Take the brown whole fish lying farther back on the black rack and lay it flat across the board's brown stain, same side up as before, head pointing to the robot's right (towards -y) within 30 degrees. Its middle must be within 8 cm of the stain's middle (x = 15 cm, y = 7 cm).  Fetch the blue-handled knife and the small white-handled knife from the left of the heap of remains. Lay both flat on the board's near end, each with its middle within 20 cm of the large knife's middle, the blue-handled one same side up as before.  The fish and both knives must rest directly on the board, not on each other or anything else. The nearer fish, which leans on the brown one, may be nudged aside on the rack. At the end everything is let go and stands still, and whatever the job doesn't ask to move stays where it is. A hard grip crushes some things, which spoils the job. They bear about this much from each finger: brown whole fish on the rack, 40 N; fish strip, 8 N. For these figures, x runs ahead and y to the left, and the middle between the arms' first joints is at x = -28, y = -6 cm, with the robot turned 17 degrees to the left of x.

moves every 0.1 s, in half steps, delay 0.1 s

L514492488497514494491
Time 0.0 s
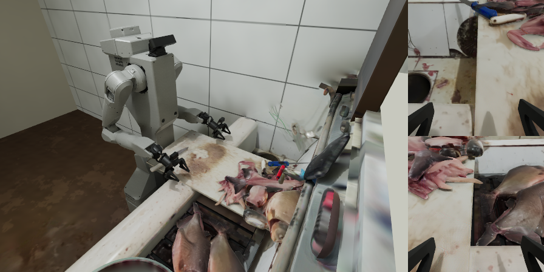C535 R472709453578535447444500417089e344699548 L541714557577539450446499416090e406700639

L522488474494530489491
R500504502 L534484472493536483487
L537484478493534483492
L532486473494534485488
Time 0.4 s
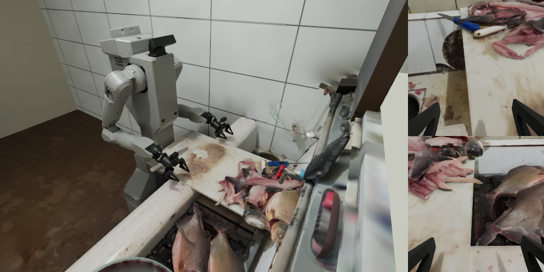C535 R472709453578535447444500417089e344699548 L546711553569530434431501428074e416701646

L532486473494534485492
L534486472494534485488
L536486472495534485493
L536486474497534484491
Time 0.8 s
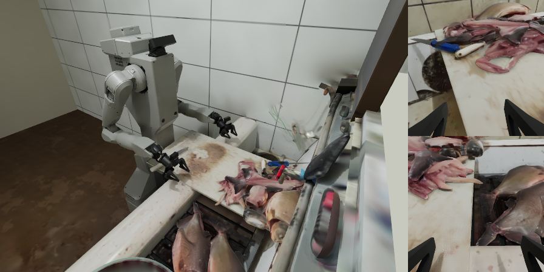C535 R472709453578535447444500417089e344699548 L551707547552519417415506448058e433702652

L536486472499534482494
L538488472501534482493
L536492472501534482500
L536490472503532481500
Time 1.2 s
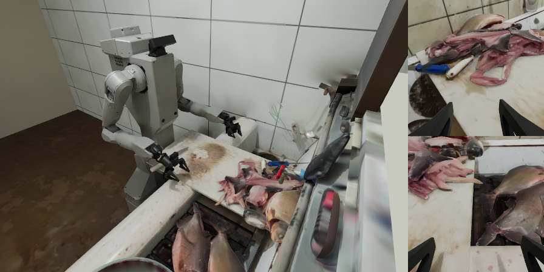C535 R472709453578535447444500417089e344699548 L559704542533512406406517470048e451701655

L536490474503532481500
L536490472505532479500
L538492474507532479500
L538492474509530478500
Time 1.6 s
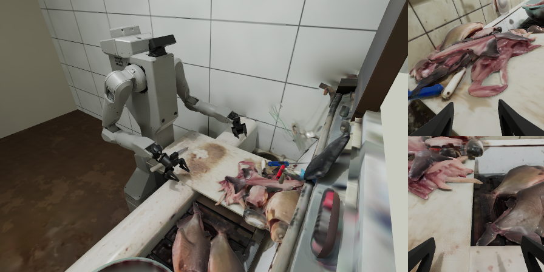C535 R472709453578535447444500417089e344699548 L565702536511511401405530493047e470698653

L541492475509530478500
L538494474511530478500
L540496473512528476500
L540494473512526476500
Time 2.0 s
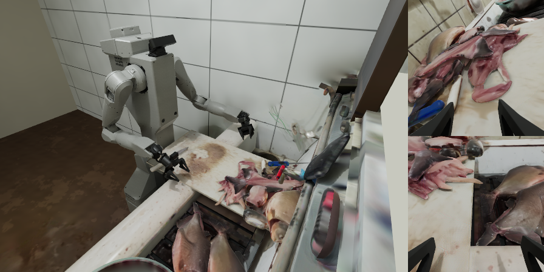C535 R472709453578535447444500417089e344699548 L570701532493516402411543513047e485694648

L540492473512526476500
L540496473515526477500
L540496471517524477500
L540496471518524475500
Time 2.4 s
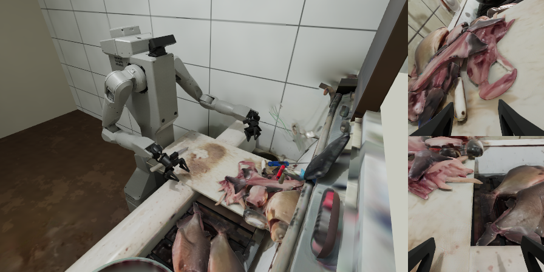C535 R472709453578535447444500417089e344699548 L578701526476530408426556537047e502688639

L538496472518524475500
L538498474518520475500
L538498472518520475500
L534502470522520474500
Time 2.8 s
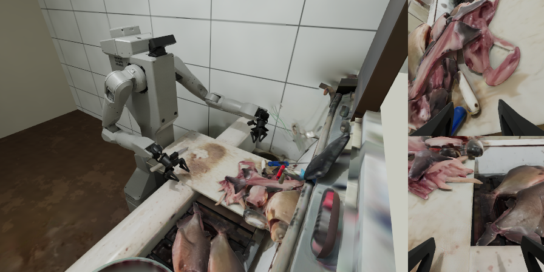C535 R472709453578535447444500417089e344699548 L585701522469547418444561556047e514681630

L533502464522518476500
L533502464522516476500
L535504464522516476500
L533508466524516476500
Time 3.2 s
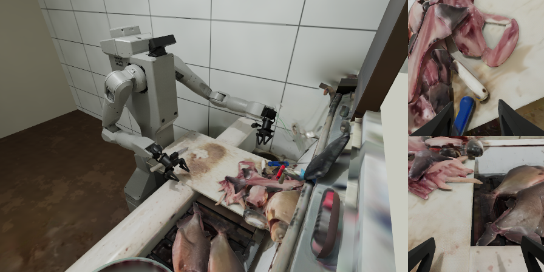C535 R472709453578535447444500417089e344699548 L592702518469564429461559571047e522674621

L531508465524514476500
L530506463526510475500
L531508465526510475500e529460451
L529510465528508475500e527458451
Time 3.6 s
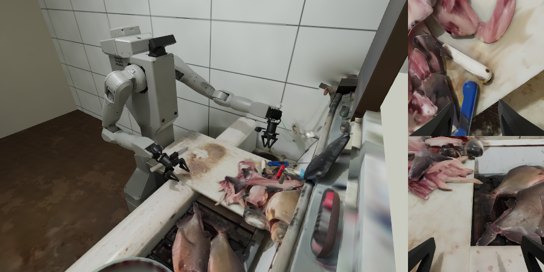C535 R472709453578535447444500417089e344699548 L600705512478583448480548585047e528667609

L535508468528506475500
L520502474514504486500
L514502473512504488500
L515510477516504485500
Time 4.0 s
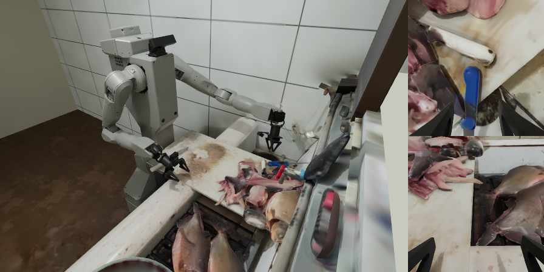C535 R472709453578535447444500417089e344699548 L606706507489592463490536593047e532660601

L518518483520502485500
L503508479509502494500
L501502480507502495500e507482483
L506508487509502492500e508480485
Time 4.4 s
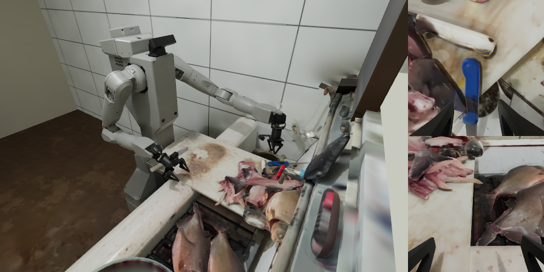C535 R472709453578535447444500417089e344699548 L608708505496596473495527596047e533658595

L513504492511502490500
L515504492511502492500
L510506488511502492500
L503506479509502492500
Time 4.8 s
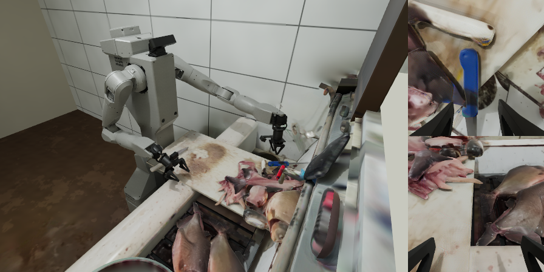C535 R472709453578535447444500417089e344699548 L612709505502598480496520598047e534654593

L495506481
L494506489
L495506497
L498508500
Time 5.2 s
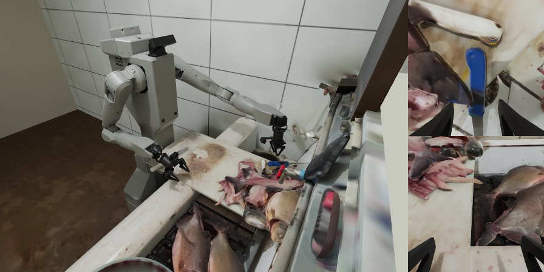C535 R472709453578535447444500417089e344699548 L612709502504598482498518598047e534653589

L498506498
L498504500
hold
hold
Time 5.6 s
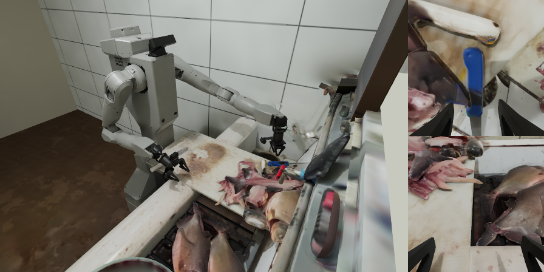C535 R472709453578535447444500417089e344699548 L612709503504598483498518598047e533653589

L503530491
L507558483
L501568482
L495562479
L497548484
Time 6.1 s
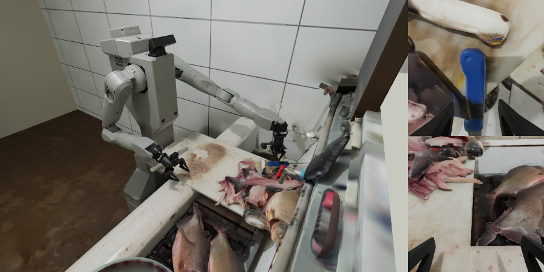C535 R472709453578535447444500417089e344699548 L614720500505598482497518598047e532653583

L498542490
L501524492
L501514494
L499504492500502500460
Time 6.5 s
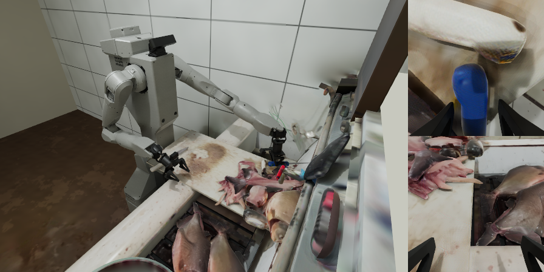C535 R472709453578535447444500417089e344699548 L614728499504598483497517598047e530653577

L497500492500502500460
L498500498500502500468e505496505
L498500498500502500472e505496507
L502498500498500500472
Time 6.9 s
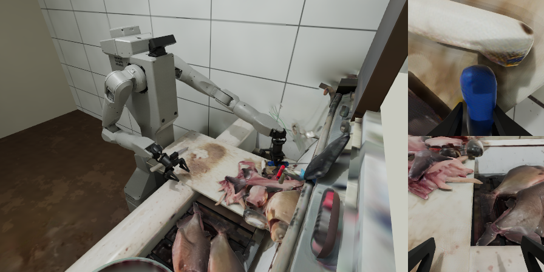C535 R472709453578535447444500417089e344699548 L613728498504599483499517599028e530652576

L502498502498498500473
L506486515
L511474529
L514454524
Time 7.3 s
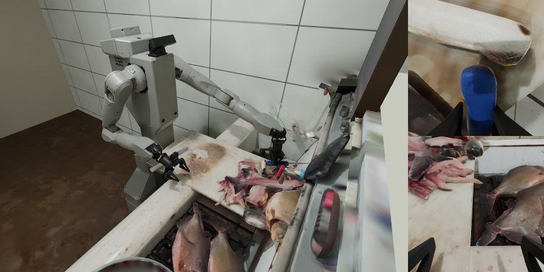C535 R472709453578535447444500417089e344699548 L613727499504598483500517598028e530652578

L511444516
L504432499
L501428492
L501454492
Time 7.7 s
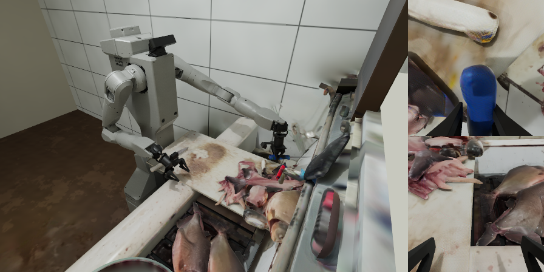C535 R472709453578535447444500417089e344699548 L614717503503599484499516599028e533652585

L501480492
hold
hold
hold
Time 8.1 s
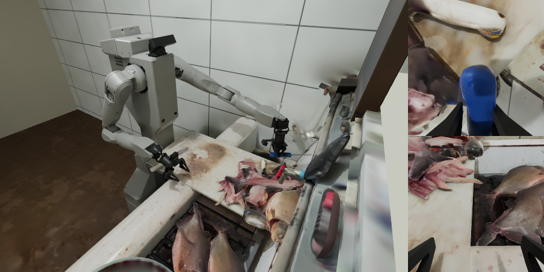C535 R472709453578535447444500417089e344699548 L614712501504598482500518598028e534651587

L470492503500498500490
L442482505500494502490
L428480506
L455494507
L455492507500496500490
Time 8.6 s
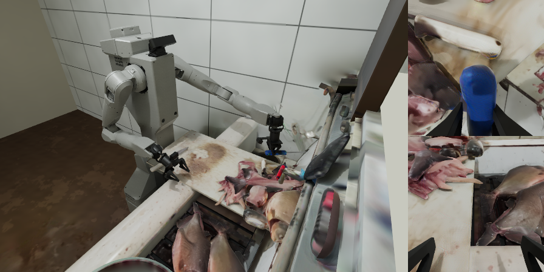C535 R472709453578535447444500417089e344699548 L605709502504598483496518598028e534655595

L440486508500492502490
L428476504498496500490
L454486501
L452494506498498502490
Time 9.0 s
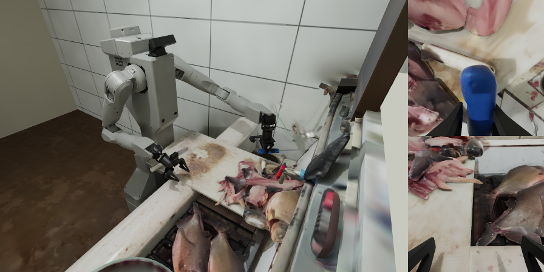C535 R472709453578535447444500417089e344699548 L594706503505598483492518598028e533659603

L440492508498492502490e500504540
L424488506498494502490e502502548
L455494507
L454494505500496500490
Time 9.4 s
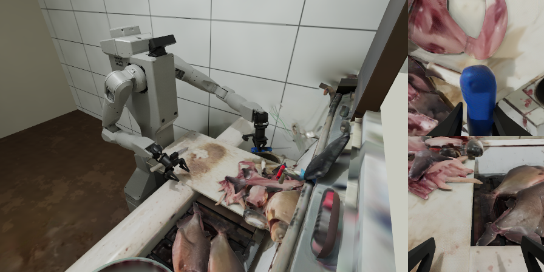C535 R472709453578535447444500417089e344699548 L584704504504598482488518598028e533660610

L438496506498492500490
L422492505498494500490
L448502504e504494526
L450506504500498502490e506490525
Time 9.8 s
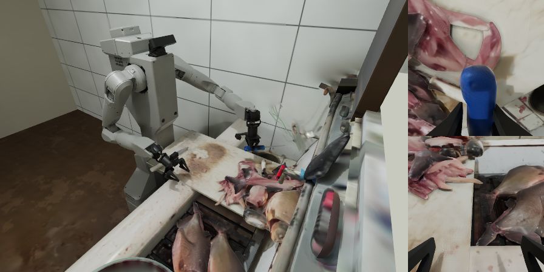C535 R472709453578535447444500417089e344699548 L571703504504598481484519597028e531662615

L446494507498494500490
L432486505496492501490
L452496502
L448504504498498502490
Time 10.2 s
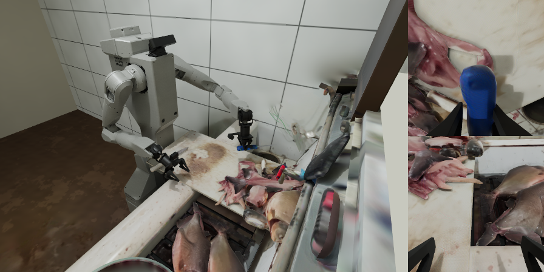C535 R472709453578535447444500417089e344699548 L560702505505598480479520596028e531662620

L438508508498494502490e500496524
L420504509498492502490e501496528
L450498504
L454492501496498501490
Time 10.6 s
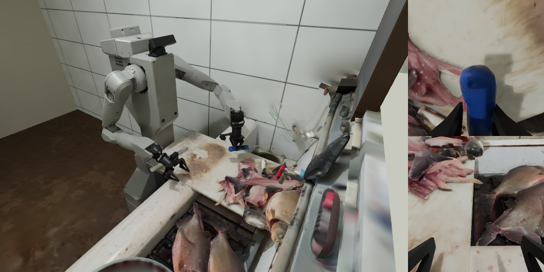C535 R472709453578535447444500417089e344699548 L548704507503598481474519595028e530663624

L444494503496494501490
L424500506498492500490
L446506505e504494510
L444506505498498502490e506490509
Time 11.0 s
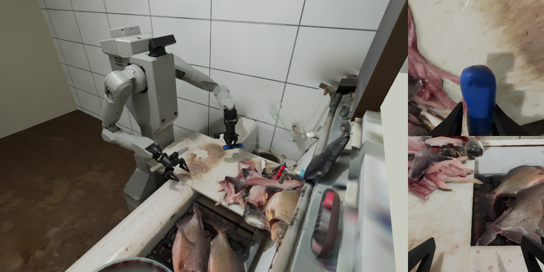C535 R472709453578535447444500417089e344699548 L538702507505597478470522593028e529664626

L444496505496494501490
L436486502496492499490
L451496500
L445504501498498502490
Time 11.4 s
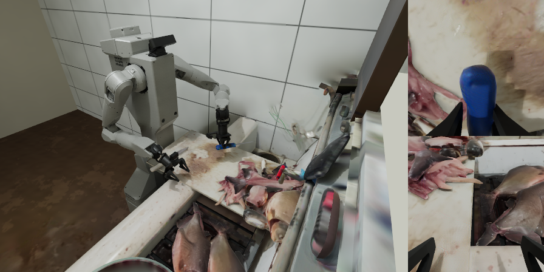C535 R472709453578535447444500417089e344699548 L528702508506597477465523591028e529664628

L432508503498496502490e500502500
L414506504499494504490e498502498
L443500501
L455496497496498501490
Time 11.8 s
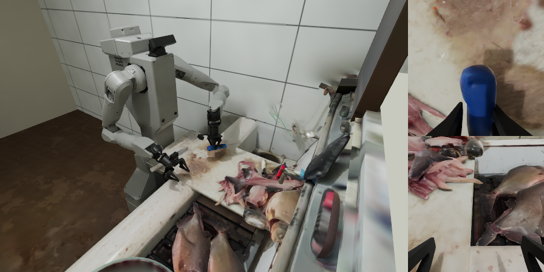C535 R472709453578535447444500417089e344699548 L514706511504598479461521590028e528665628

L445500497496494499490
L419506503498494502490
L435508500
L439510502501500504490
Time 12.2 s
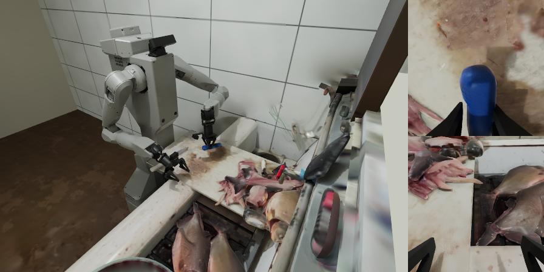C535 R472709453578535447444500417089e344699548 L505705510506597477457524587028e527667627

L438512502500496500490
L423514502500494502490
L441506497
L443512499500500502490
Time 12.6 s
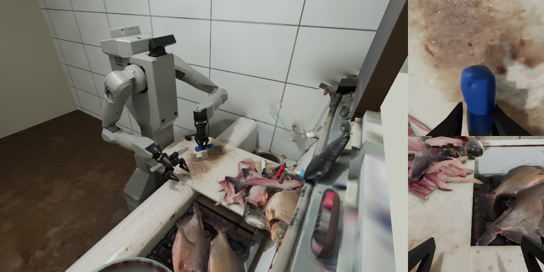C535 R472709453578535447444500417089e344699548 L494708511506597477454523586028e525670625

L436518502502496500490
L424520504502496502490
L441510499e463544486
L437518500501500506490
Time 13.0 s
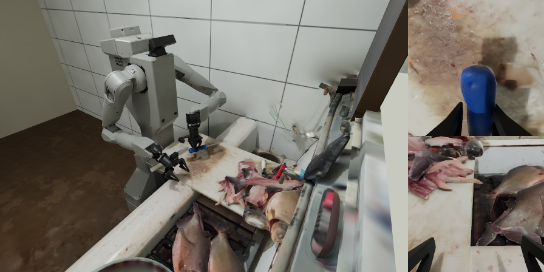C535 R472709453578535447444500417089e344699548 L483712512507598479451521585028e521675622

L432524505503496504490
L421524501502494502490
L426522504503500508490e426560494
L432528505503500508490e437546498
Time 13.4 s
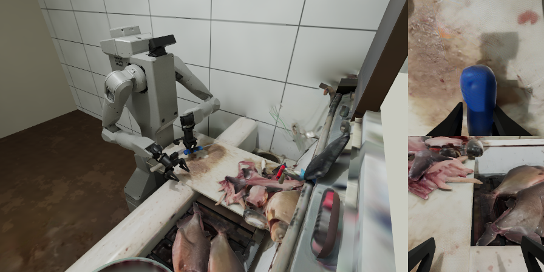C535 R472709453578535447444500417089e344699548 L475715512508598481448520583028e509687621

L446532505
L459530498
L467520499500500502490e465522499
L481520497e461522506
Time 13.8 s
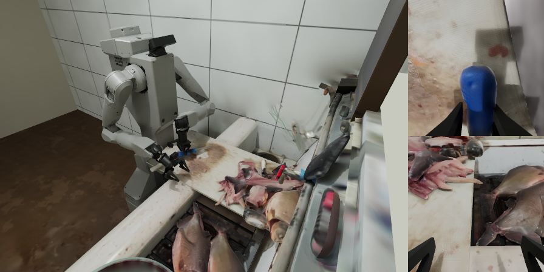C535 R472709453578535447444500417089e344699548 L466721513506598483447518583028e499693621

L486524500
L492526499
L492520499e455522511
L494516499e447526511
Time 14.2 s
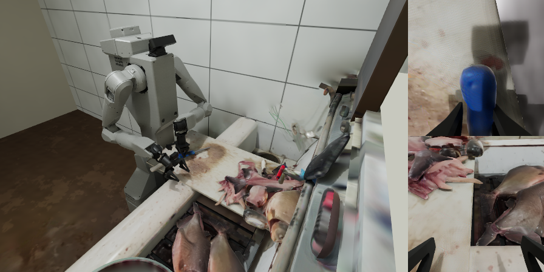C535 R472709453578535447444500417089e344699548 L464725514506598483447517583028e493697623

L486510500
L476514504
L490512500e458518505
L492516499e446522507
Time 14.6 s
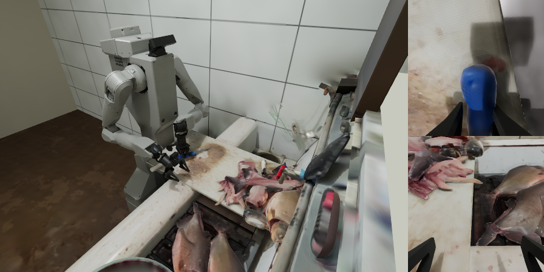C535 R472709453578535447444500417089e344699548 L465727514506598482447518583028e487700625

L484516501
L478510502501502504522
L486508502503500504522
L488506504503500504519
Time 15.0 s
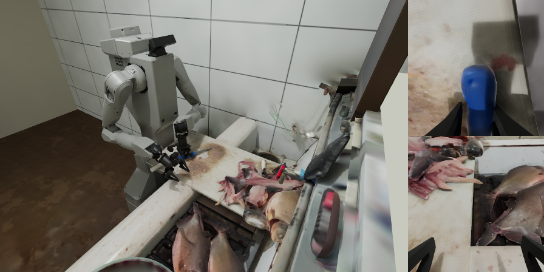C535 R472709453578535447444500417089e344699548 L466727512508598480447521582037e482702625

L485508508505502503500
L485508506505502503500e488504500
L485508506e488504500
L487508506
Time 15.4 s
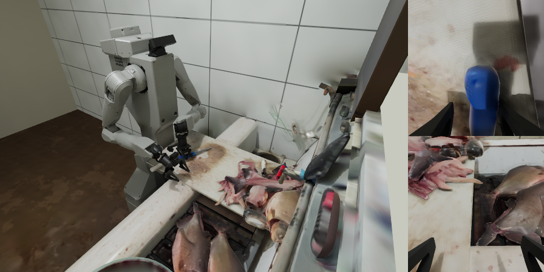C535 R472709453578535447444500417089e344699548 L466727512508598480447521582048e481702625

L489506506
L489506506
L489508506
L491506506
L491506506
L491506506
L491506506
L491506506
L491506506
L491506506
L491506506
L491506506
L491506506
L490478504499502506500
L492450501496506511500
L527428494491502508500e526490496
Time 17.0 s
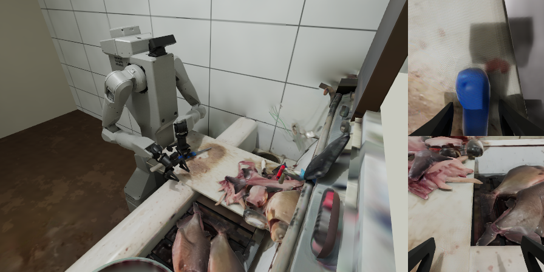C535 R472709453578535447444500417089e344699548 L463727514503598483447516583048e482702625

L566414483486498500500e567472489
L594430481489494494500e580464491
L599448484493492493500
L589456486495492493500
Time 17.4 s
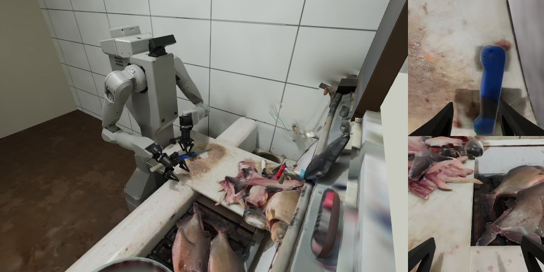C535 R472709453578535447444500417089e344699548 L471715513497598479446516583048e491698624

L557472491497496494500e546474497
L563476490497494494500
L577474488495490495500
L587472488495488495500
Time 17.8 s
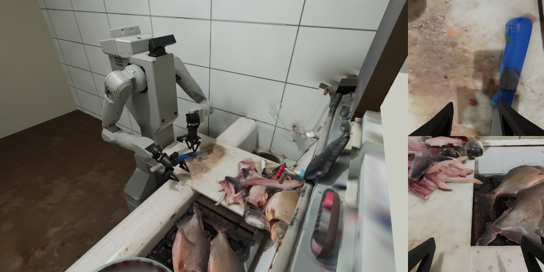C535 R472709453578535447444500417089e344699548 L481711512497598480443515581048e499694623

L564480492497492494500
L563484490497492494500e535476501
L575484488495490497500e537474502
L597484486495486495500
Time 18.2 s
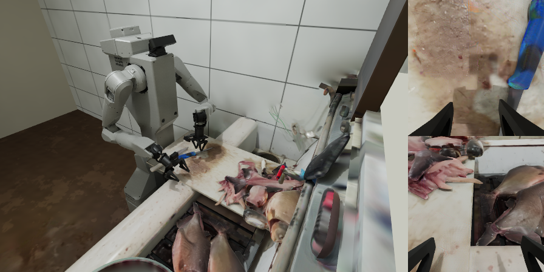C535 R472709453578535447444500417089e344699548 L491709511497598480438513577048e502691624

L573484488495490493500
L565486488495490495500
L569490487495490497500e528478499
L587494486497486496500e534474499
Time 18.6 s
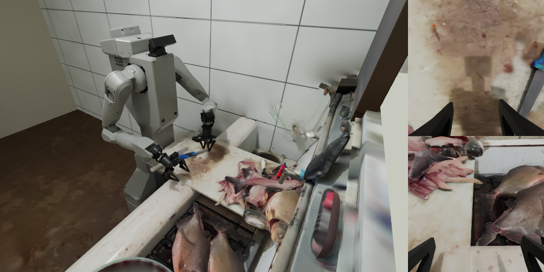C535 R472709453578535447444500417089e344699548 L503709510497598480432513573048e506688624

L576486492497488492500
L575482488495488493500
L575486488495488497500
L587492486497486496500e527478494
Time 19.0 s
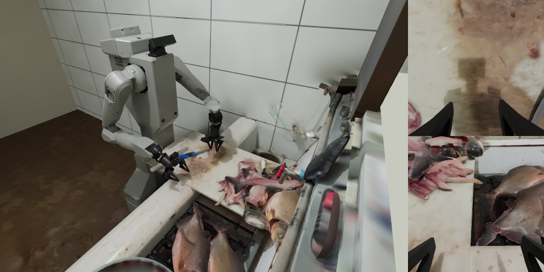C535 R472709453578535447444500417089e344699548 L516709509498598480427512567048e510685624

L563488488497490494500e528476498
L571478487495490493500
L581482487495488495500
L591490487497486496500
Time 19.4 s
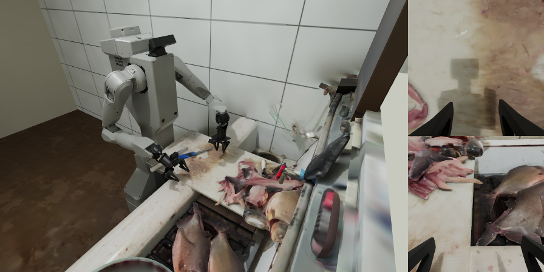C535 R472709453578535447444500417089e344699548 L526710508497598480422510562048e513682623

L563490490497490494500e521480495
L560482484495492495500e523478492
L575480486495490495500
L593488489497484494500
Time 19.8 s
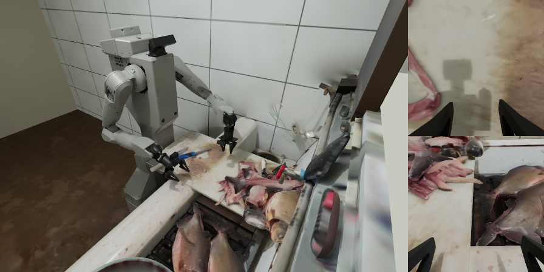C535 R472709453578535447444500417089e344699548 L537711507497598480418509556048e516680621

L567486487497490494500
L560482484495492495500
L570482481495490497500e521480480
L584488482497486496500e524476476
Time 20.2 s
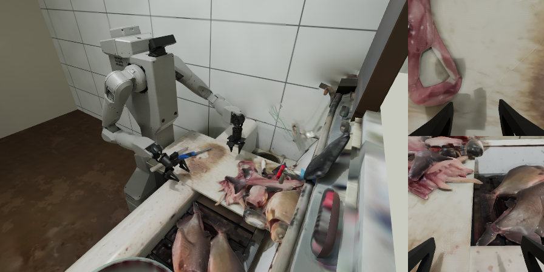C535 R472709453578535447444500417089e344699548 L549711507497598480413507549048e518678619

L569478489497490492500
L567478487495490493500
L572482484495488495500
L589488484497486496500
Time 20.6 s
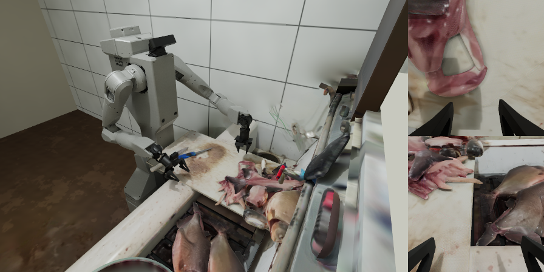C535 R472709453578535447444500417089e344699548 L561711506498598480409507541048e521676615

L561484486497492496500
L562478484495492495500
L572480482497490494500
L582486483497488496500e521472464
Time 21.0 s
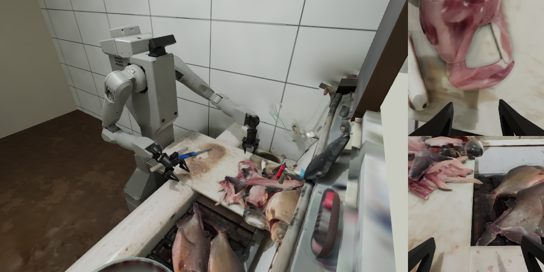C535 R472709453578535447444500417089e344699548 L572712505497598480406505535048e523674610

L563480486497492494500e519476477
L555474489497492494500
L551480488497494494500
L548486486497494494500
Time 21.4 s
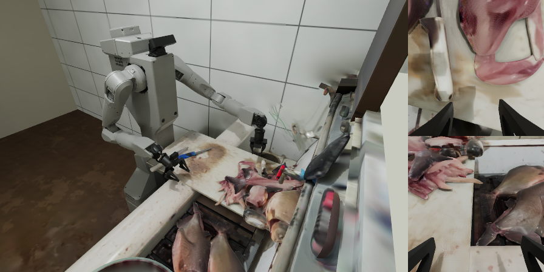C535 R472709453578535447444500417089e344699548 L583712504498598480404504528048e525670605

L541484487497494494500
L535482488497496494500
L533478489497498492500
L531480489497498492500
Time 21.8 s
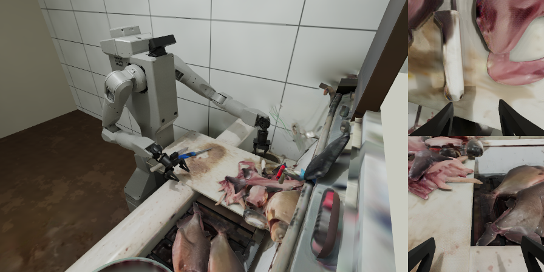C535 R472709453578535447444500417089e344699548 L587713504498598480403503525048e526669602

L529482489497498494500
L529482489497498494500
L529480489497498494500
L525478490497498494500
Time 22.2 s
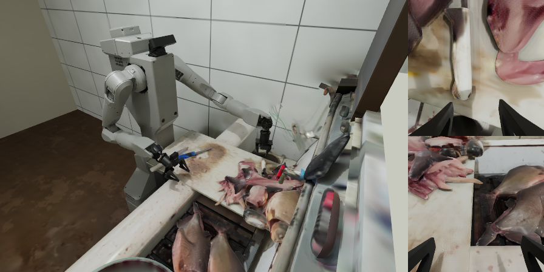C535 R472709453578535447444500417089e344699548 L590713503498598480403502524048e526668600

L519480491497498492500
L515482492497500492500
L513482492497502494500
L513482492499500494500
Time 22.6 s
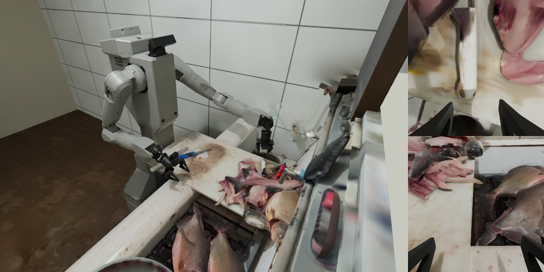C535 R472709453578535447444500417089e344699548 L592713503498598480403503523048e527667599

L511482490499500494500
L509486492
L508492497
L504496499
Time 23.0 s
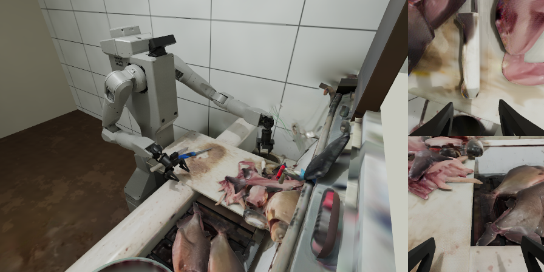C535 R472709453578535447444500417089e344699548 L593711502499598479403504523048e527667598

hold
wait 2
L505528491500502498500
L507556481500504498500
L502570477500504502500
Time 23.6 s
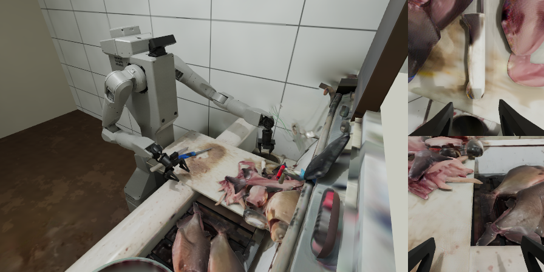C535 R472709453578535447444500417089e344699548 L595712501502598478403507523048e527667597

L497566480
L496556486
L495548493
L493536497
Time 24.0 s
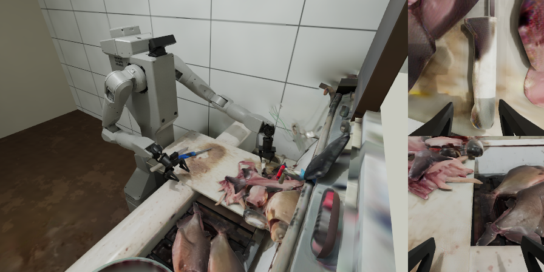C535 R472709453578535447444500417089e344699548 L596723497502598479403507525048e524668590

L494526499
L496514499500502502460
L498508500500502502460
L498504502500500502466
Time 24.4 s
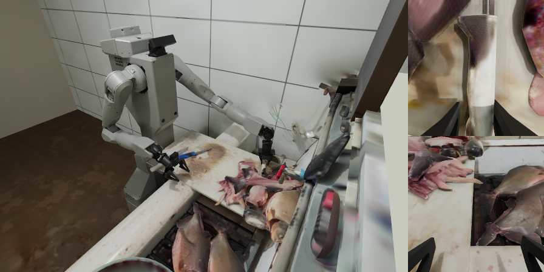C535 R472709453578535447444500417089e344699548 L596727497501598479403506525031e523669589

L498506502500500502472
L498506502500500500472
L496506503500500500472
L503500522
L511502545
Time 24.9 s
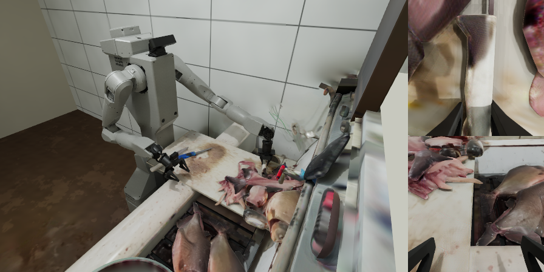C535 R472709453578535447444500417089e344699548 L596727497501598479404506526028e523669589

L516502560
L521500568
L521500568
L516500562
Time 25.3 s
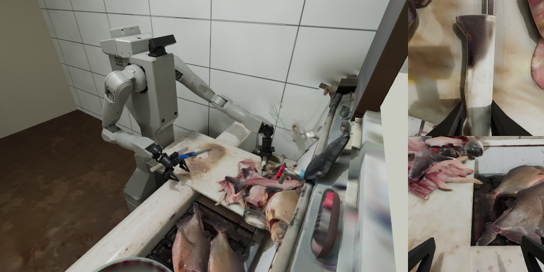C535 R472709453578535447444500417089e344699548 L598728506501598479404507526028e524671597

L513490557
L513480553
L511458533
L507442517
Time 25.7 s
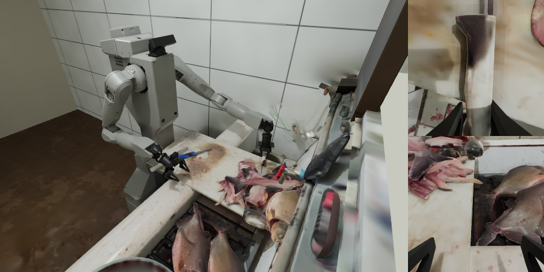C535 R472709453578535447444500417089e344699548 L599726516500598480404505526028e525671605

L506426501
L508420497
L508448497
L507478503
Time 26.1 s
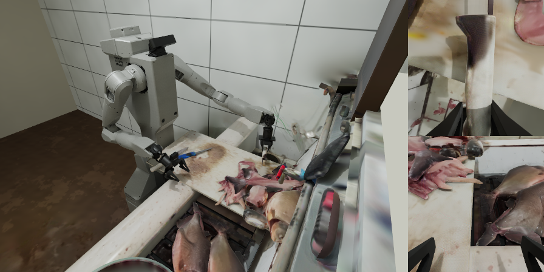C535 R472709453578535447444500417089e344699548 L599714516500598479404505526028e527668608

L503496506
L501500506
L501500506
L503498506
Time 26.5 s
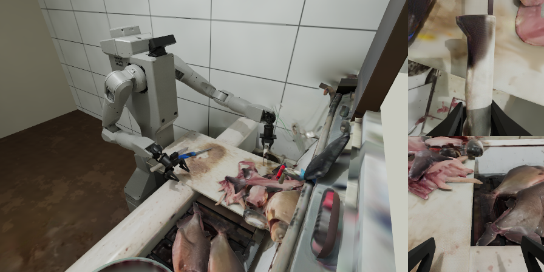C535 R472709453578535447444500417089e344699548 L600712516500598478404506526028e528667609

L503498504
hold
hold
hold
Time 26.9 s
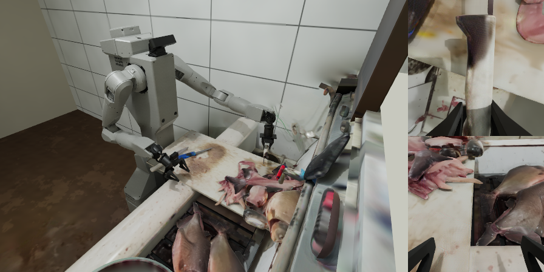C535 R472709453578535447444500417089e344699548 L601712517501598478404506526028e528667610

L473490508500504500490
L446478519500510500490
L433474527500512500490
L459486523500508500490
L457490523500508500490
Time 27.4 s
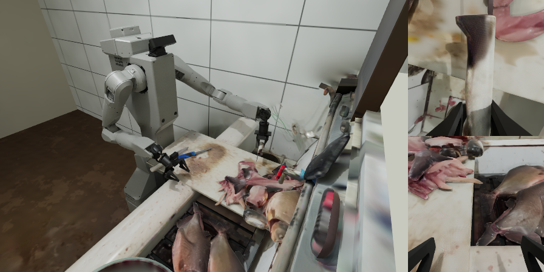C535 R472709453578535447444500417089e344699548 L592708519500598478405507531028e527668616

L445486523500510500490e501490557
L429476524500514500490e505484566
L459486525502508500490
L465486522500508498490
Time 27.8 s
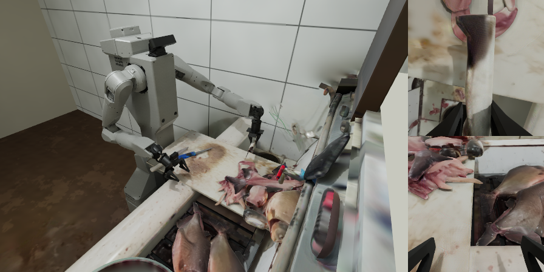C535 R472709453578535447444500417089e344699548 L579706524497598479408505539028e527667627

L449490522500512500490
L429488524498516500490
L451498520500510500490e501484544
L451502522500510500490e501480544
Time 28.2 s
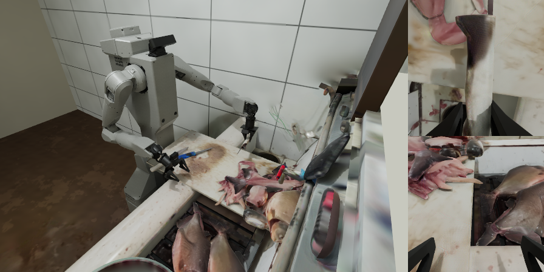C535 R472709453578535447444500417089e344699548 L568703527495598479412506546028e526666635

L452494526500512498490
L439488526498514498490
L456498517500510500490
L452504518500510500490
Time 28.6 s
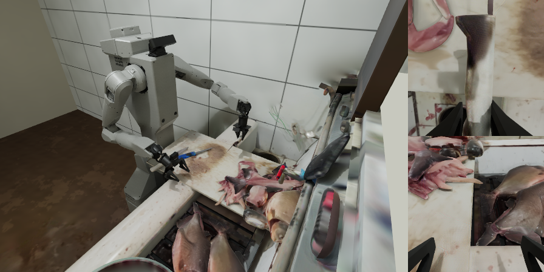C535 R472709453578535447444500417089e344699548 L558702532494598480416506553028e525664644

L443506521500512500490e496482539
L426504528500516500490e495478547
L453502524502512500490
L462496518500510498490
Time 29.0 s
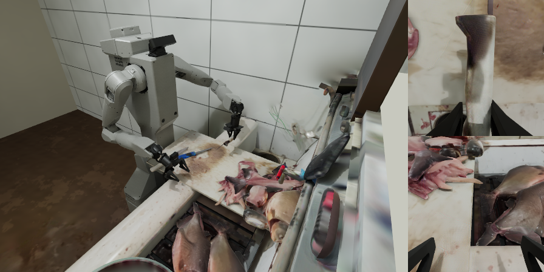C535 R472709453578535447444500417089e344699548 L545705536491598481421504561028e523662651

L450498518498512498490
L429500526498516500490
L447506521500512502490
L453506520500512500490
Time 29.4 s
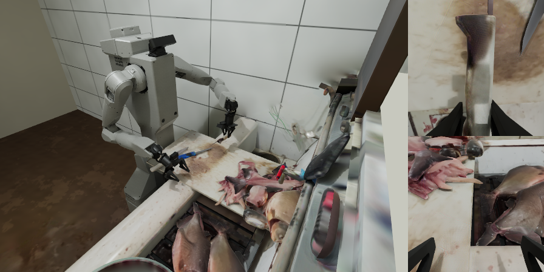C535 R472709453578535447444500417089e344699548 L535703540490598481426506567028e522661656

L443506521500514500490e496484527
L429504526500516500490e495482531
L455502519500510500490
L456506515500510498490
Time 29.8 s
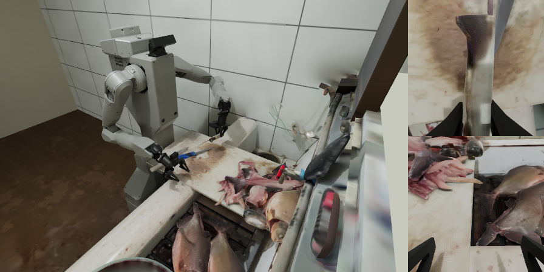C535 R472709453578535447444500417089e344699548 L523705544488598483432505574028e520659661

L444508517498512498490
L431510523498516500490
L447512521500512502490
L453516520500510500490
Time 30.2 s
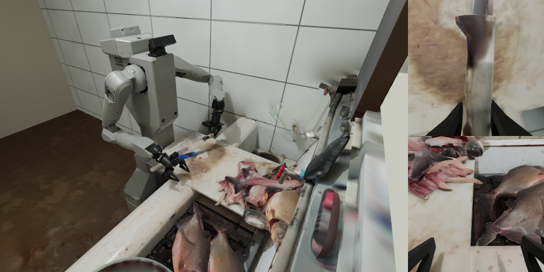C535 R472709453578535447444500417089e344699548 L513706548487598483439505579028e518658665

L446518519500510500490
L433518523500514500490
L452514516500510500490
L450520518500508502490
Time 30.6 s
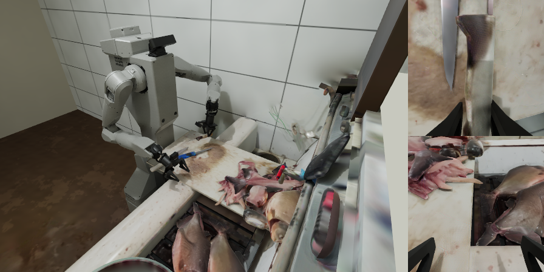C535 R472709453578535447444500417089e344699548 L502709552486598484445505583028e516658668

L446526519498508500490
L439530522498510500490
L450524518500508502490
L454524516500508502490
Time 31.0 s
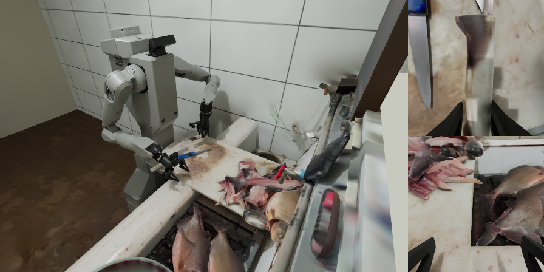C535 R472709453578535447444500417089e344699548 L492715556485598485449505586028e512659671

L454528514500508498490e475520510
L450528514498508500490e471522511
L450526514499508504490
L465524508498506502490
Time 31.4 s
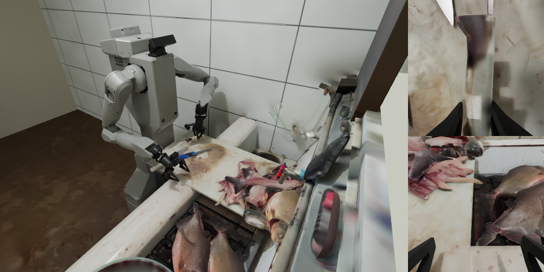C535 R472709453578535447444500417089e344699548 L484720559485598486453505588028e509662673

L482526501
L488524498
L491520497
L491518497500502502490
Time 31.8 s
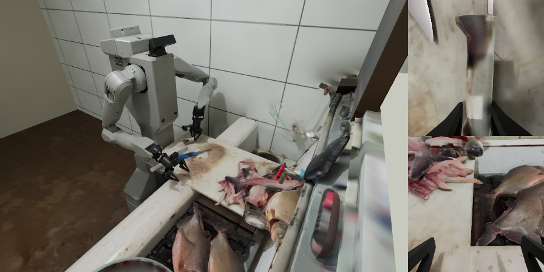C535 R472709453578535447444500417089e344699548 L480724560485598486455506589028e506663674

L493512497
L495512497
L497514496
L497518496e486516500
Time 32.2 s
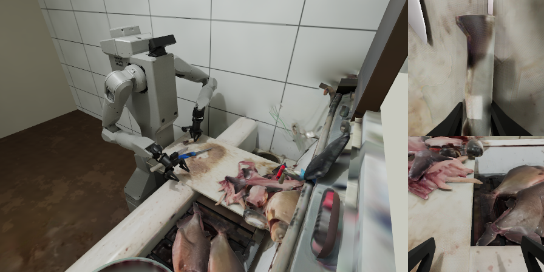C535 R472709453578535447444500417089e344699548 L480726560484598486456505590028e506664674

L497514494e486516500
L491508497500500502521
L498506498500500500521
L500506498500500500519
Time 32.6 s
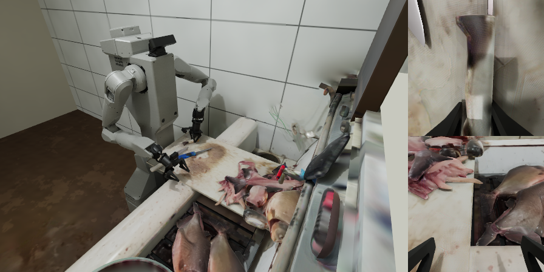C535 R472709453578535447444500417089e344699548 L479728560485598486456506590037e504665674

L498504498
L498504498
hold
hold
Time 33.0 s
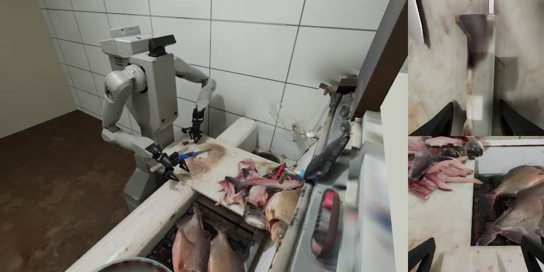C535 R472709453578535447444500417089e344699548 L479728560485598486456506589048e504666674

hold
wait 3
R510500472505500507485 L500480500
R519500444510502513485 L502462500
R530486422508502513493 L500450500
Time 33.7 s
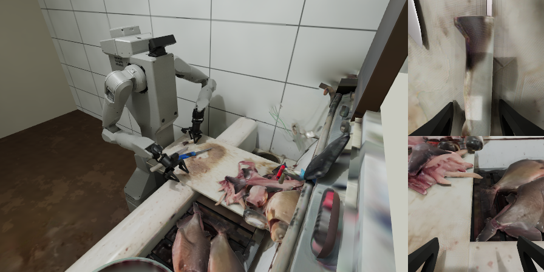C535 R472711451576540449444501417077e345700546 L478728560484598487456505590048e504666674

R526482447503500506500 L506464499
R523488454505498507485 L522468509
R521502444510500515485 L529462520
R526500425511502516492 L538454524
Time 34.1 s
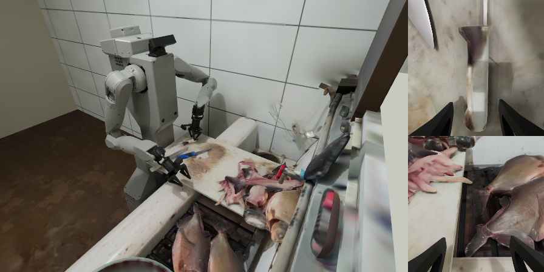C535 R476711441572549451443501418061e354705535 L479721561483598486456505590048e506663675

R525480443503500506500 L525468516
R522482450503500508484e531506430 L534482523e500468526
R520500446510500515484e534504420 L550484534e500452538
R525502427511500516492 L562484547
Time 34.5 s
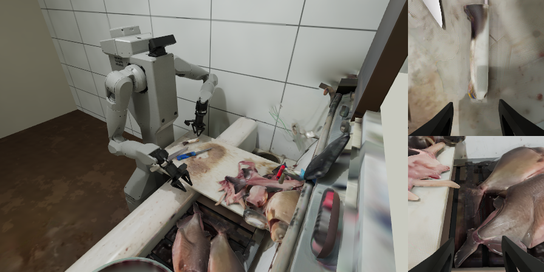C535 R480709431569556453443501418049e362708524 L485715563484598486456506590048e507658678

R519482440501500508500e457466333 L543492538
R518488438504500514486e451448311 L544492533
R520502426509500521486e462428289 L550484532
R523504401512502524492e479410268 L562484547
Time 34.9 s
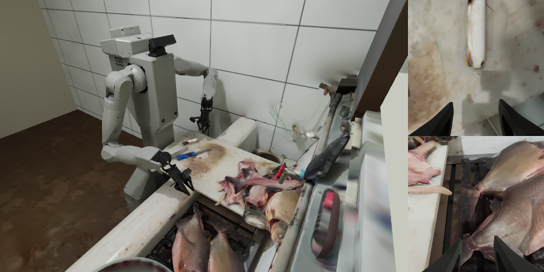C535 R484710423565563457443503418029e360705500 L494711570483597485457506590048e508647685

R520492408507502521500e485414296 L552490534
R519494394510502523488e497400294 L546490533
R520502383510504527488e512390298 L548484533
R522504373513504528494e527382301 L562482547
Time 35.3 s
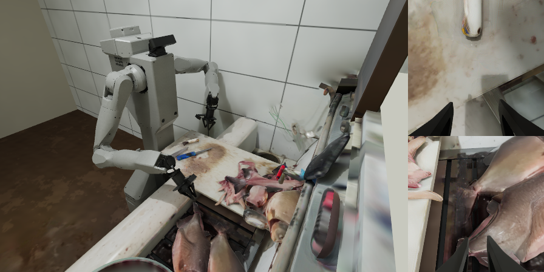C535 R488711416560570462444504418016e358697478 L504709576483597486457506590048e509636690

R516496388508504523500e522394336 L552488534
R515496380507506521495e534402359 L546488533
R516500376507506521495e545406375 L549482531
R521506379507506521500e555408388 L564480542
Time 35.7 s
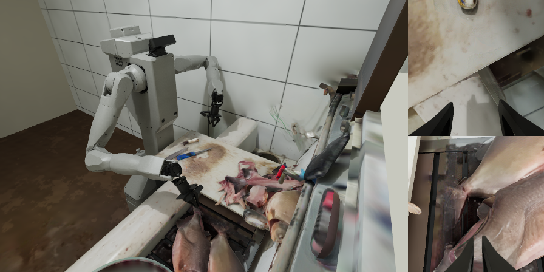C535 R492714404552579467443503418007e362684457 L513706582483597486457505590048e509626694

R516502408506504515500e541422412 L554488534
R518510410506504513496e549432427 L547484529
R519516406506504513500e556436434 L549480531
R523518401506504513500e567436439 L563478540
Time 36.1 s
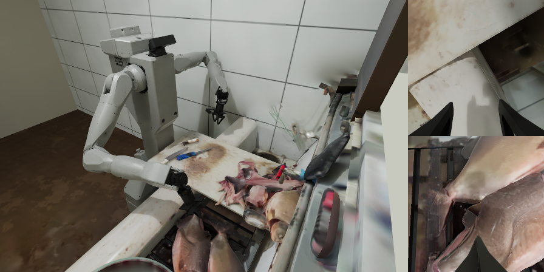C535 R495719393544585471443502418000e369674445 L522704588482597486457505590048e508617696

R520508426506504509500e551446451 L554486532
R523514427506504509500e558452460 L549482527
R524522421506504509500e570458467 L549480531
R524524421506504509500e574462472 L561480537
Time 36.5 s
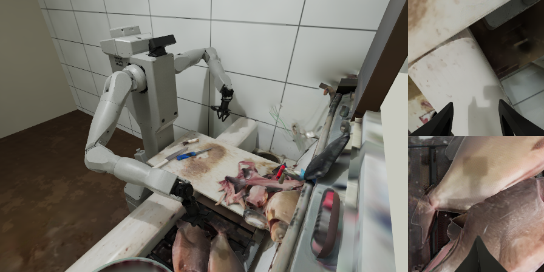C535 R498725382537589475442501419000e378666437 L531701594482597486457505590048e507610697

R521514440503502506500e559466476 L552484532
R525510455503500504500e556470483 L522490513
R522506462503500504500 L502494502
R521502466503502504500 L500494498
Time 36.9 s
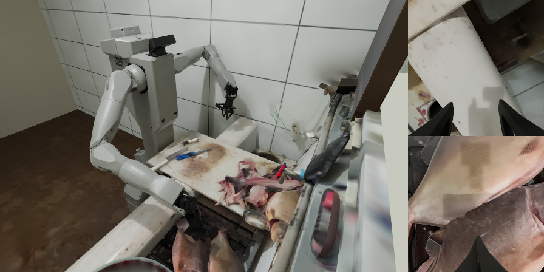C535 R500730371532592477441500419000e388660433 L539700600484598487456504590048e506606698

R514506475 L500494498
R512510484502500502500e528474487 L500496498
R510510488e524470484 L500496498
R509496480500500502500 L500496498
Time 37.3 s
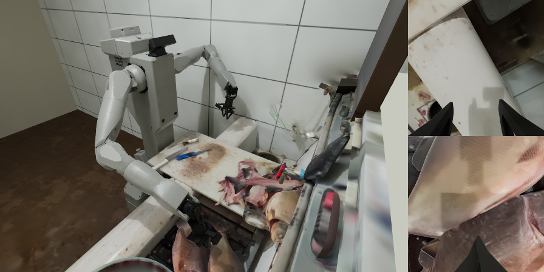C535 R502733368530593478441500419000e394658433 L539700599484598487456504590048e506606698

R514484473
R511492480500502500500
R506506487e523480492
R506508497e515482494
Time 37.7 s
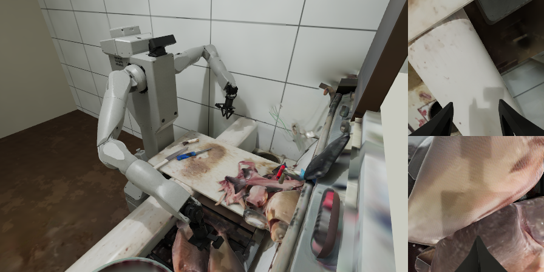C535 R503733364528593478440500420000e398655431 L539699599484598487456505590048e506606698

R508494499
R509484492
R508490497
R504496499
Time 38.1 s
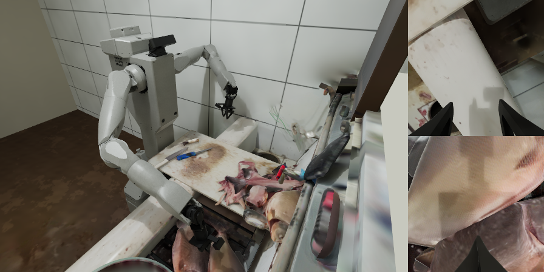C535 R503735364528594479440500420000e400654431 L539699599484598487456505590048e506606698

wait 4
R509524494
R518548489
R518564489
R525564502
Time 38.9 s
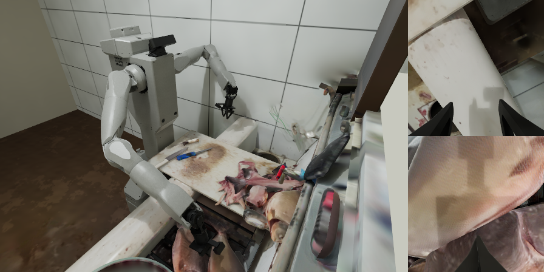C535 R504740361528593478440500420000e405654432 L539699599484598487456505590048e506606698

R517550505
R513530504
R497520507
R481514507e480496491
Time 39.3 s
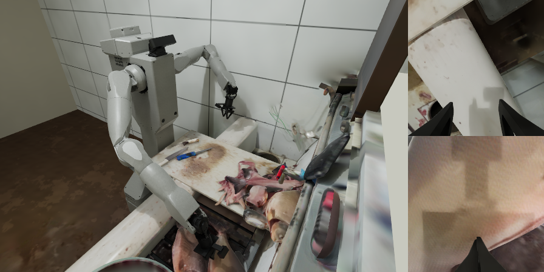C535 R508748363528594479441500419000e414657437 L539699599484598487456505590048e506606698

R469516509e465494485
R463516510
R459520513
R454528516503500506500
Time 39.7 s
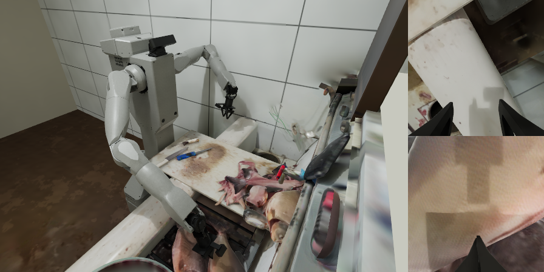C535 R507748364532592478441501419000e408656434 L539699599484598487456505590048e506606698

R448530518503500508500
R442534519504500510500
R436540520504502510500
R428544520504502512500
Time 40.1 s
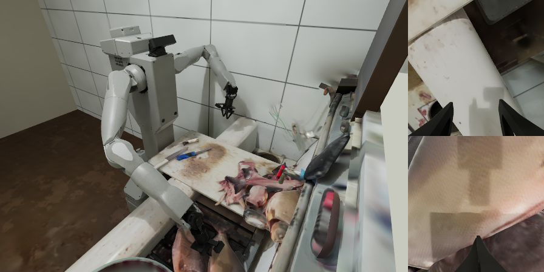C535 R506746366535591478442503419000e403656433 L539699599484598487456505590048e506606698

R434546517504500514500e468498493
R439548512506500515500e483498497
R446526507505500517500
R452508506505500517500
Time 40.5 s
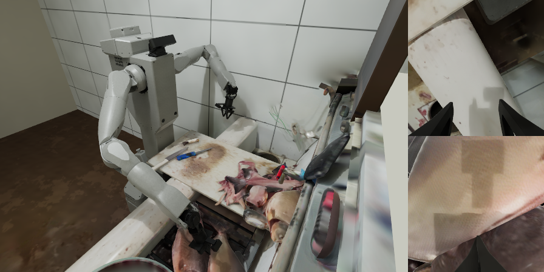C535 R504745367537590478441504419000e399654431 L539699599484598487456505590048e506606698

R460492502505502517500
R468480493502502514500
R474490490500502510500
R480500491
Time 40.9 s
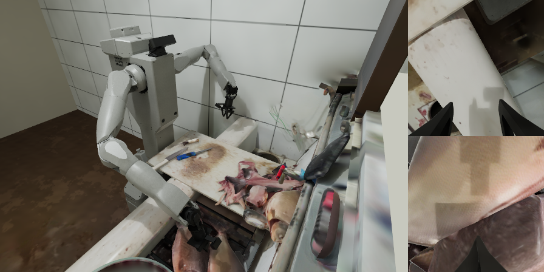C535 R502742368531593481441503419000e397653430 L539699599484598487456505590048e506606698

R487506496e497492494
R489506498e499492496
R489506498
R490506500
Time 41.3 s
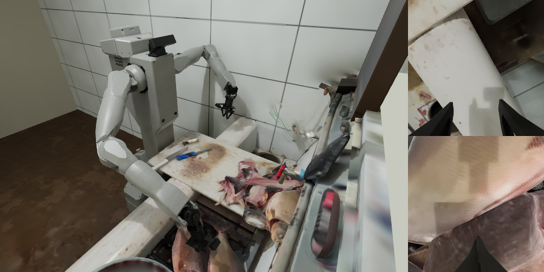C535 R500742367529593480441501419000e397651429 L539699599484598487456505590048e506606698

R492508499
R492508501
R494506501
R496504501
R496504499
R496502499
R496502501
hold
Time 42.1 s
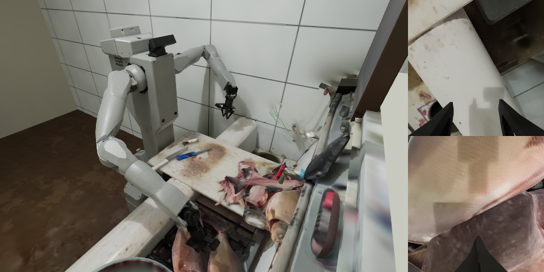C535 R500742367529593480441501419000e396651429 L539699599484598487456505590048e506606698

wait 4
R503482504501508496514
R506464509503516491506
R504468512504524485507
R510476515503530479500
R513486520503532479508
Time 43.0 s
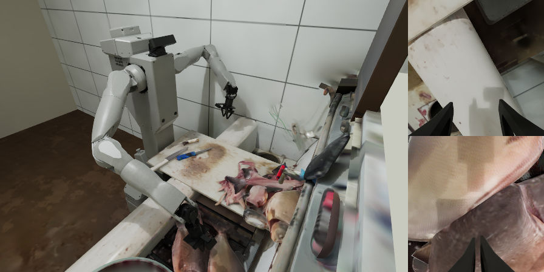C535 R498738367530592476430504429006e391652429 L539699599484598487456505590048e506606698

R512492526505532479506
R514492524505532479509
R516488522502532477506
R515486520502534477509
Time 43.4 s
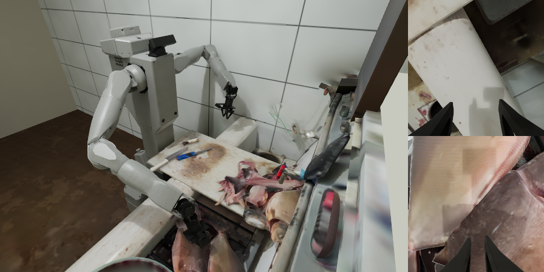C535 R498737371534589471416515448016e385655430 L539699599484598487456505590048e506606698

R511486516503534479506
R511488516503534479508
R513488520503534479506
R514490522503534479507
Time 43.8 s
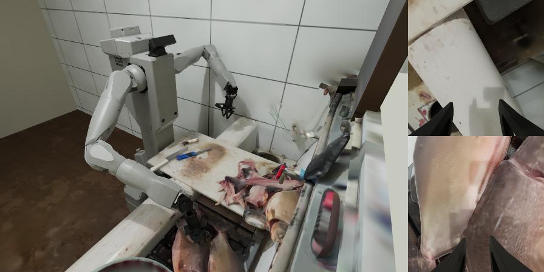C535 R498736374537585463408527471025e381658432 L539699599484598487456505590048e506606698

R514492522502534477505
R514494524502534477505e490542528
R512496526503534479500e493548532
R514506534505536479500
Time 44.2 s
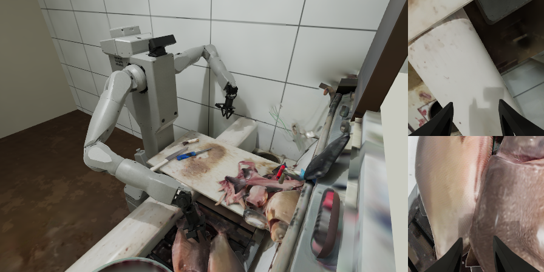C535 R497734376537582456408537491031e378661434 L539699599484598487456505590048e506606698

R516516546505534479500
R517512540505534479500
R517502532503534479500e507554543
R517498528503536479500e510558549
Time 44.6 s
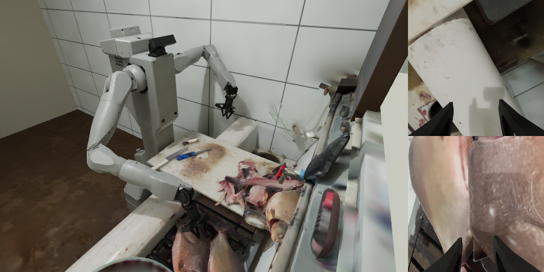C535 R497737382535578448415549517032e377670441 L539699599484598487456505590048e506606698

R516508536504536477500
R514520546507534481500
R514512538505534479500
R516500526502536477500e522554559
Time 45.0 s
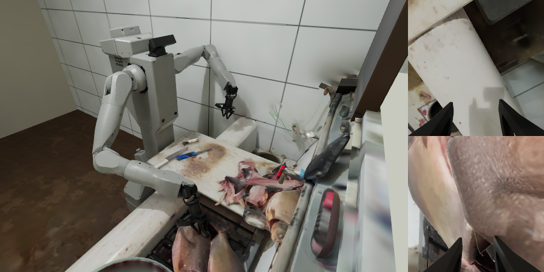C535 R498740387530575442428558538032e379680449 L539699599484598487456505590048e506606698

R517504528503534479500e527560569
R515512528502522488500
R515518530504518489500
R512504512502522486500
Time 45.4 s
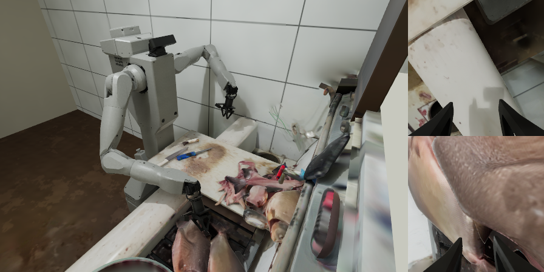C535 R500741393527573437443564551032e383688459 L539699599484598487456505590048e506606698

R509500503501526484500e527538554
R509504505502524486500e532540562
R508514513504524487500
R514518526504522487500
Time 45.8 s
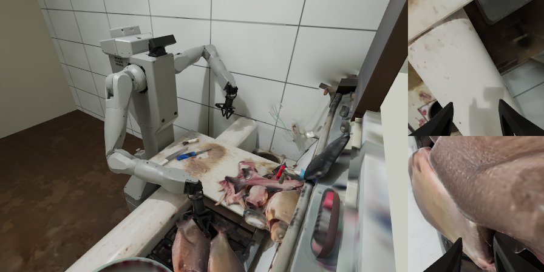C535 R500741391523571433457569559032e387694467 L539699599484598487456505590048e506606698

R508510513502518489500e530526550
R503504504503510495500e520518535
R501502504502506498500
hold
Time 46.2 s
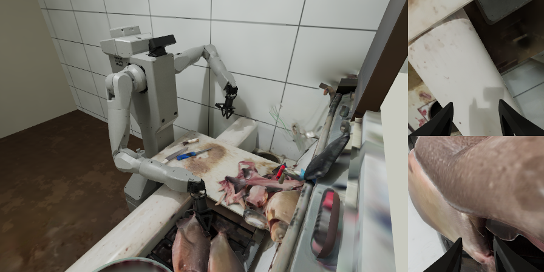C535 R502743395521571433465569563032e391698474 L539699599484598487456505590048e506606698

R499496494
R499494494
R499496494
R499496494
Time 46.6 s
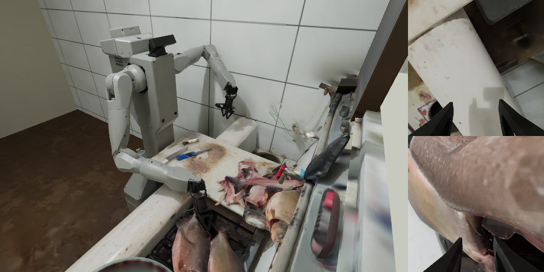C535 R502744395521572434466569564032e391698474 L539699599484598487456505590048e506606698

R499496494
R499496496
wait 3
R505514493
R508532487
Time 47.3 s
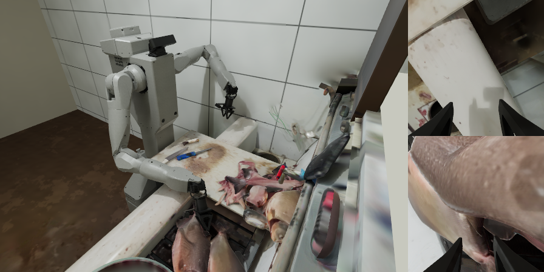C535 R502744395520572433467569564032e391698474 L539699599484598487456505590048e506606698

R497536482
R481532485e510510523
R469526485505500503500e497510521
R461524484
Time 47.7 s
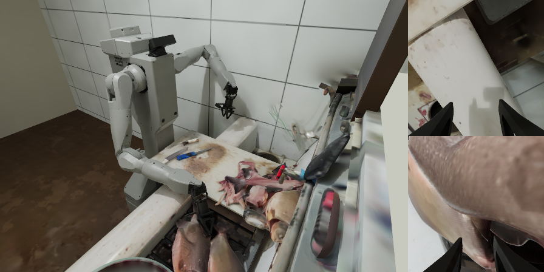C535 R505745392523571433467571563032e395699477 L539699599484598487456505590048e506606698

R454524479503502506500
R449522474503506506500
R447522470501508508500e487506508
R447522470499508508500e490506512
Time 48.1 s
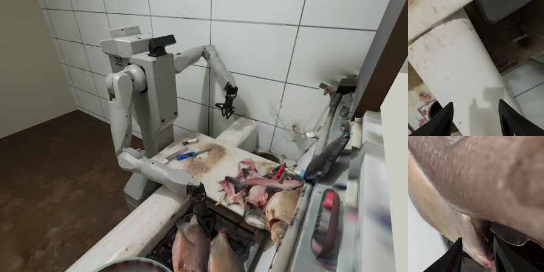C535 R504745392526571435467570563032e394699478 L539699599484598487456505590048e506606698

R447524472499508508500
R452526477499506508500
R450522478499508508500
R447522474501508508500
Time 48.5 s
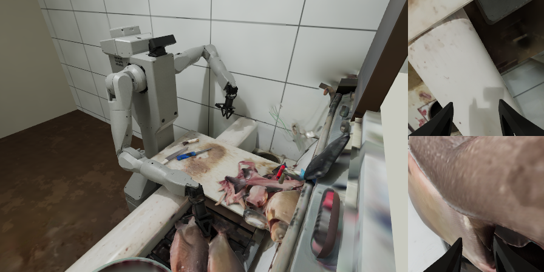C535 R502745389526571434467571562032e394700480 L539699599484598487456505590048e506606698

R447522474501508508500
R449522476501508508500e489504506
R452522477499508508500e489504508
R457522483499508508500
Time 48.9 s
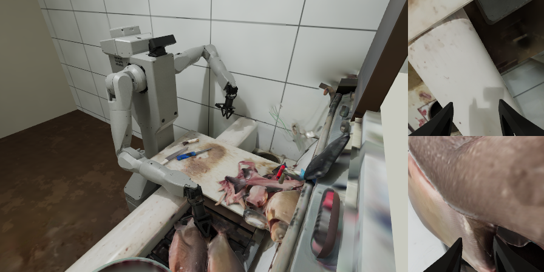C535 R501746388526571434467570563032e394700480 L539699599484598487456505590048e506606698

R462522488501508506500
R461522486501508506500
R461522486501508508500
R462522488501508508500
R462520488501508508500
R461522486501508508500
R462522488501508508500
R461522486501508508500
R462522488501508508500
R462522488501508508500
R461522486501508508500
R500500500500500500500
hold
R496504499
R493504497
R494504499
R496504499
R496504499
R496502499
R496504499
R496502499
R499504508501504504500
R503506518501506508500
R505516515501506506500
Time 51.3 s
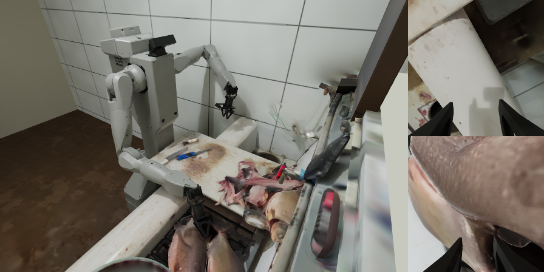C535 R500745388524570433467571562032e395700481 L539699599484598487456505590048e506606698

R506526513
R509526505
R508524497507500503500e527502514
R504522499507500503500e523502515
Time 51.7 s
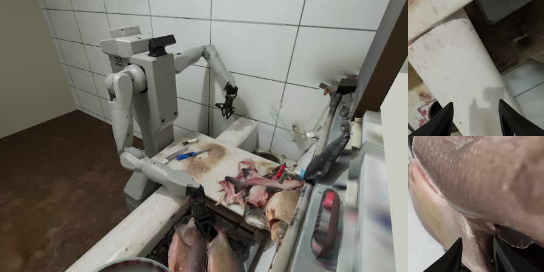C535 R501746387521569431467572562032e397700482 L539699599484598487456505590048e506606698

R500524500
R500526498
R499528496
R497532496506498501500
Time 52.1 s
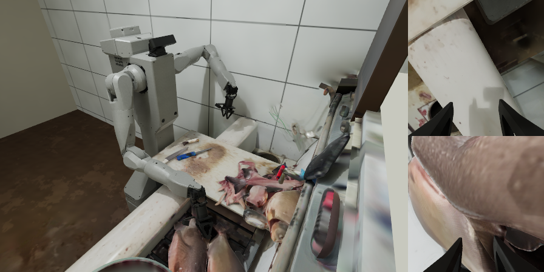C535 R502746386521569431468572562032e401700483 L539699599484598487456505590048e506606698

R500500500500500500500
R500500500500500500500
R499506504
R500508502
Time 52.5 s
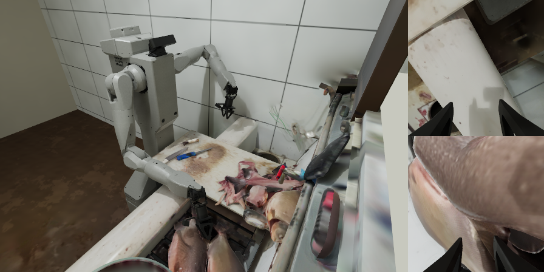C535 R503746385521569431468572562032e401700483 L539699599484598487456505590048e506606698

R501506504
R501504504
R501506504
R501506504
R501504504
R501504504
R500504502
R500498512504498501500
R498492523507498503500
R493492530507498503500
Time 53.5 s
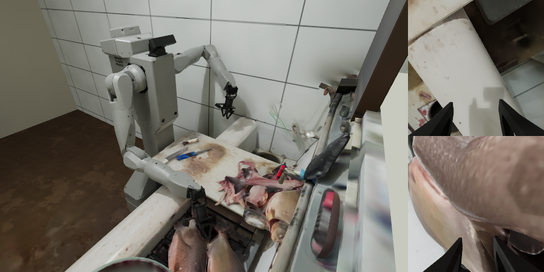C535 R502746385521570432467571562032e400700483 L539699599484598487456505590048e506606698

R493496534
R495500533e490512526
R497504533e497512529
R498506527
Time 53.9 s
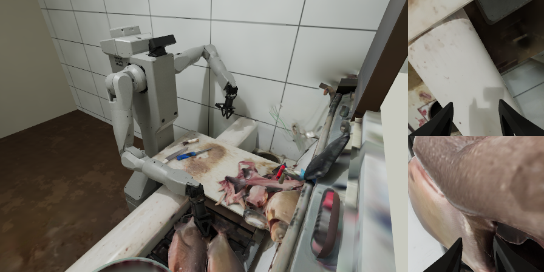C535 R500745389521570432466571562032e397701484 L539699599484598487456505590048e506606698

R502512524
R503516516
R504516514
R504518514
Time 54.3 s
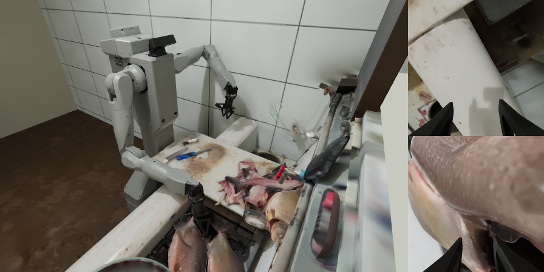C535 R499745390521570431466571562032e397702486 L539699599484598487456505590048e506606698

R504522514e514506522
R504522514e516506522
R503520516
R501518516506500501500
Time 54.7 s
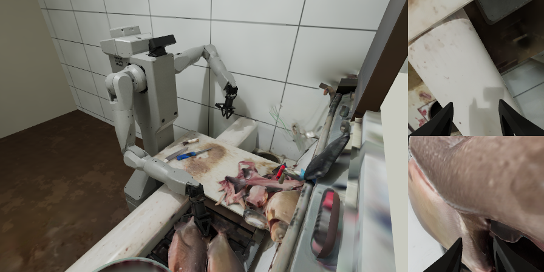C535 R500746390521569431467572561032e399703488 L539699599484598487456505590048e506606698

R499518516506500501500
R499516516506500501500
R499516516506500501500
R498514512506500501500
R496514511
R495514509
R496512511
R498514511
R498514511
R496512511
R495512509
R495512509
R495512509
R495512509
R506508511
R516502514
R518510513
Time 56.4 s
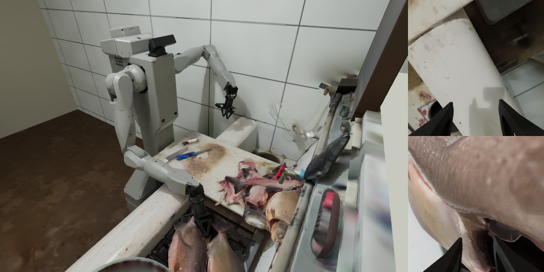C535 R500747390521570431467571562032e399703489 L539699599484598487456505590048e506606698

R518518511
R515518504
R510508488e523498506
R511498478e525496502
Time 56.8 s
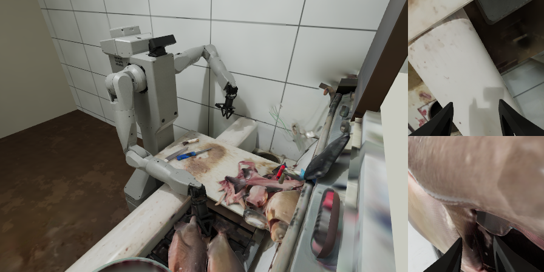C535 R503751393521572434466569564032e402703489 L539699599484598487456505590048e506606698

R510492472
R508488476
R504486473494502499500
R503488469494502499500
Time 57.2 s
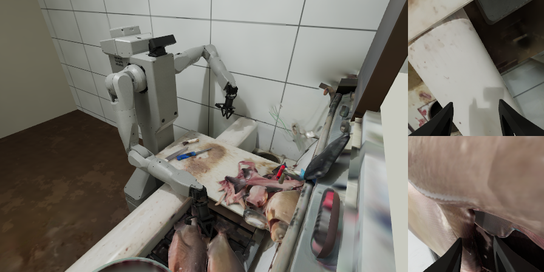C535 R504752392521573435466568565033e405702490 L539699599484598487456505590048e506606698

R501488469
R499490468
R499492466
R497492468
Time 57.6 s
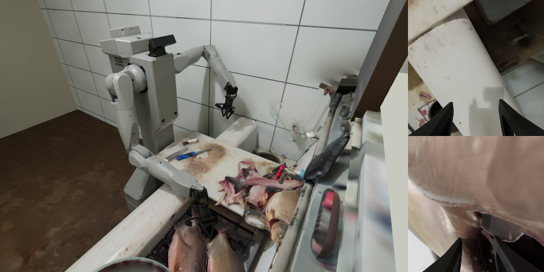C535 R505753390521573435466568565033e406701489 L539699599484598487456505590048e506606698

R494490473
R492488475494502499500
R492490475494502499500
R492490477494502499500
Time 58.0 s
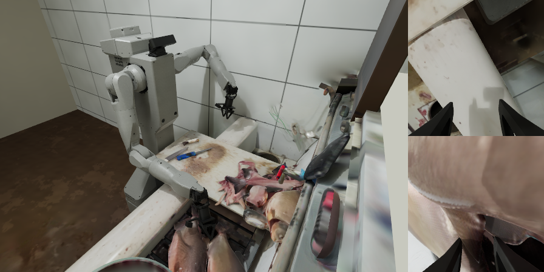C535 R506753389522573436466568565033e407701488 L539699599484598487456505590048e506606698

R492488477494502501500
R492490477494502501500
R492488477494502501500
R492488477494502501500
R492490477494502501500
R492488477494502501500
R492490477494502501500
R492488477494502501500
R492488477494502501500
R495486481494502501500
R496484486494502501500
R498480490494502501500
R499478494494502499500
R501480492494502499500
R502482489494500499500
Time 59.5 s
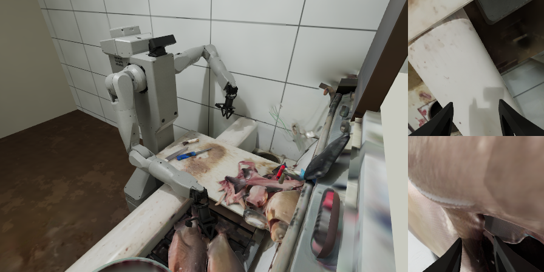C535 R505753389521573435466567566033e407701489 L539699599484598487456505590048e506606698

R502482489494500499500
R502482489494502499500
R502482489494502499500
R500486488494500499495
R498492488496500499495
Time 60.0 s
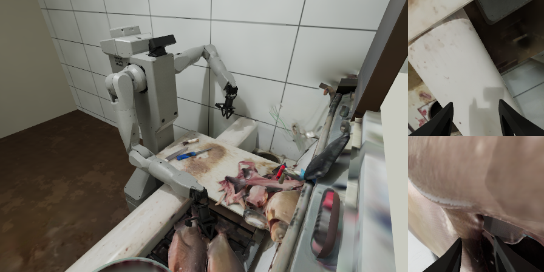C535 R505752389521573435466568565032e407701489 L539699599484598487456505590048e506606698

R498492490496500499490
R497494492498500498490
R497496494498502500490
R497498496498502500490
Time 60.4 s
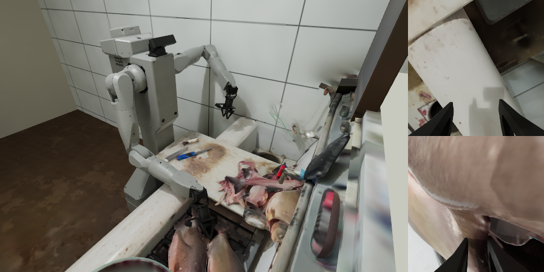C535 R505751388521572433466569564019e406701489 L539699599484598487456505590048e506606698

R497500496500502500491
R498500498500500500492
R498500498500500500492
R498500498500500500495
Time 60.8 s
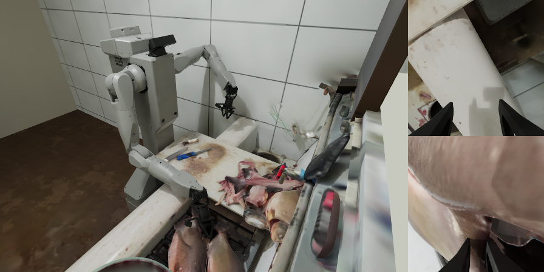C535 R505751388521571433466570564015e406701489 L539699599484598487456505590048e506606698

R498500498500500500495
R498500498500500500505
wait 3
R507500503
R515498506
R520498509
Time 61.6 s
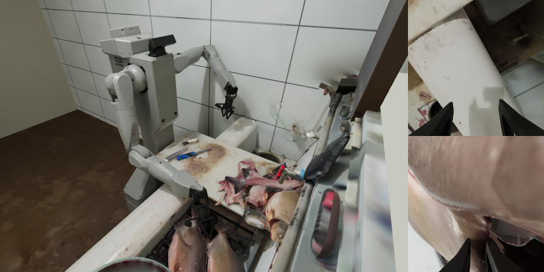C535 R505751388521571433467570564015e407701489 L539699599484598487456505590048e506606698

R524498510
R528496512
R530496511
R532494511
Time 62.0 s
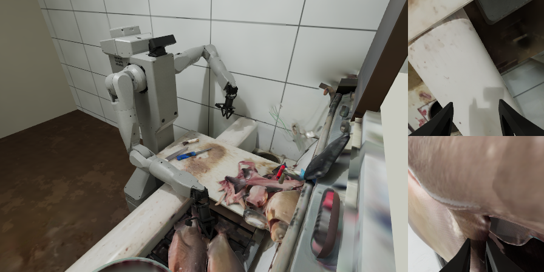C535 R505751388519571432467569564015e408701489 L539699599484598487456505590048e506606698

R534494513
R532496513
R532498513502494498500e522498509
R531498513502494498516e520498509
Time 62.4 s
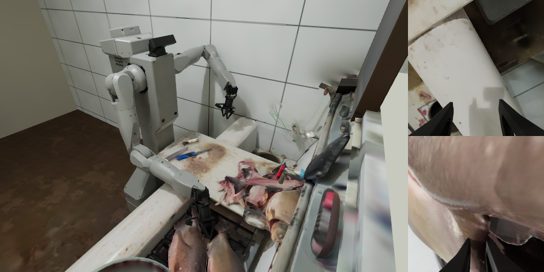C535 R505751388517571432468570564015e409701489 L539699599484598487456505590048e506606698

R533498515501492496516
R528498512501494496510
R525482504
R521484503
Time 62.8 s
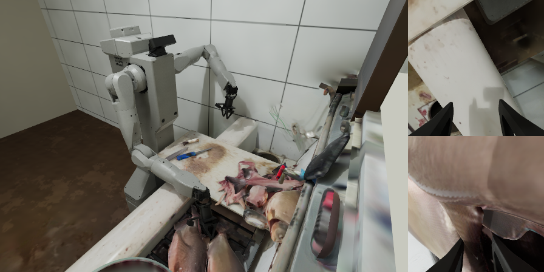C535 R507753390518572434466568565029e410701490 L539699599484598487456505590048e506606698

R514488502
R510490498
R506492497
R502494498
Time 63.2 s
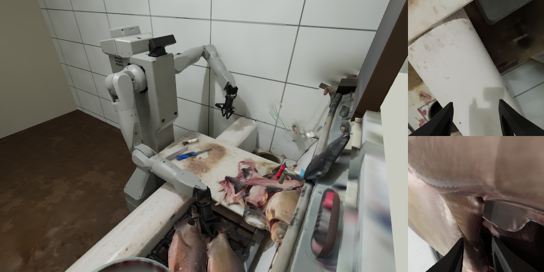C535 R508753391519572433466569565029e411701491 L539699599484598487456505590048e506606698

hold
hold
R491496497
R483494497
R477494496500498502506
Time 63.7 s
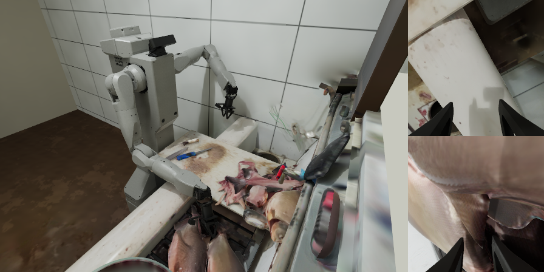C535 R509751390520571433467569564029e411701490 L539699599484598487456505590048e506606698

R471500497502500502506
R471506486
R481510483
R495508483
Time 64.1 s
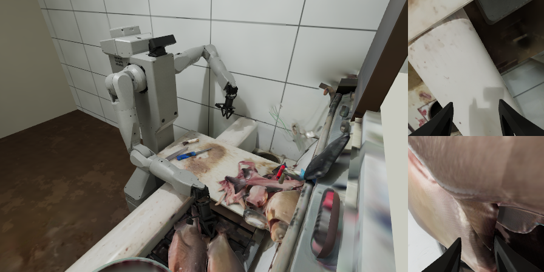C535 R507749389521571433467570564034e408701490 L539699599484598487456505590048e506606698

R501506482
R509500480
R513494478
R513496480
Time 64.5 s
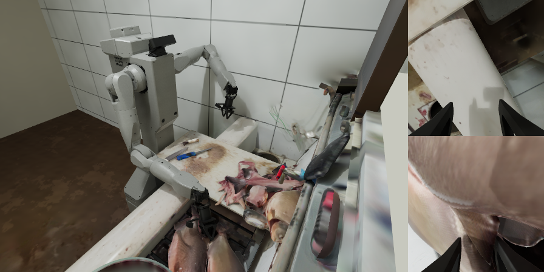C535 R507751387520572434466568565034e410700488 L539699599484598487456505590048e506606698

R509498482
R510494484
R504492489
R503490491
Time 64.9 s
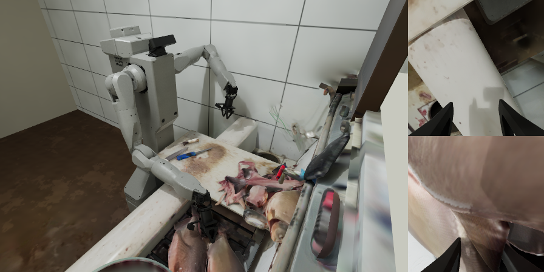C535 R508753385520573435466567566035e412699487 L539699599484598487456505590048e506606698

R499490494
R493492497
R490492500
R486492502
R488496498
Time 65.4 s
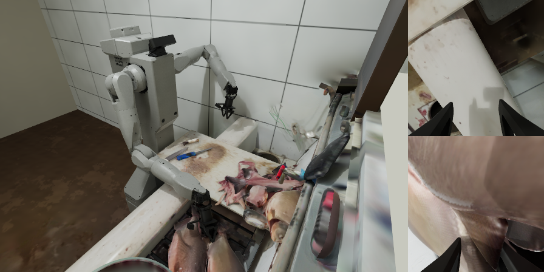C535 R508752386520573435466568565035e411699487 L539699599484598487456505590048e506606698

R491496495
R493500493
R493500493
R493498493
R491500495
R493500495
R495496493
R495496495
R495496495
R497496494
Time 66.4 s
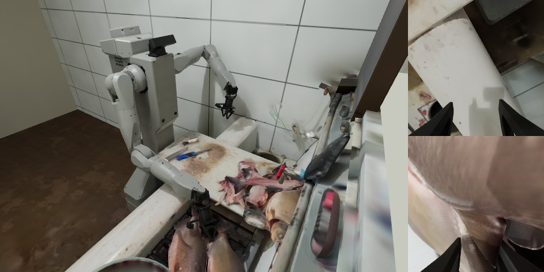C535 R507751386521573435466568565035e411700487 L539699599484598487456505590048e506606698

R499498496
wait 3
R496494501
R494486501
R489484498
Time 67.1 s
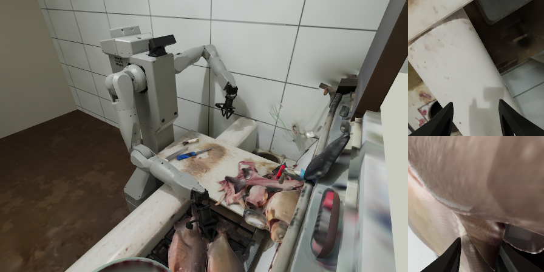C535 R506751385520573434466568565035e410700487 L539699599484598487456505590048e506606698

R485488494
R487490492
R484492488
R480494487
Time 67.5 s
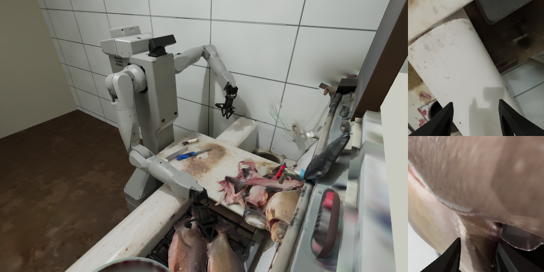C535 R505750386521573435466568565035e408701488 L539699599484598487456505590048e506606698

R479492485
R481490485
R485490484
R485492484
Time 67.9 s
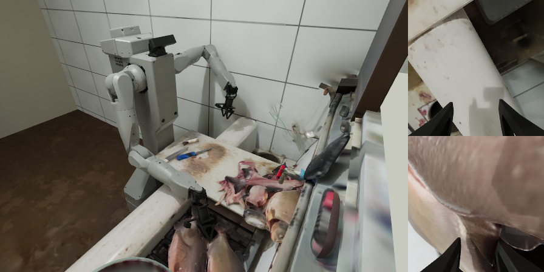C535 R504750386522573436466568565035e407701487 L539699599484598487456505590048e506606698

R487492484
R485492484
R485492484
R487492484
R489492484
R488494486
R488494486
R490494485
R490494485
R488494486
R490494485
R490494485
R490494485
R488496488
R488496488
R490494487
R490492485
R492500487
R494508489
R494506489
R494510491496502501495
R497518492498500502495
R497518492
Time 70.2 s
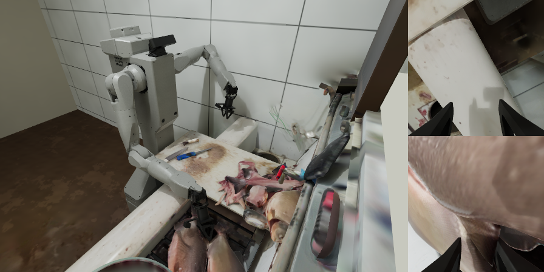C535 R504750386521573435466568565033e407701488 L539699599484598487456505590048e506606698

R497518492
R495520495
R495518497498500500495
R495518497498500500495
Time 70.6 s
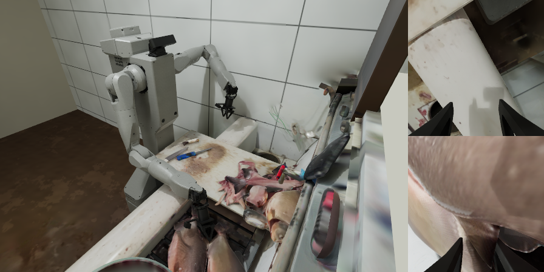C535 R504751386521573435466568565030e407701488 L539699599484598487456505590048e506606698

R495516495
R495512493
R495510495
R493512495
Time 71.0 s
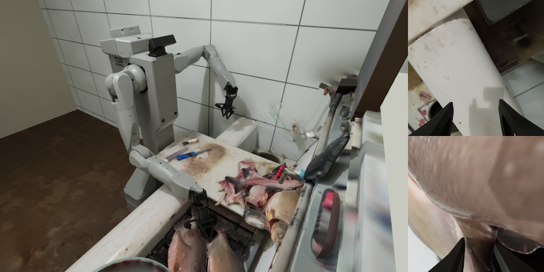C535 R505751386521572434466569564027e408701488 L539699599484598487456505590048e506606698

R493512495500500502492
R493510495500500502492
R495508495500500500485
R493510495500500500492
R493510495500500502486
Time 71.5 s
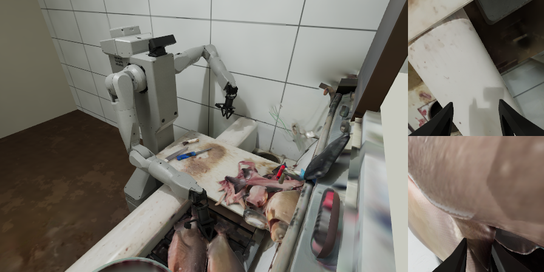C535 R504752386521572434466568565022e408701488 L539699599484598487456505590048e506606698

R495508493500500502492
R495508495500500500492
R493510495500500502492
R493510495
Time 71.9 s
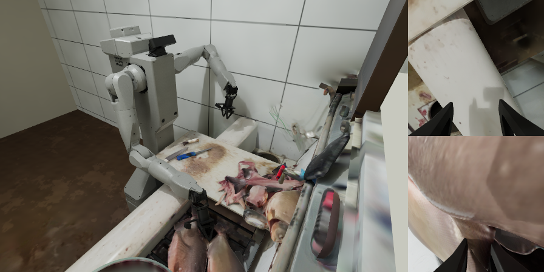C535 R504752386521572434466568565021e408701488 L539699599484598487456505590048e506606698

R495510495
R493510495
R493510495
R495510495
R493510495
R493510495
R493510495
R493510495
R493510495
R493510495
R493510495
R504506499
R512504502
R519500505
R526496510
R524496510
R531492513
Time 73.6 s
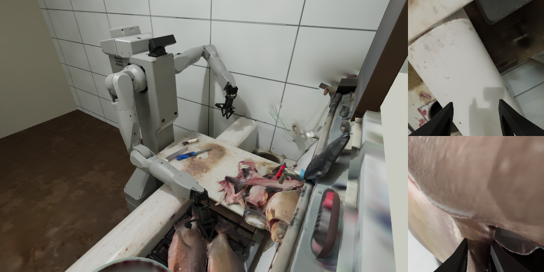C535 R505752386518572433466568565021e409700488 L539699599484598487456505590048e506606698

R537486516
R544482519
R548478521501494496490
R546482521501494496490
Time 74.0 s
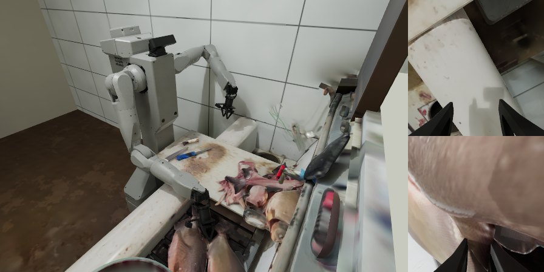C535 R505752386516573433467568565021e410700488 L539699599484598487456505590048e506606698

R544482519501494496490
R541482516501492496490
R539482514501492494490
R539482516501492494490
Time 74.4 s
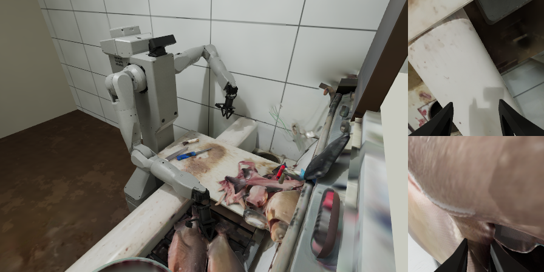C535 R505752386515573433467568566021e410700488 L539699599484598487456505590048e506606698

R541482518501492494490
R541484516501492496490
R541482516501492496490
R541482516501492494490
R541482516501492494490
R541482516501492494490
R541482516501492494490
R541482516501492494490
R500500500500500500490
hold
R509498507
R509498507
R509498507
R509500507
R509500507
R509498507
R509500507
R509492507502496498490
R509486507501494496490
R509480507501494496490
R509478509501494496490
R511476508501494496490
R511478508502494498490
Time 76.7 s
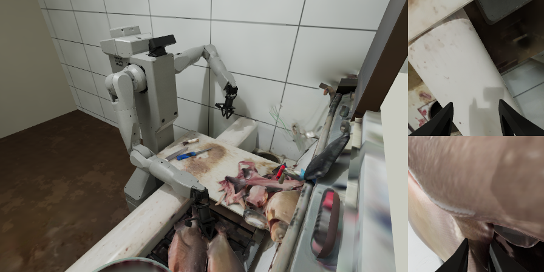C535 R505749386518573433467568565019e409700488 L539699599484598487456505590048e506606698

R513476508
R515474508
R515472508
R518472511
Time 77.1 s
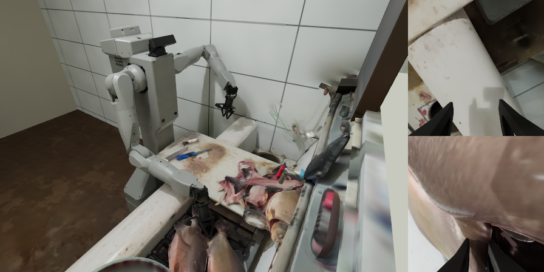C535 R505746386519573434467568566017e408700487 L539699599484598487456505590048e506606698

R520472511
R520476511
R518482511
R518488511
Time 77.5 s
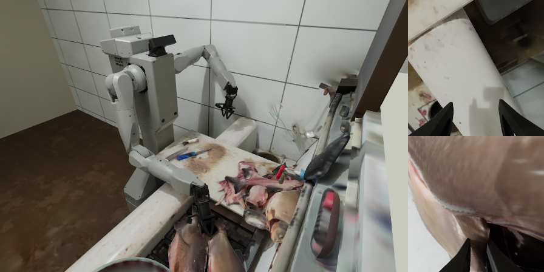C535 R505742386519572434467568565015e408700487 L539699599484598487456505590048e506606698

R516494512
R516494512
R516494512
R516494512
R513494508
R509496505
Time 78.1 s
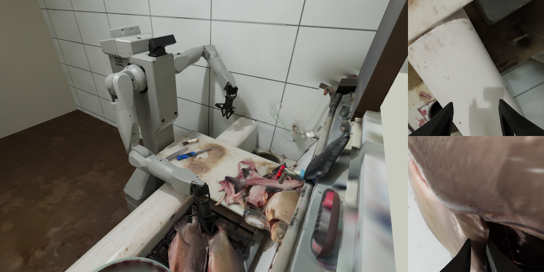C535 R506741386519572434467568565014e408700486 L539699599484598487456505590048e506606698

R507498505
R505498503
R505500503
hold
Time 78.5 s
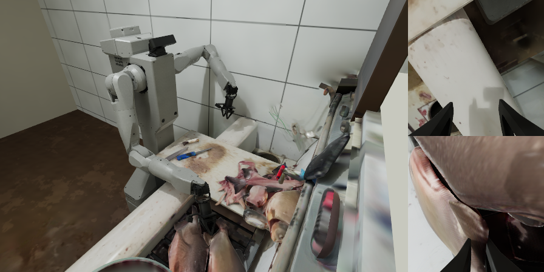C535 R507740387520572434466568565014e408700486 L539699599484598487456505590048e506606698

R496506499
R496506499
R496506499
R498504498
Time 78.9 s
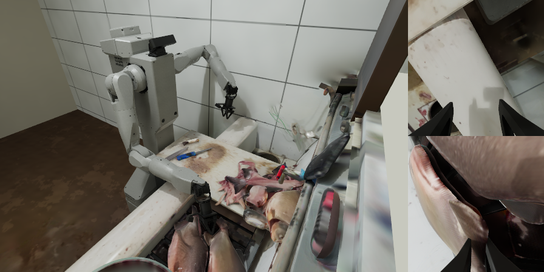C535 R507740387520572434466568565013e408700486 L539699599484598487456505590048e506606698

R498504498
hold
R511510506
R527520516
R531528517
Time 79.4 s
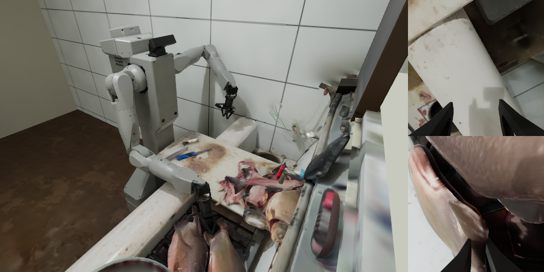C535 R508741388520572434467569565013e409700487 L539699599484598487456505590048e506606698

R529530516
R517520507
R509518507
R505520505
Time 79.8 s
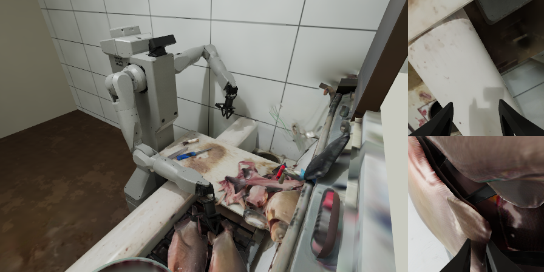C535 R512746391520572433468569565014e413700490 L539699599484598487456505590048e506606698

R503524506e512502514
R503524506e513502516
R500516502
R499518504
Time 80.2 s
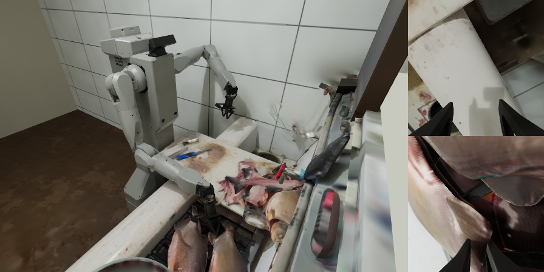C535 R513748391520571433468570564015e415700492 L539699599484598487456505590048e506606698

R499520504
R499526506
R497522505
R497518505502498502516
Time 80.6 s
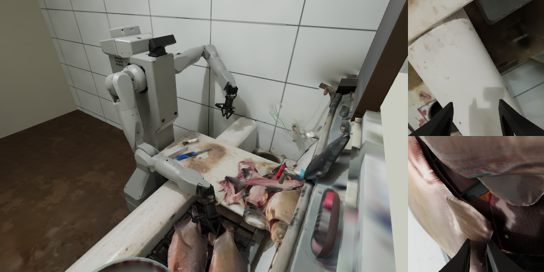C535 R514750392521571432468570564015e415700492 L539699599484598487456505590048e506606698

R497514505502498502516
R494508501502502502511
R492502499
R492504499
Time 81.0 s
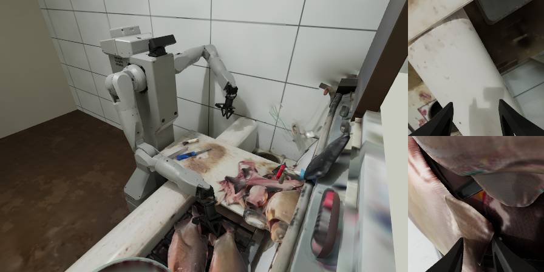C535 R514752392522572434466569564030e415700492 L539699599484598487456505590048e506606698

R492506501
R494506501
R494506503
R496502501
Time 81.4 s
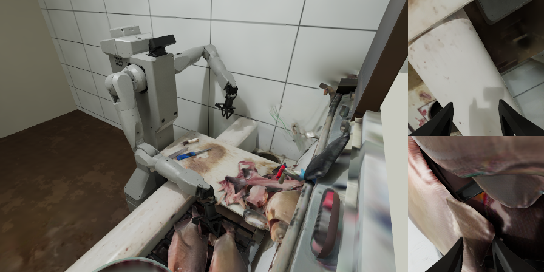C535 R514752392521572434467569564030e415700492 L539699599484598487456505590048e506606698

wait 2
R499502496500504500500
R501504492500508500500
R502504489500510500500
R506502489500510500500
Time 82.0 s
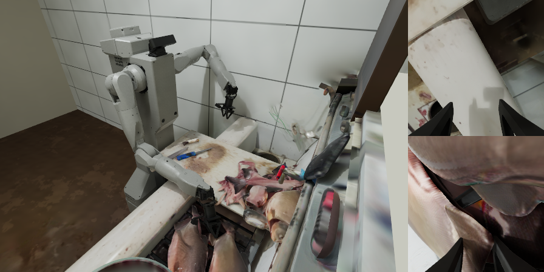C535 R512752390518572433469569566030e416700492 L539699599484598487456505590048e506606698

R507502495500506500496
R504500499e513498508
hold
R502502502500500500507
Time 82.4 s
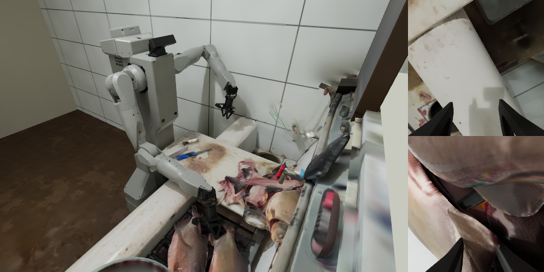C535 R513752389515572432471569567030e419698492 L539699599484598487456505590048e506606698

R505502503
R502500502500498500490
hold
hold
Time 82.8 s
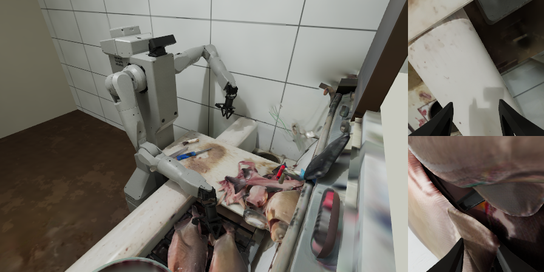C535 R513752389515572432472569567028e420698493 L539699599484598487456505590048e506606698

R504500501
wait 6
R502486500
R502472500
R499460496
R496452490
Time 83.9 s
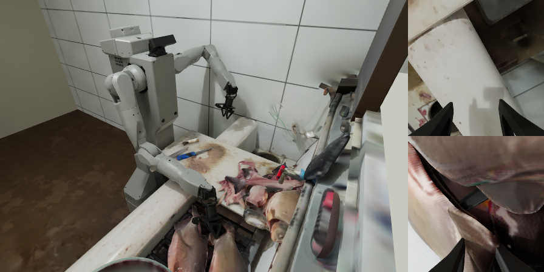C535 R513750389515572433471568567026e419698492 L539699599484598487456505590048e506606698

R493448479500500500484e502498498
R489442467498502498485e505496495
R492434463496498499486
R493426457494494503487
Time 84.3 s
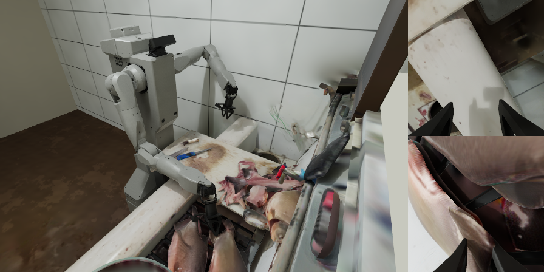C535 R512743388516575435470566569021e419698491 L539699599484598487456505590048e506606698

R496414448495488505487
R503402441492484503488
R508392438490478502492
R512386433488476502489
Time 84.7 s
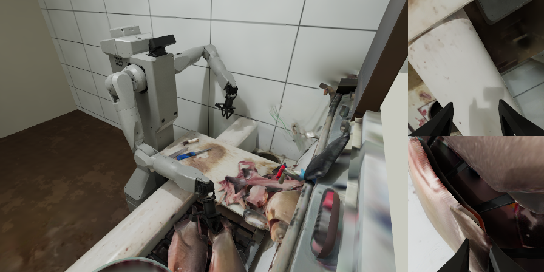C535 R511734385518578440460561568017e416696484 L539699599484598487456505590048e506606698

R511388427486474502489e450462393
R495392422489474506491e394394294
R487394419489468510492e401392311
R483382409490462512493e413386326
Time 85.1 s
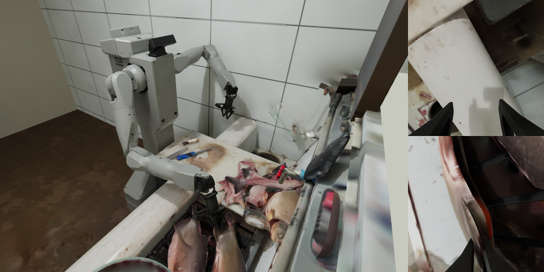C535 R516721380527576441449564558008e410691469 L539699599484598487456505590048e506606698

R486368399486454512495e426384340
R484384411487462510495e439400370
R486382415487460510500e450406391
R492378424485458506500e459416411
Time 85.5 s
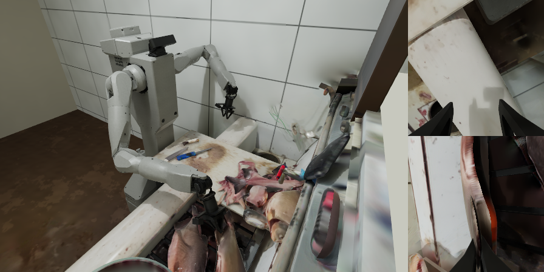C535 R516711371535575444436563545004e401680452 L539699599484598487456505590048e506606698

R499370433484458503500e471430432
R506366446481464497500
R516366461480466491496
R523362478482470487496
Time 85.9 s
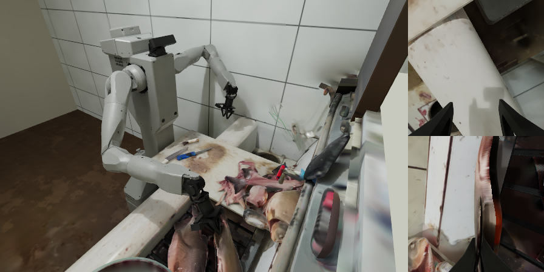C535 R514698363544577453422559523004e395669440 L539699599484598487456505590048e506606698

R528350485483476482497
R525346492478476479497
R517338491472472478496
R498352488467472481496
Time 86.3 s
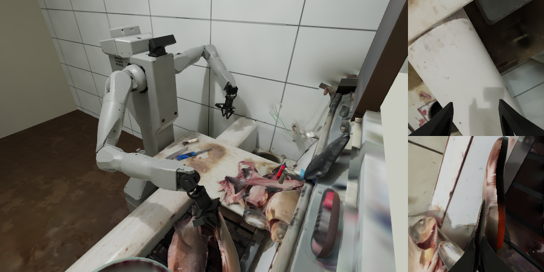C535 R514687365552575460419558504005e390664436 L539699599484598487456505590048e506606698

R484372486463476486495e440468477
R474394492464476490495e438470482
R474408502468474493496
R481406507471472497496
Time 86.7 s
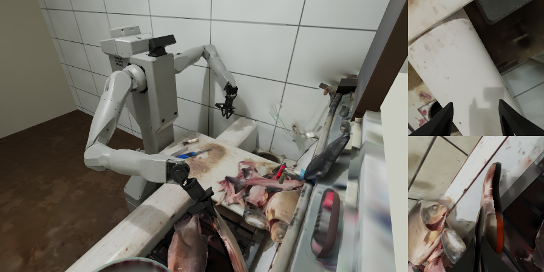C535 R509676367560569459420556476005e380659433 L539699599484598487456505590048e506606698

R485392510473472498496
R494384515477472498496
R496378515479472497496
R496380513480472499496
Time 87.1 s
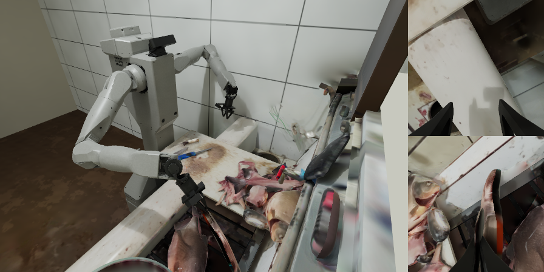C535 R503673372560572465422542453004e371653430 L539699599484598487456505590048e506606698

R494384513480474501496
R494390511480476503496e477428473
R492394511481476505497e479424473
R491394508479474507497
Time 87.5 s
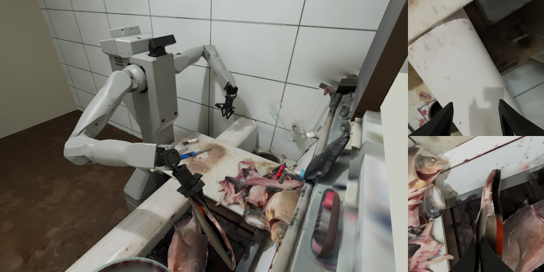C535 R499667379556578472430528434004e367645426 L539699599484598487456505590048e506606698

R496390501478480503497
R506400489481492495497e493446483
R507414493483492495497e491444483
R501422496484488499497
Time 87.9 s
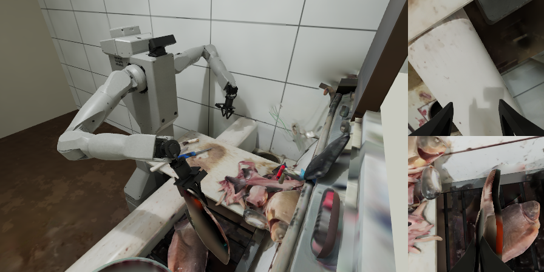C535 R496662382551582475439514422004e365636424 L539699599484598487456505590048e506606698

R503414493482488501497
R509414482485496492497
R506414487483492497497e492428485
R505412491482488499497
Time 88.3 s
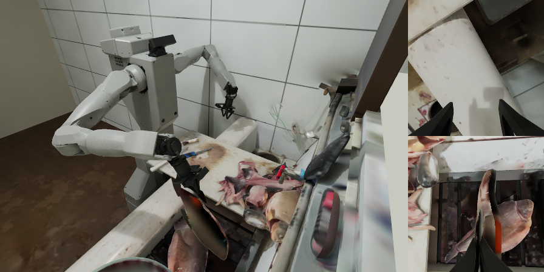C535 R494662384547585476445507417003e364629422 L539699599484598487456505590048e506606698

R503410491478486503498e489394484
R502412488478488502498e490396485
R501414484480490499498e490410489
R501416482483492497498e489424492
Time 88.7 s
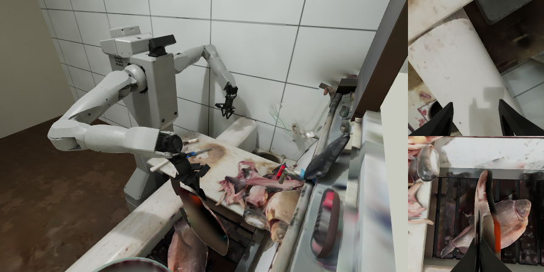C535 R494662385545586476449503414003e363622420 L539699599484598487456505590048e506606698

R503418483485494494498e491438493
R507420481487496492498e491450495
R511420480486498490498e493464497
R515418479488502488498
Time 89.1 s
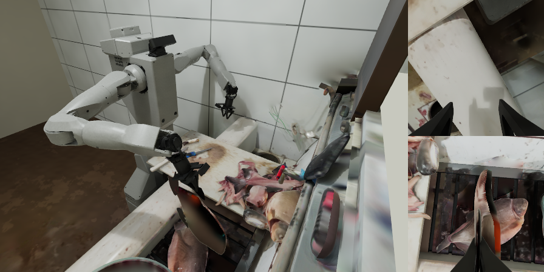C535 R492661386543587476452500412003e362616419 L539699599484598487456505590048e506606698

R517422481488502488498
R518432485490502487498
R516440487492502489498
R516440487492502489498
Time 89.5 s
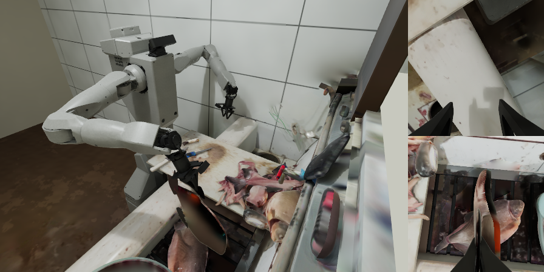C535 R492658385544586475452498412003e362614419 L539699599484598487456505590048e506606698

R514448488492502489498
R511466490495502493498
R503488493
hold
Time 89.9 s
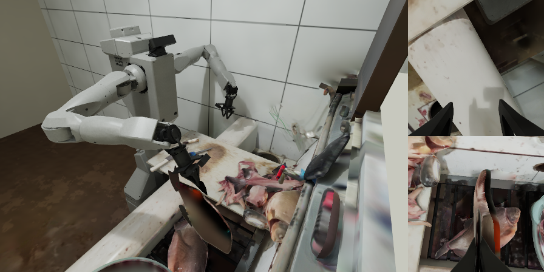C535 R494651384547583472452497412003e362613419 L539699599484598487456505590048e506606698

R500504500
hold
hold
hold
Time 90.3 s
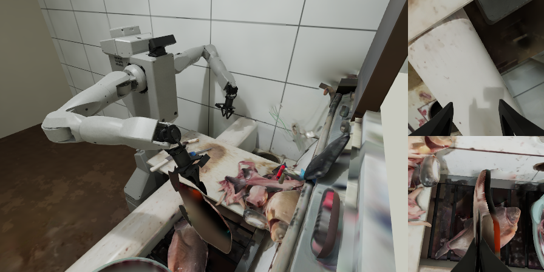C535 R494651384547583472452498413002e362613419 L539699599484598487456505590048e506606698

hold
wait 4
R497496505496484499498
R494492511494468499498
R488482514491460497498
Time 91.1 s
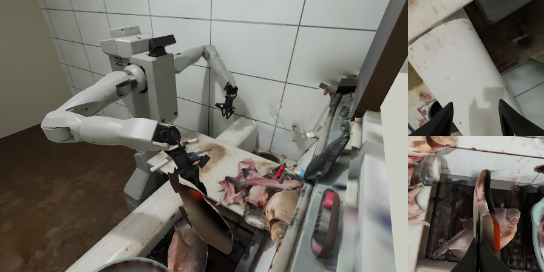C535 R494653384548583473456497410002e361612419 L539699599484598487456505590048e506606698

R490464516489454496498e468472505
R490454512489454496498e473476506
R490458512492458499498
R488468516495460505498
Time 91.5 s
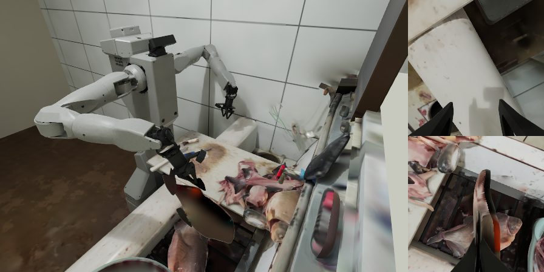C535 R491651388554583485483493402002e356608420 L539699599484598487456505590048e506606698

R487476522499462508498
R486480527502466510498
R488478524502468510498
R490472524498468512498
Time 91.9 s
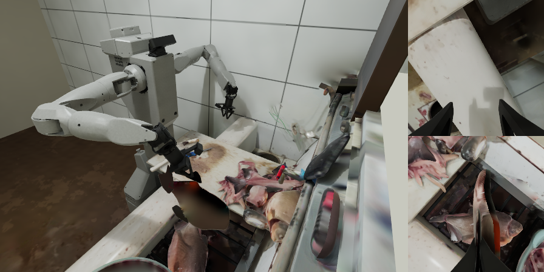C535 R487649394550587499512492401002e355606420 L539699599484598487456505590048e506606698

R490470524498470514498e517500495
R493472530497470517498e521502495
R490484536497466519499
R484500539498470523499
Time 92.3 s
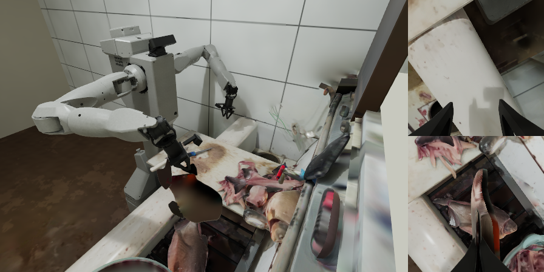C535 R484642397541591505536489407002e357604420 L539699599484598487456505590048e506606698

R482502541498472525499
R488486536493474521499
R496472535490472516498e523498494
R498472541492470511498e522504497
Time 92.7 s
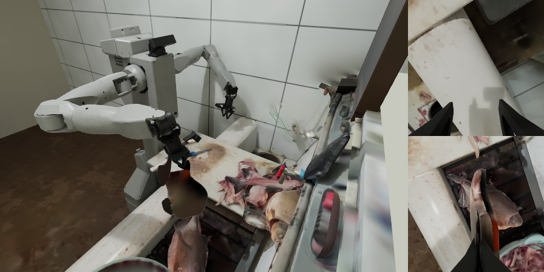C535 R479643404523597508557494418002e360602419 L539699599484598487456505590048e506606698

R492490550494470515498
R484514553497470517498
R485516555499470516498
R489498556498468511498
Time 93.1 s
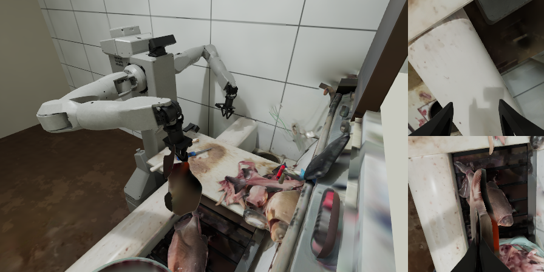C535 R476640411513599506576494436002e363602419 L539699599484598487456505590048e506606698

R497488555495468505498
R498490551494468503498
R494496552497470507498
R490496552497470509498
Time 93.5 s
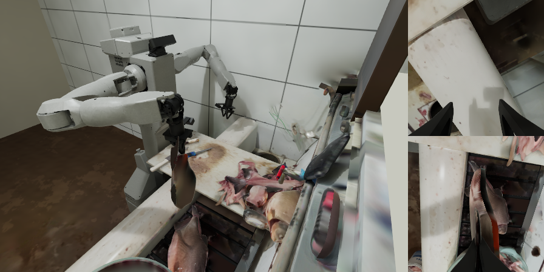C535 R475639421507600504591495459002e364601418 L539699599484598487456505590048e506606698

R490498554495468509498
R493498556495468507498
R497500555497468507498
R501502557497468507498
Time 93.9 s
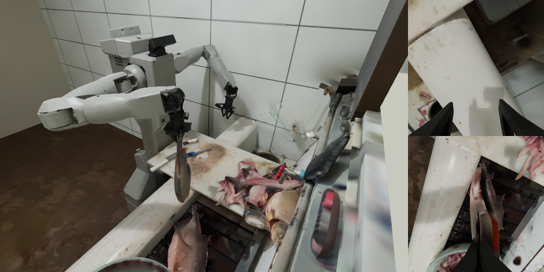C535 R473638431502600501599498484002e366600418 L539699599484598487456505590048e506606698

R505504558499468506498
R509506557499468506498
R511508557499468508498
R513512559499468508498
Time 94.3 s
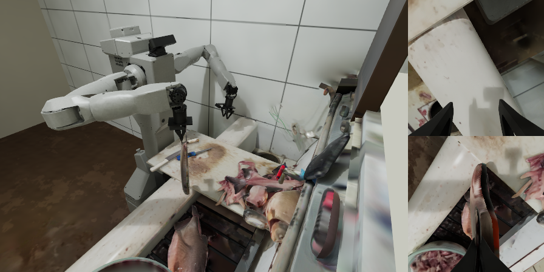C535 R474638441499600499599501512003e370599418 L539699599484598487456505590048e506606698

R514514561499468508498
R512516561499468508498
R512518559501468508498
R510516559501468508498
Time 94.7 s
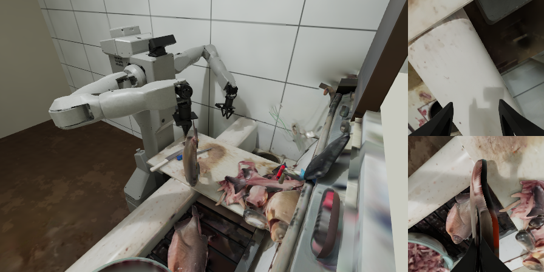C535 R477639452498600497592504538003e378597417 L539699599484598487456505590048e506606698

R509516557499468508498
R504514536499484508498
R503514532499486508498
R503514532499484508498
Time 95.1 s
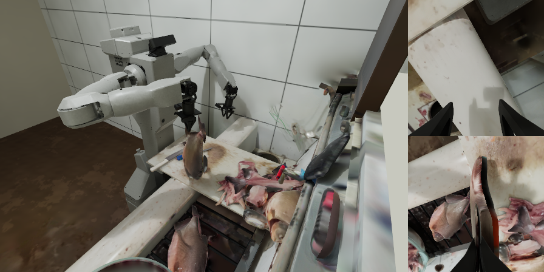C535 R480640462496600495582506557003e385596417 L539699599484598487456505590048e506606698

R503514532499484508498
R500512522499492506498
R497512521501494506498
R497512519501494506498e514488502
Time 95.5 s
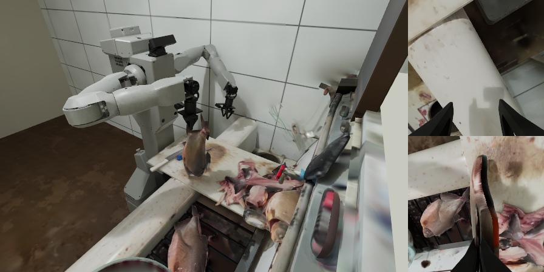C535 R482641466496600494574507567003e390596417 L539699599484598487456505590048e506606698

R497512517499496506498e516486501
R498508514499496506498
R501504516499496504498
R500506514499496504498
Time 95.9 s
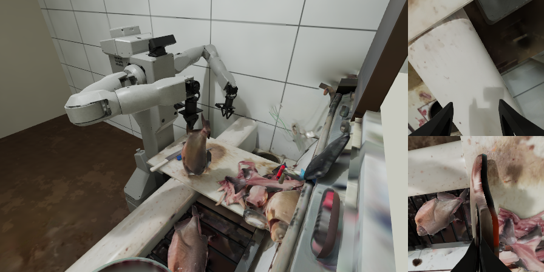C535 R482642469495600494568508572003e392594418 L539699599484598487456505590048e506606698

R498508512499496506498
R495506507
R494506503499506504498
R494506499499508504498
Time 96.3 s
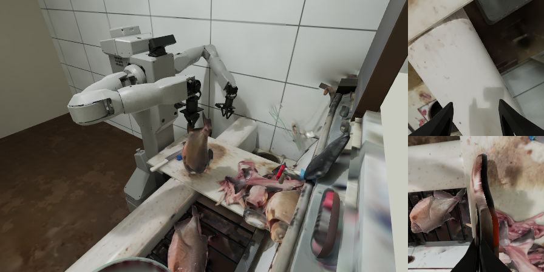C535 R483642472495600493564508576003e394594418 L539699599484598487456505590048e506606698

R493506497499508504498
R493506497499506504498
R493506497499506504498
R493506497501506504498
R496506499
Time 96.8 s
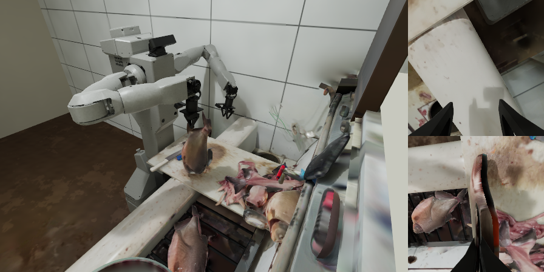C535 R483642472495600493565509575003e394594418 L539699599484598487456505590048e506606698

R498504500
hold
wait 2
R509512521495496505504
R523520541487490510500
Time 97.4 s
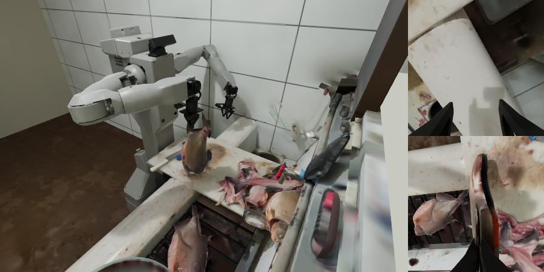C535 R482643472493599493567510574003e396594418 L539699599484598487456505590048e506606698

R532526558486486512500
R535526567488486512500
R532524562487486510500
R529524554484486511500e595470535
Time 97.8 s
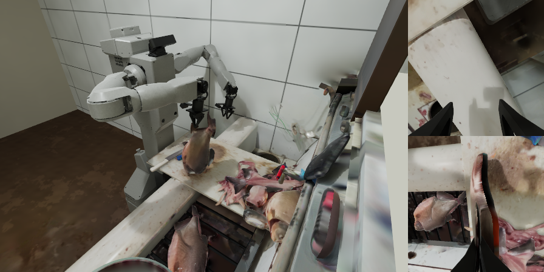C535 R488648482487598484560521577002e412592422 L539699599484598487456505590048e506606698

R531524552484490511500e594466542
R533528555485492510500
R532536560488494512500
R532542562491496509500
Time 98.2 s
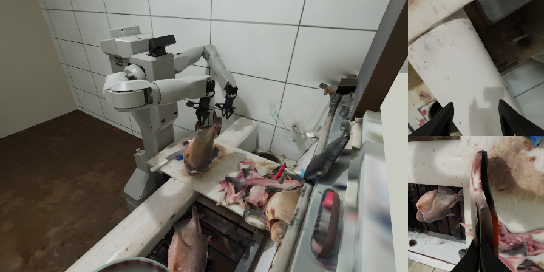C535 R494650490483595474554532578002e428587428 L539699599484598487456505590048e506606698

R519532542495498507500
R515538540497498507500
R521544545497500507500
R516542538
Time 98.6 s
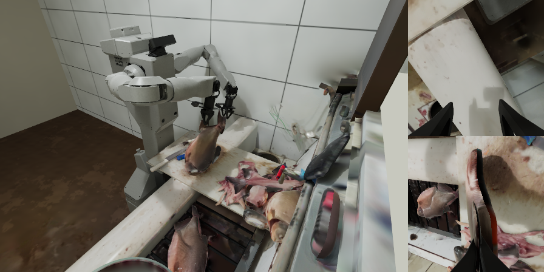C535 R500654499480592467551538577003e441585436 L539699599484598487456505590048e506606698

R518548548
R521554553501500504500
R518552546e549516539
R516560550501500506500e549520541
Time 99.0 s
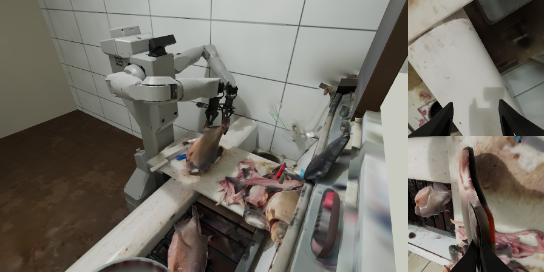C535 R507659507479591465552541575004e451588444 L539699599484598487456505590048e506606698

R519566556501500504504
R516562548
R514570550
R516576552503500506504
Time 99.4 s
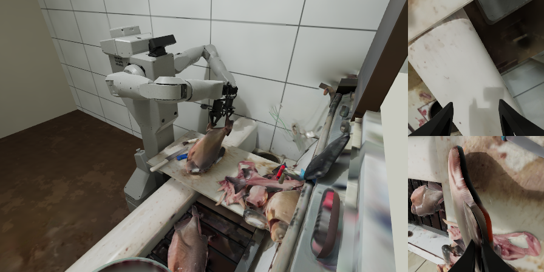C535 R512666515478590462551544574006e461591452 L539699599484598487456505590048e506606698

R513572544503502506500
R511578545503502506504
R510584547
R506580538503502504504e525562530
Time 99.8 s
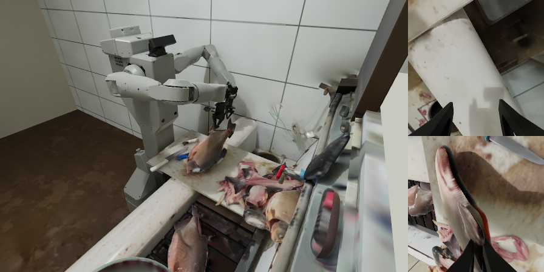C535 R517675522477589461550545574008e468597460 L539699599484598487456505590048e506606698

R502584536e521570529
R501590532501500506504
R497584529501500508500
R494588525501500506504
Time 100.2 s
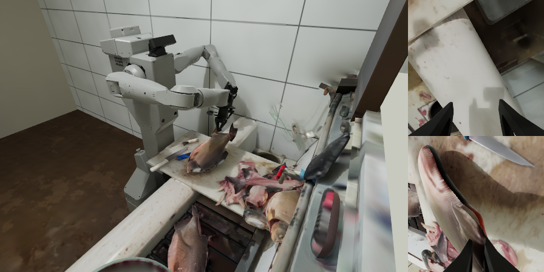C535 R522685529477589461550545574011e472606466 L539699599484598487456505590048e506606698

R495594519499502506500e508582527
R492586515499502506500e503580520
R488594514499502508504
R487598510499502508504
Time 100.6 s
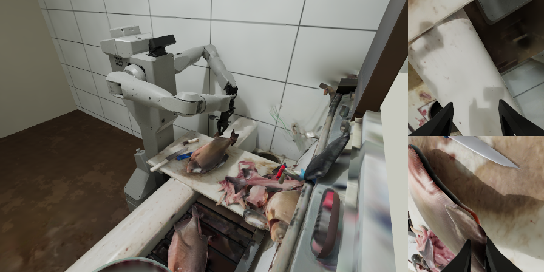C535 R525696533476589460550546573014e475617472 L539699599484598487456505590048e506606698

R483576507499500506500
R481572507499500506504e490570512
R482568501497500507500e488572512
R482562499497500507500
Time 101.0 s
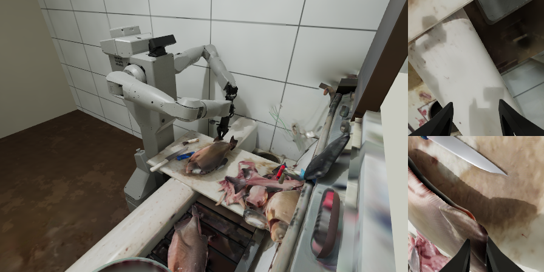C535 R526707536476589460550546573015e475626476 L539699599484598487456505590048e506606698

R478558502499500508500
R481552497499500506504
R485548494499500506500e487550506
R485540494e486546502
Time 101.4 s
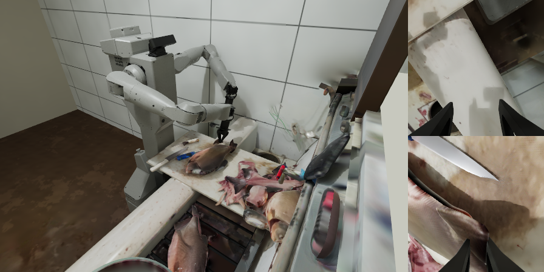C535 R526713537475588460550547573016e475633479 L539699599484598487456505590048e506606698

R481544495499500506500
R481540495
R484534490
R483536493
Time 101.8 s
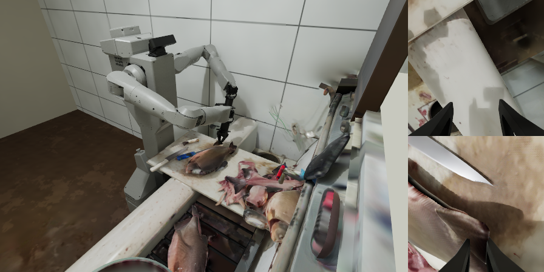C535 R526717538474588460550547573016e474638480 L539699599484598487456505590048e506606698

R485538492497498505500
R484536490497498505500
R482530491497498507500e490526500
R484522490e489522498
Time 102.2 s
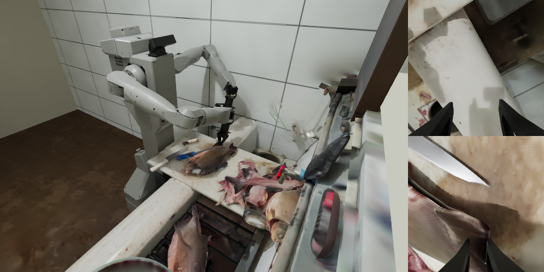C535 R526719538474588460550548572016e474639481 L539699599484598487456505590048e506606698

R484522490499498504514
R484520490499498504511
R484516488497498505506
R487508494
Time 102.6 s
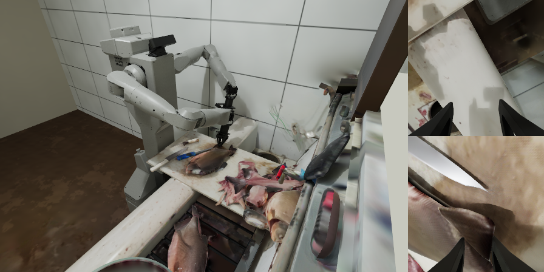C535 R525722537473588460549548573027e473641481 L539699599484598487456505590048e506606698

R491502495
R493498495
R495498495
R497498492
R497498494
R497498494
R497498496
R497496494
R497496496
R497498496
R497498496
R497498496
R497496496
R497496494
R497496496
R505484507498500502505
R511472516498502502505
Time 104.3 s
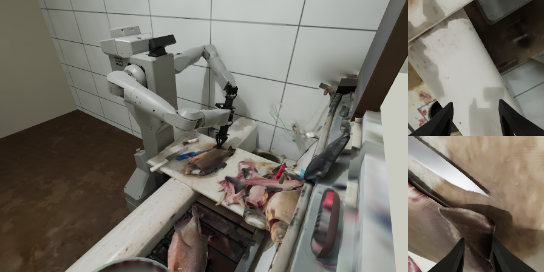C535 R524723537473587460548549573028e473641481 L539699599484598487456505590048e506606698

R513440516509500492505
R514410514518500485500
R497406496529502479500e468462414
R481426473531506477500e448466393
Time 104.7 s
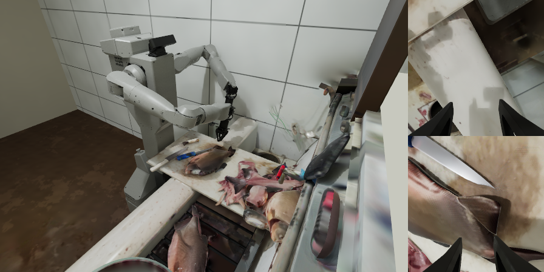C535 R525709539476590464549544575033e472635476 L539699599484598487456505590048e506606698

R463452459527510479500e438472392
R458468464527510481500e437474401
R466474475527508481500
R479474483529508477500
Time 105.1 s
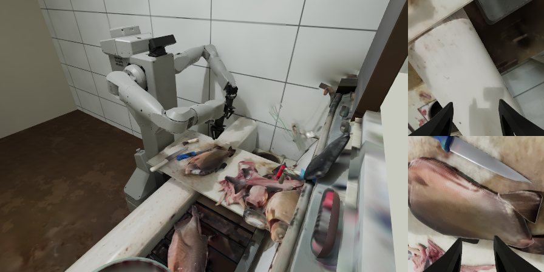C535 R515699526478593470555537575033e462630458 L539699599484598487456505590048e506606698

R482478487529508477500
R485484492529506479500
R499494506525504482500
R506494513523504480500
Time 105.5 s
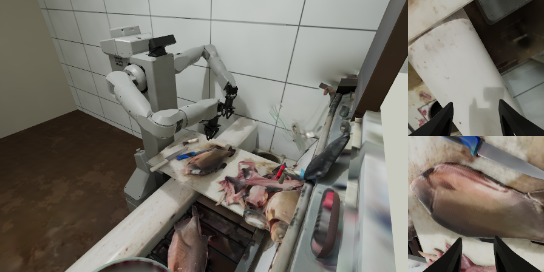C535 R506693516481595476560531574033e451627445 L539699599484598487456505590048e506606698

R505494521523504480500
R506494523525504480500
R511496520523504482500
R516500522521502482500
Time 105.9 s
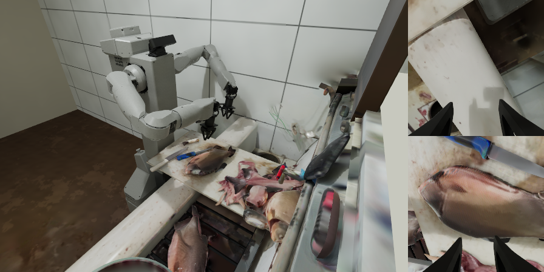C535 R502690513482596479562527573033e445625440 L539699599484598487456505590048e506606698

R521500527521502480500
R521500531523502480500
R521500531521502482500
R521502529521502482500e488488490
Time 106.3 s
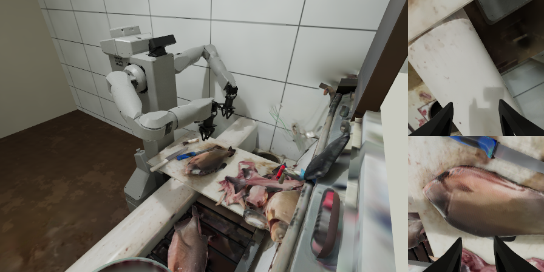C535 R500688510483597481564525572033e441624437 L539699599484598487456505590048e506606698

R521502531521500482500
R523502533519500483500
R526506536519500483500
R527508542520500485500
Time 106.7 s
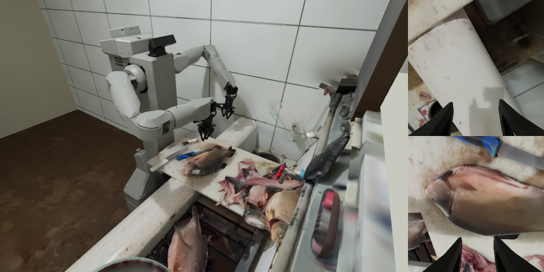C535 R499687508484597482565524572033e439623435 L539699599484598487456505590048e506606698

R529510542520500485500
R531510542519500483500
R529508542519500483500
R523506533514500488500
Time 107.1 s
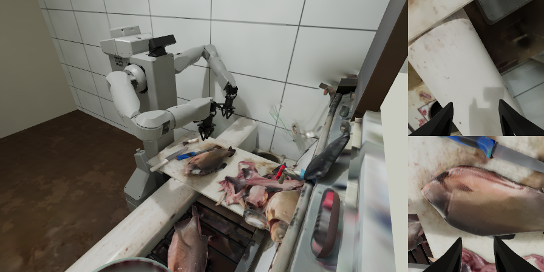C535 R500687510486598485566521572033e439623435 L539699599484598487456505590048e506606698

R518506525511498490500
R515504518509500492500
R508502509505500495500
R505502505
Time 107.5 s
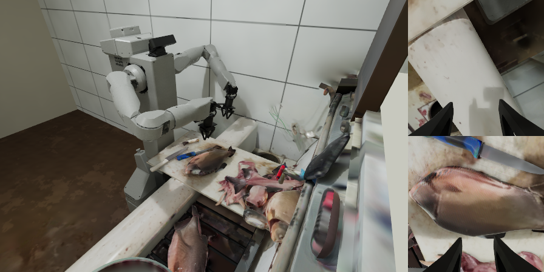C535 R502688512490599489567515573033e439623435 L539699599484598487456505590048e506606698

R503502504
hold
hold
hold
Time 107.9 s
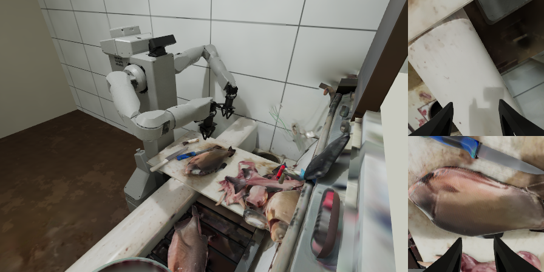C535 R502688513491599490567514573033e439623435 L539699599484598487456505590048e506606698

hold
hold
hold
hold
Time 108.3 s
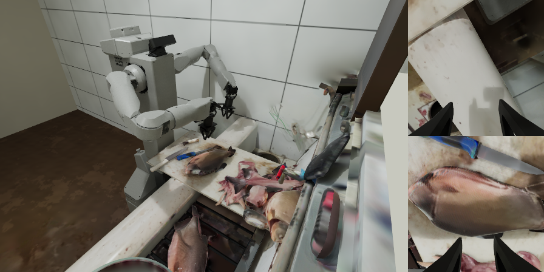C535 R502688513491599490567513573033e439623435 L539699599484598487456505590048e506606698

hold
hold
hold
hold
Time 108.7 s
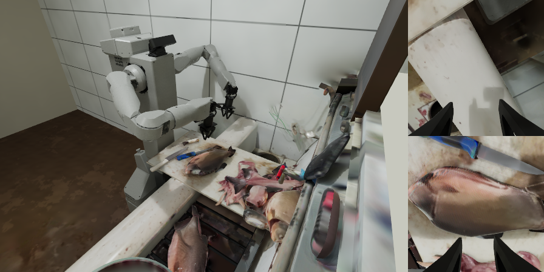C535 R502688513491599490567513573033e439623435 L539699599484598487456505590048e506606698

hold
hold
hold
hold
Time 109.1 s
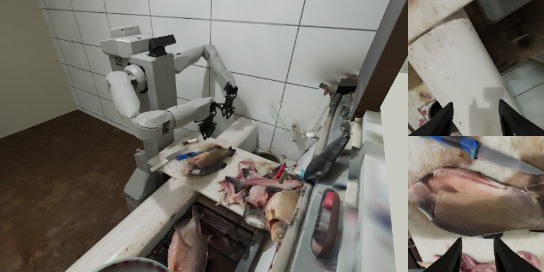C535 R502688513491599490567513573033e439623435 L539699599484598487456505590048e506606698

done
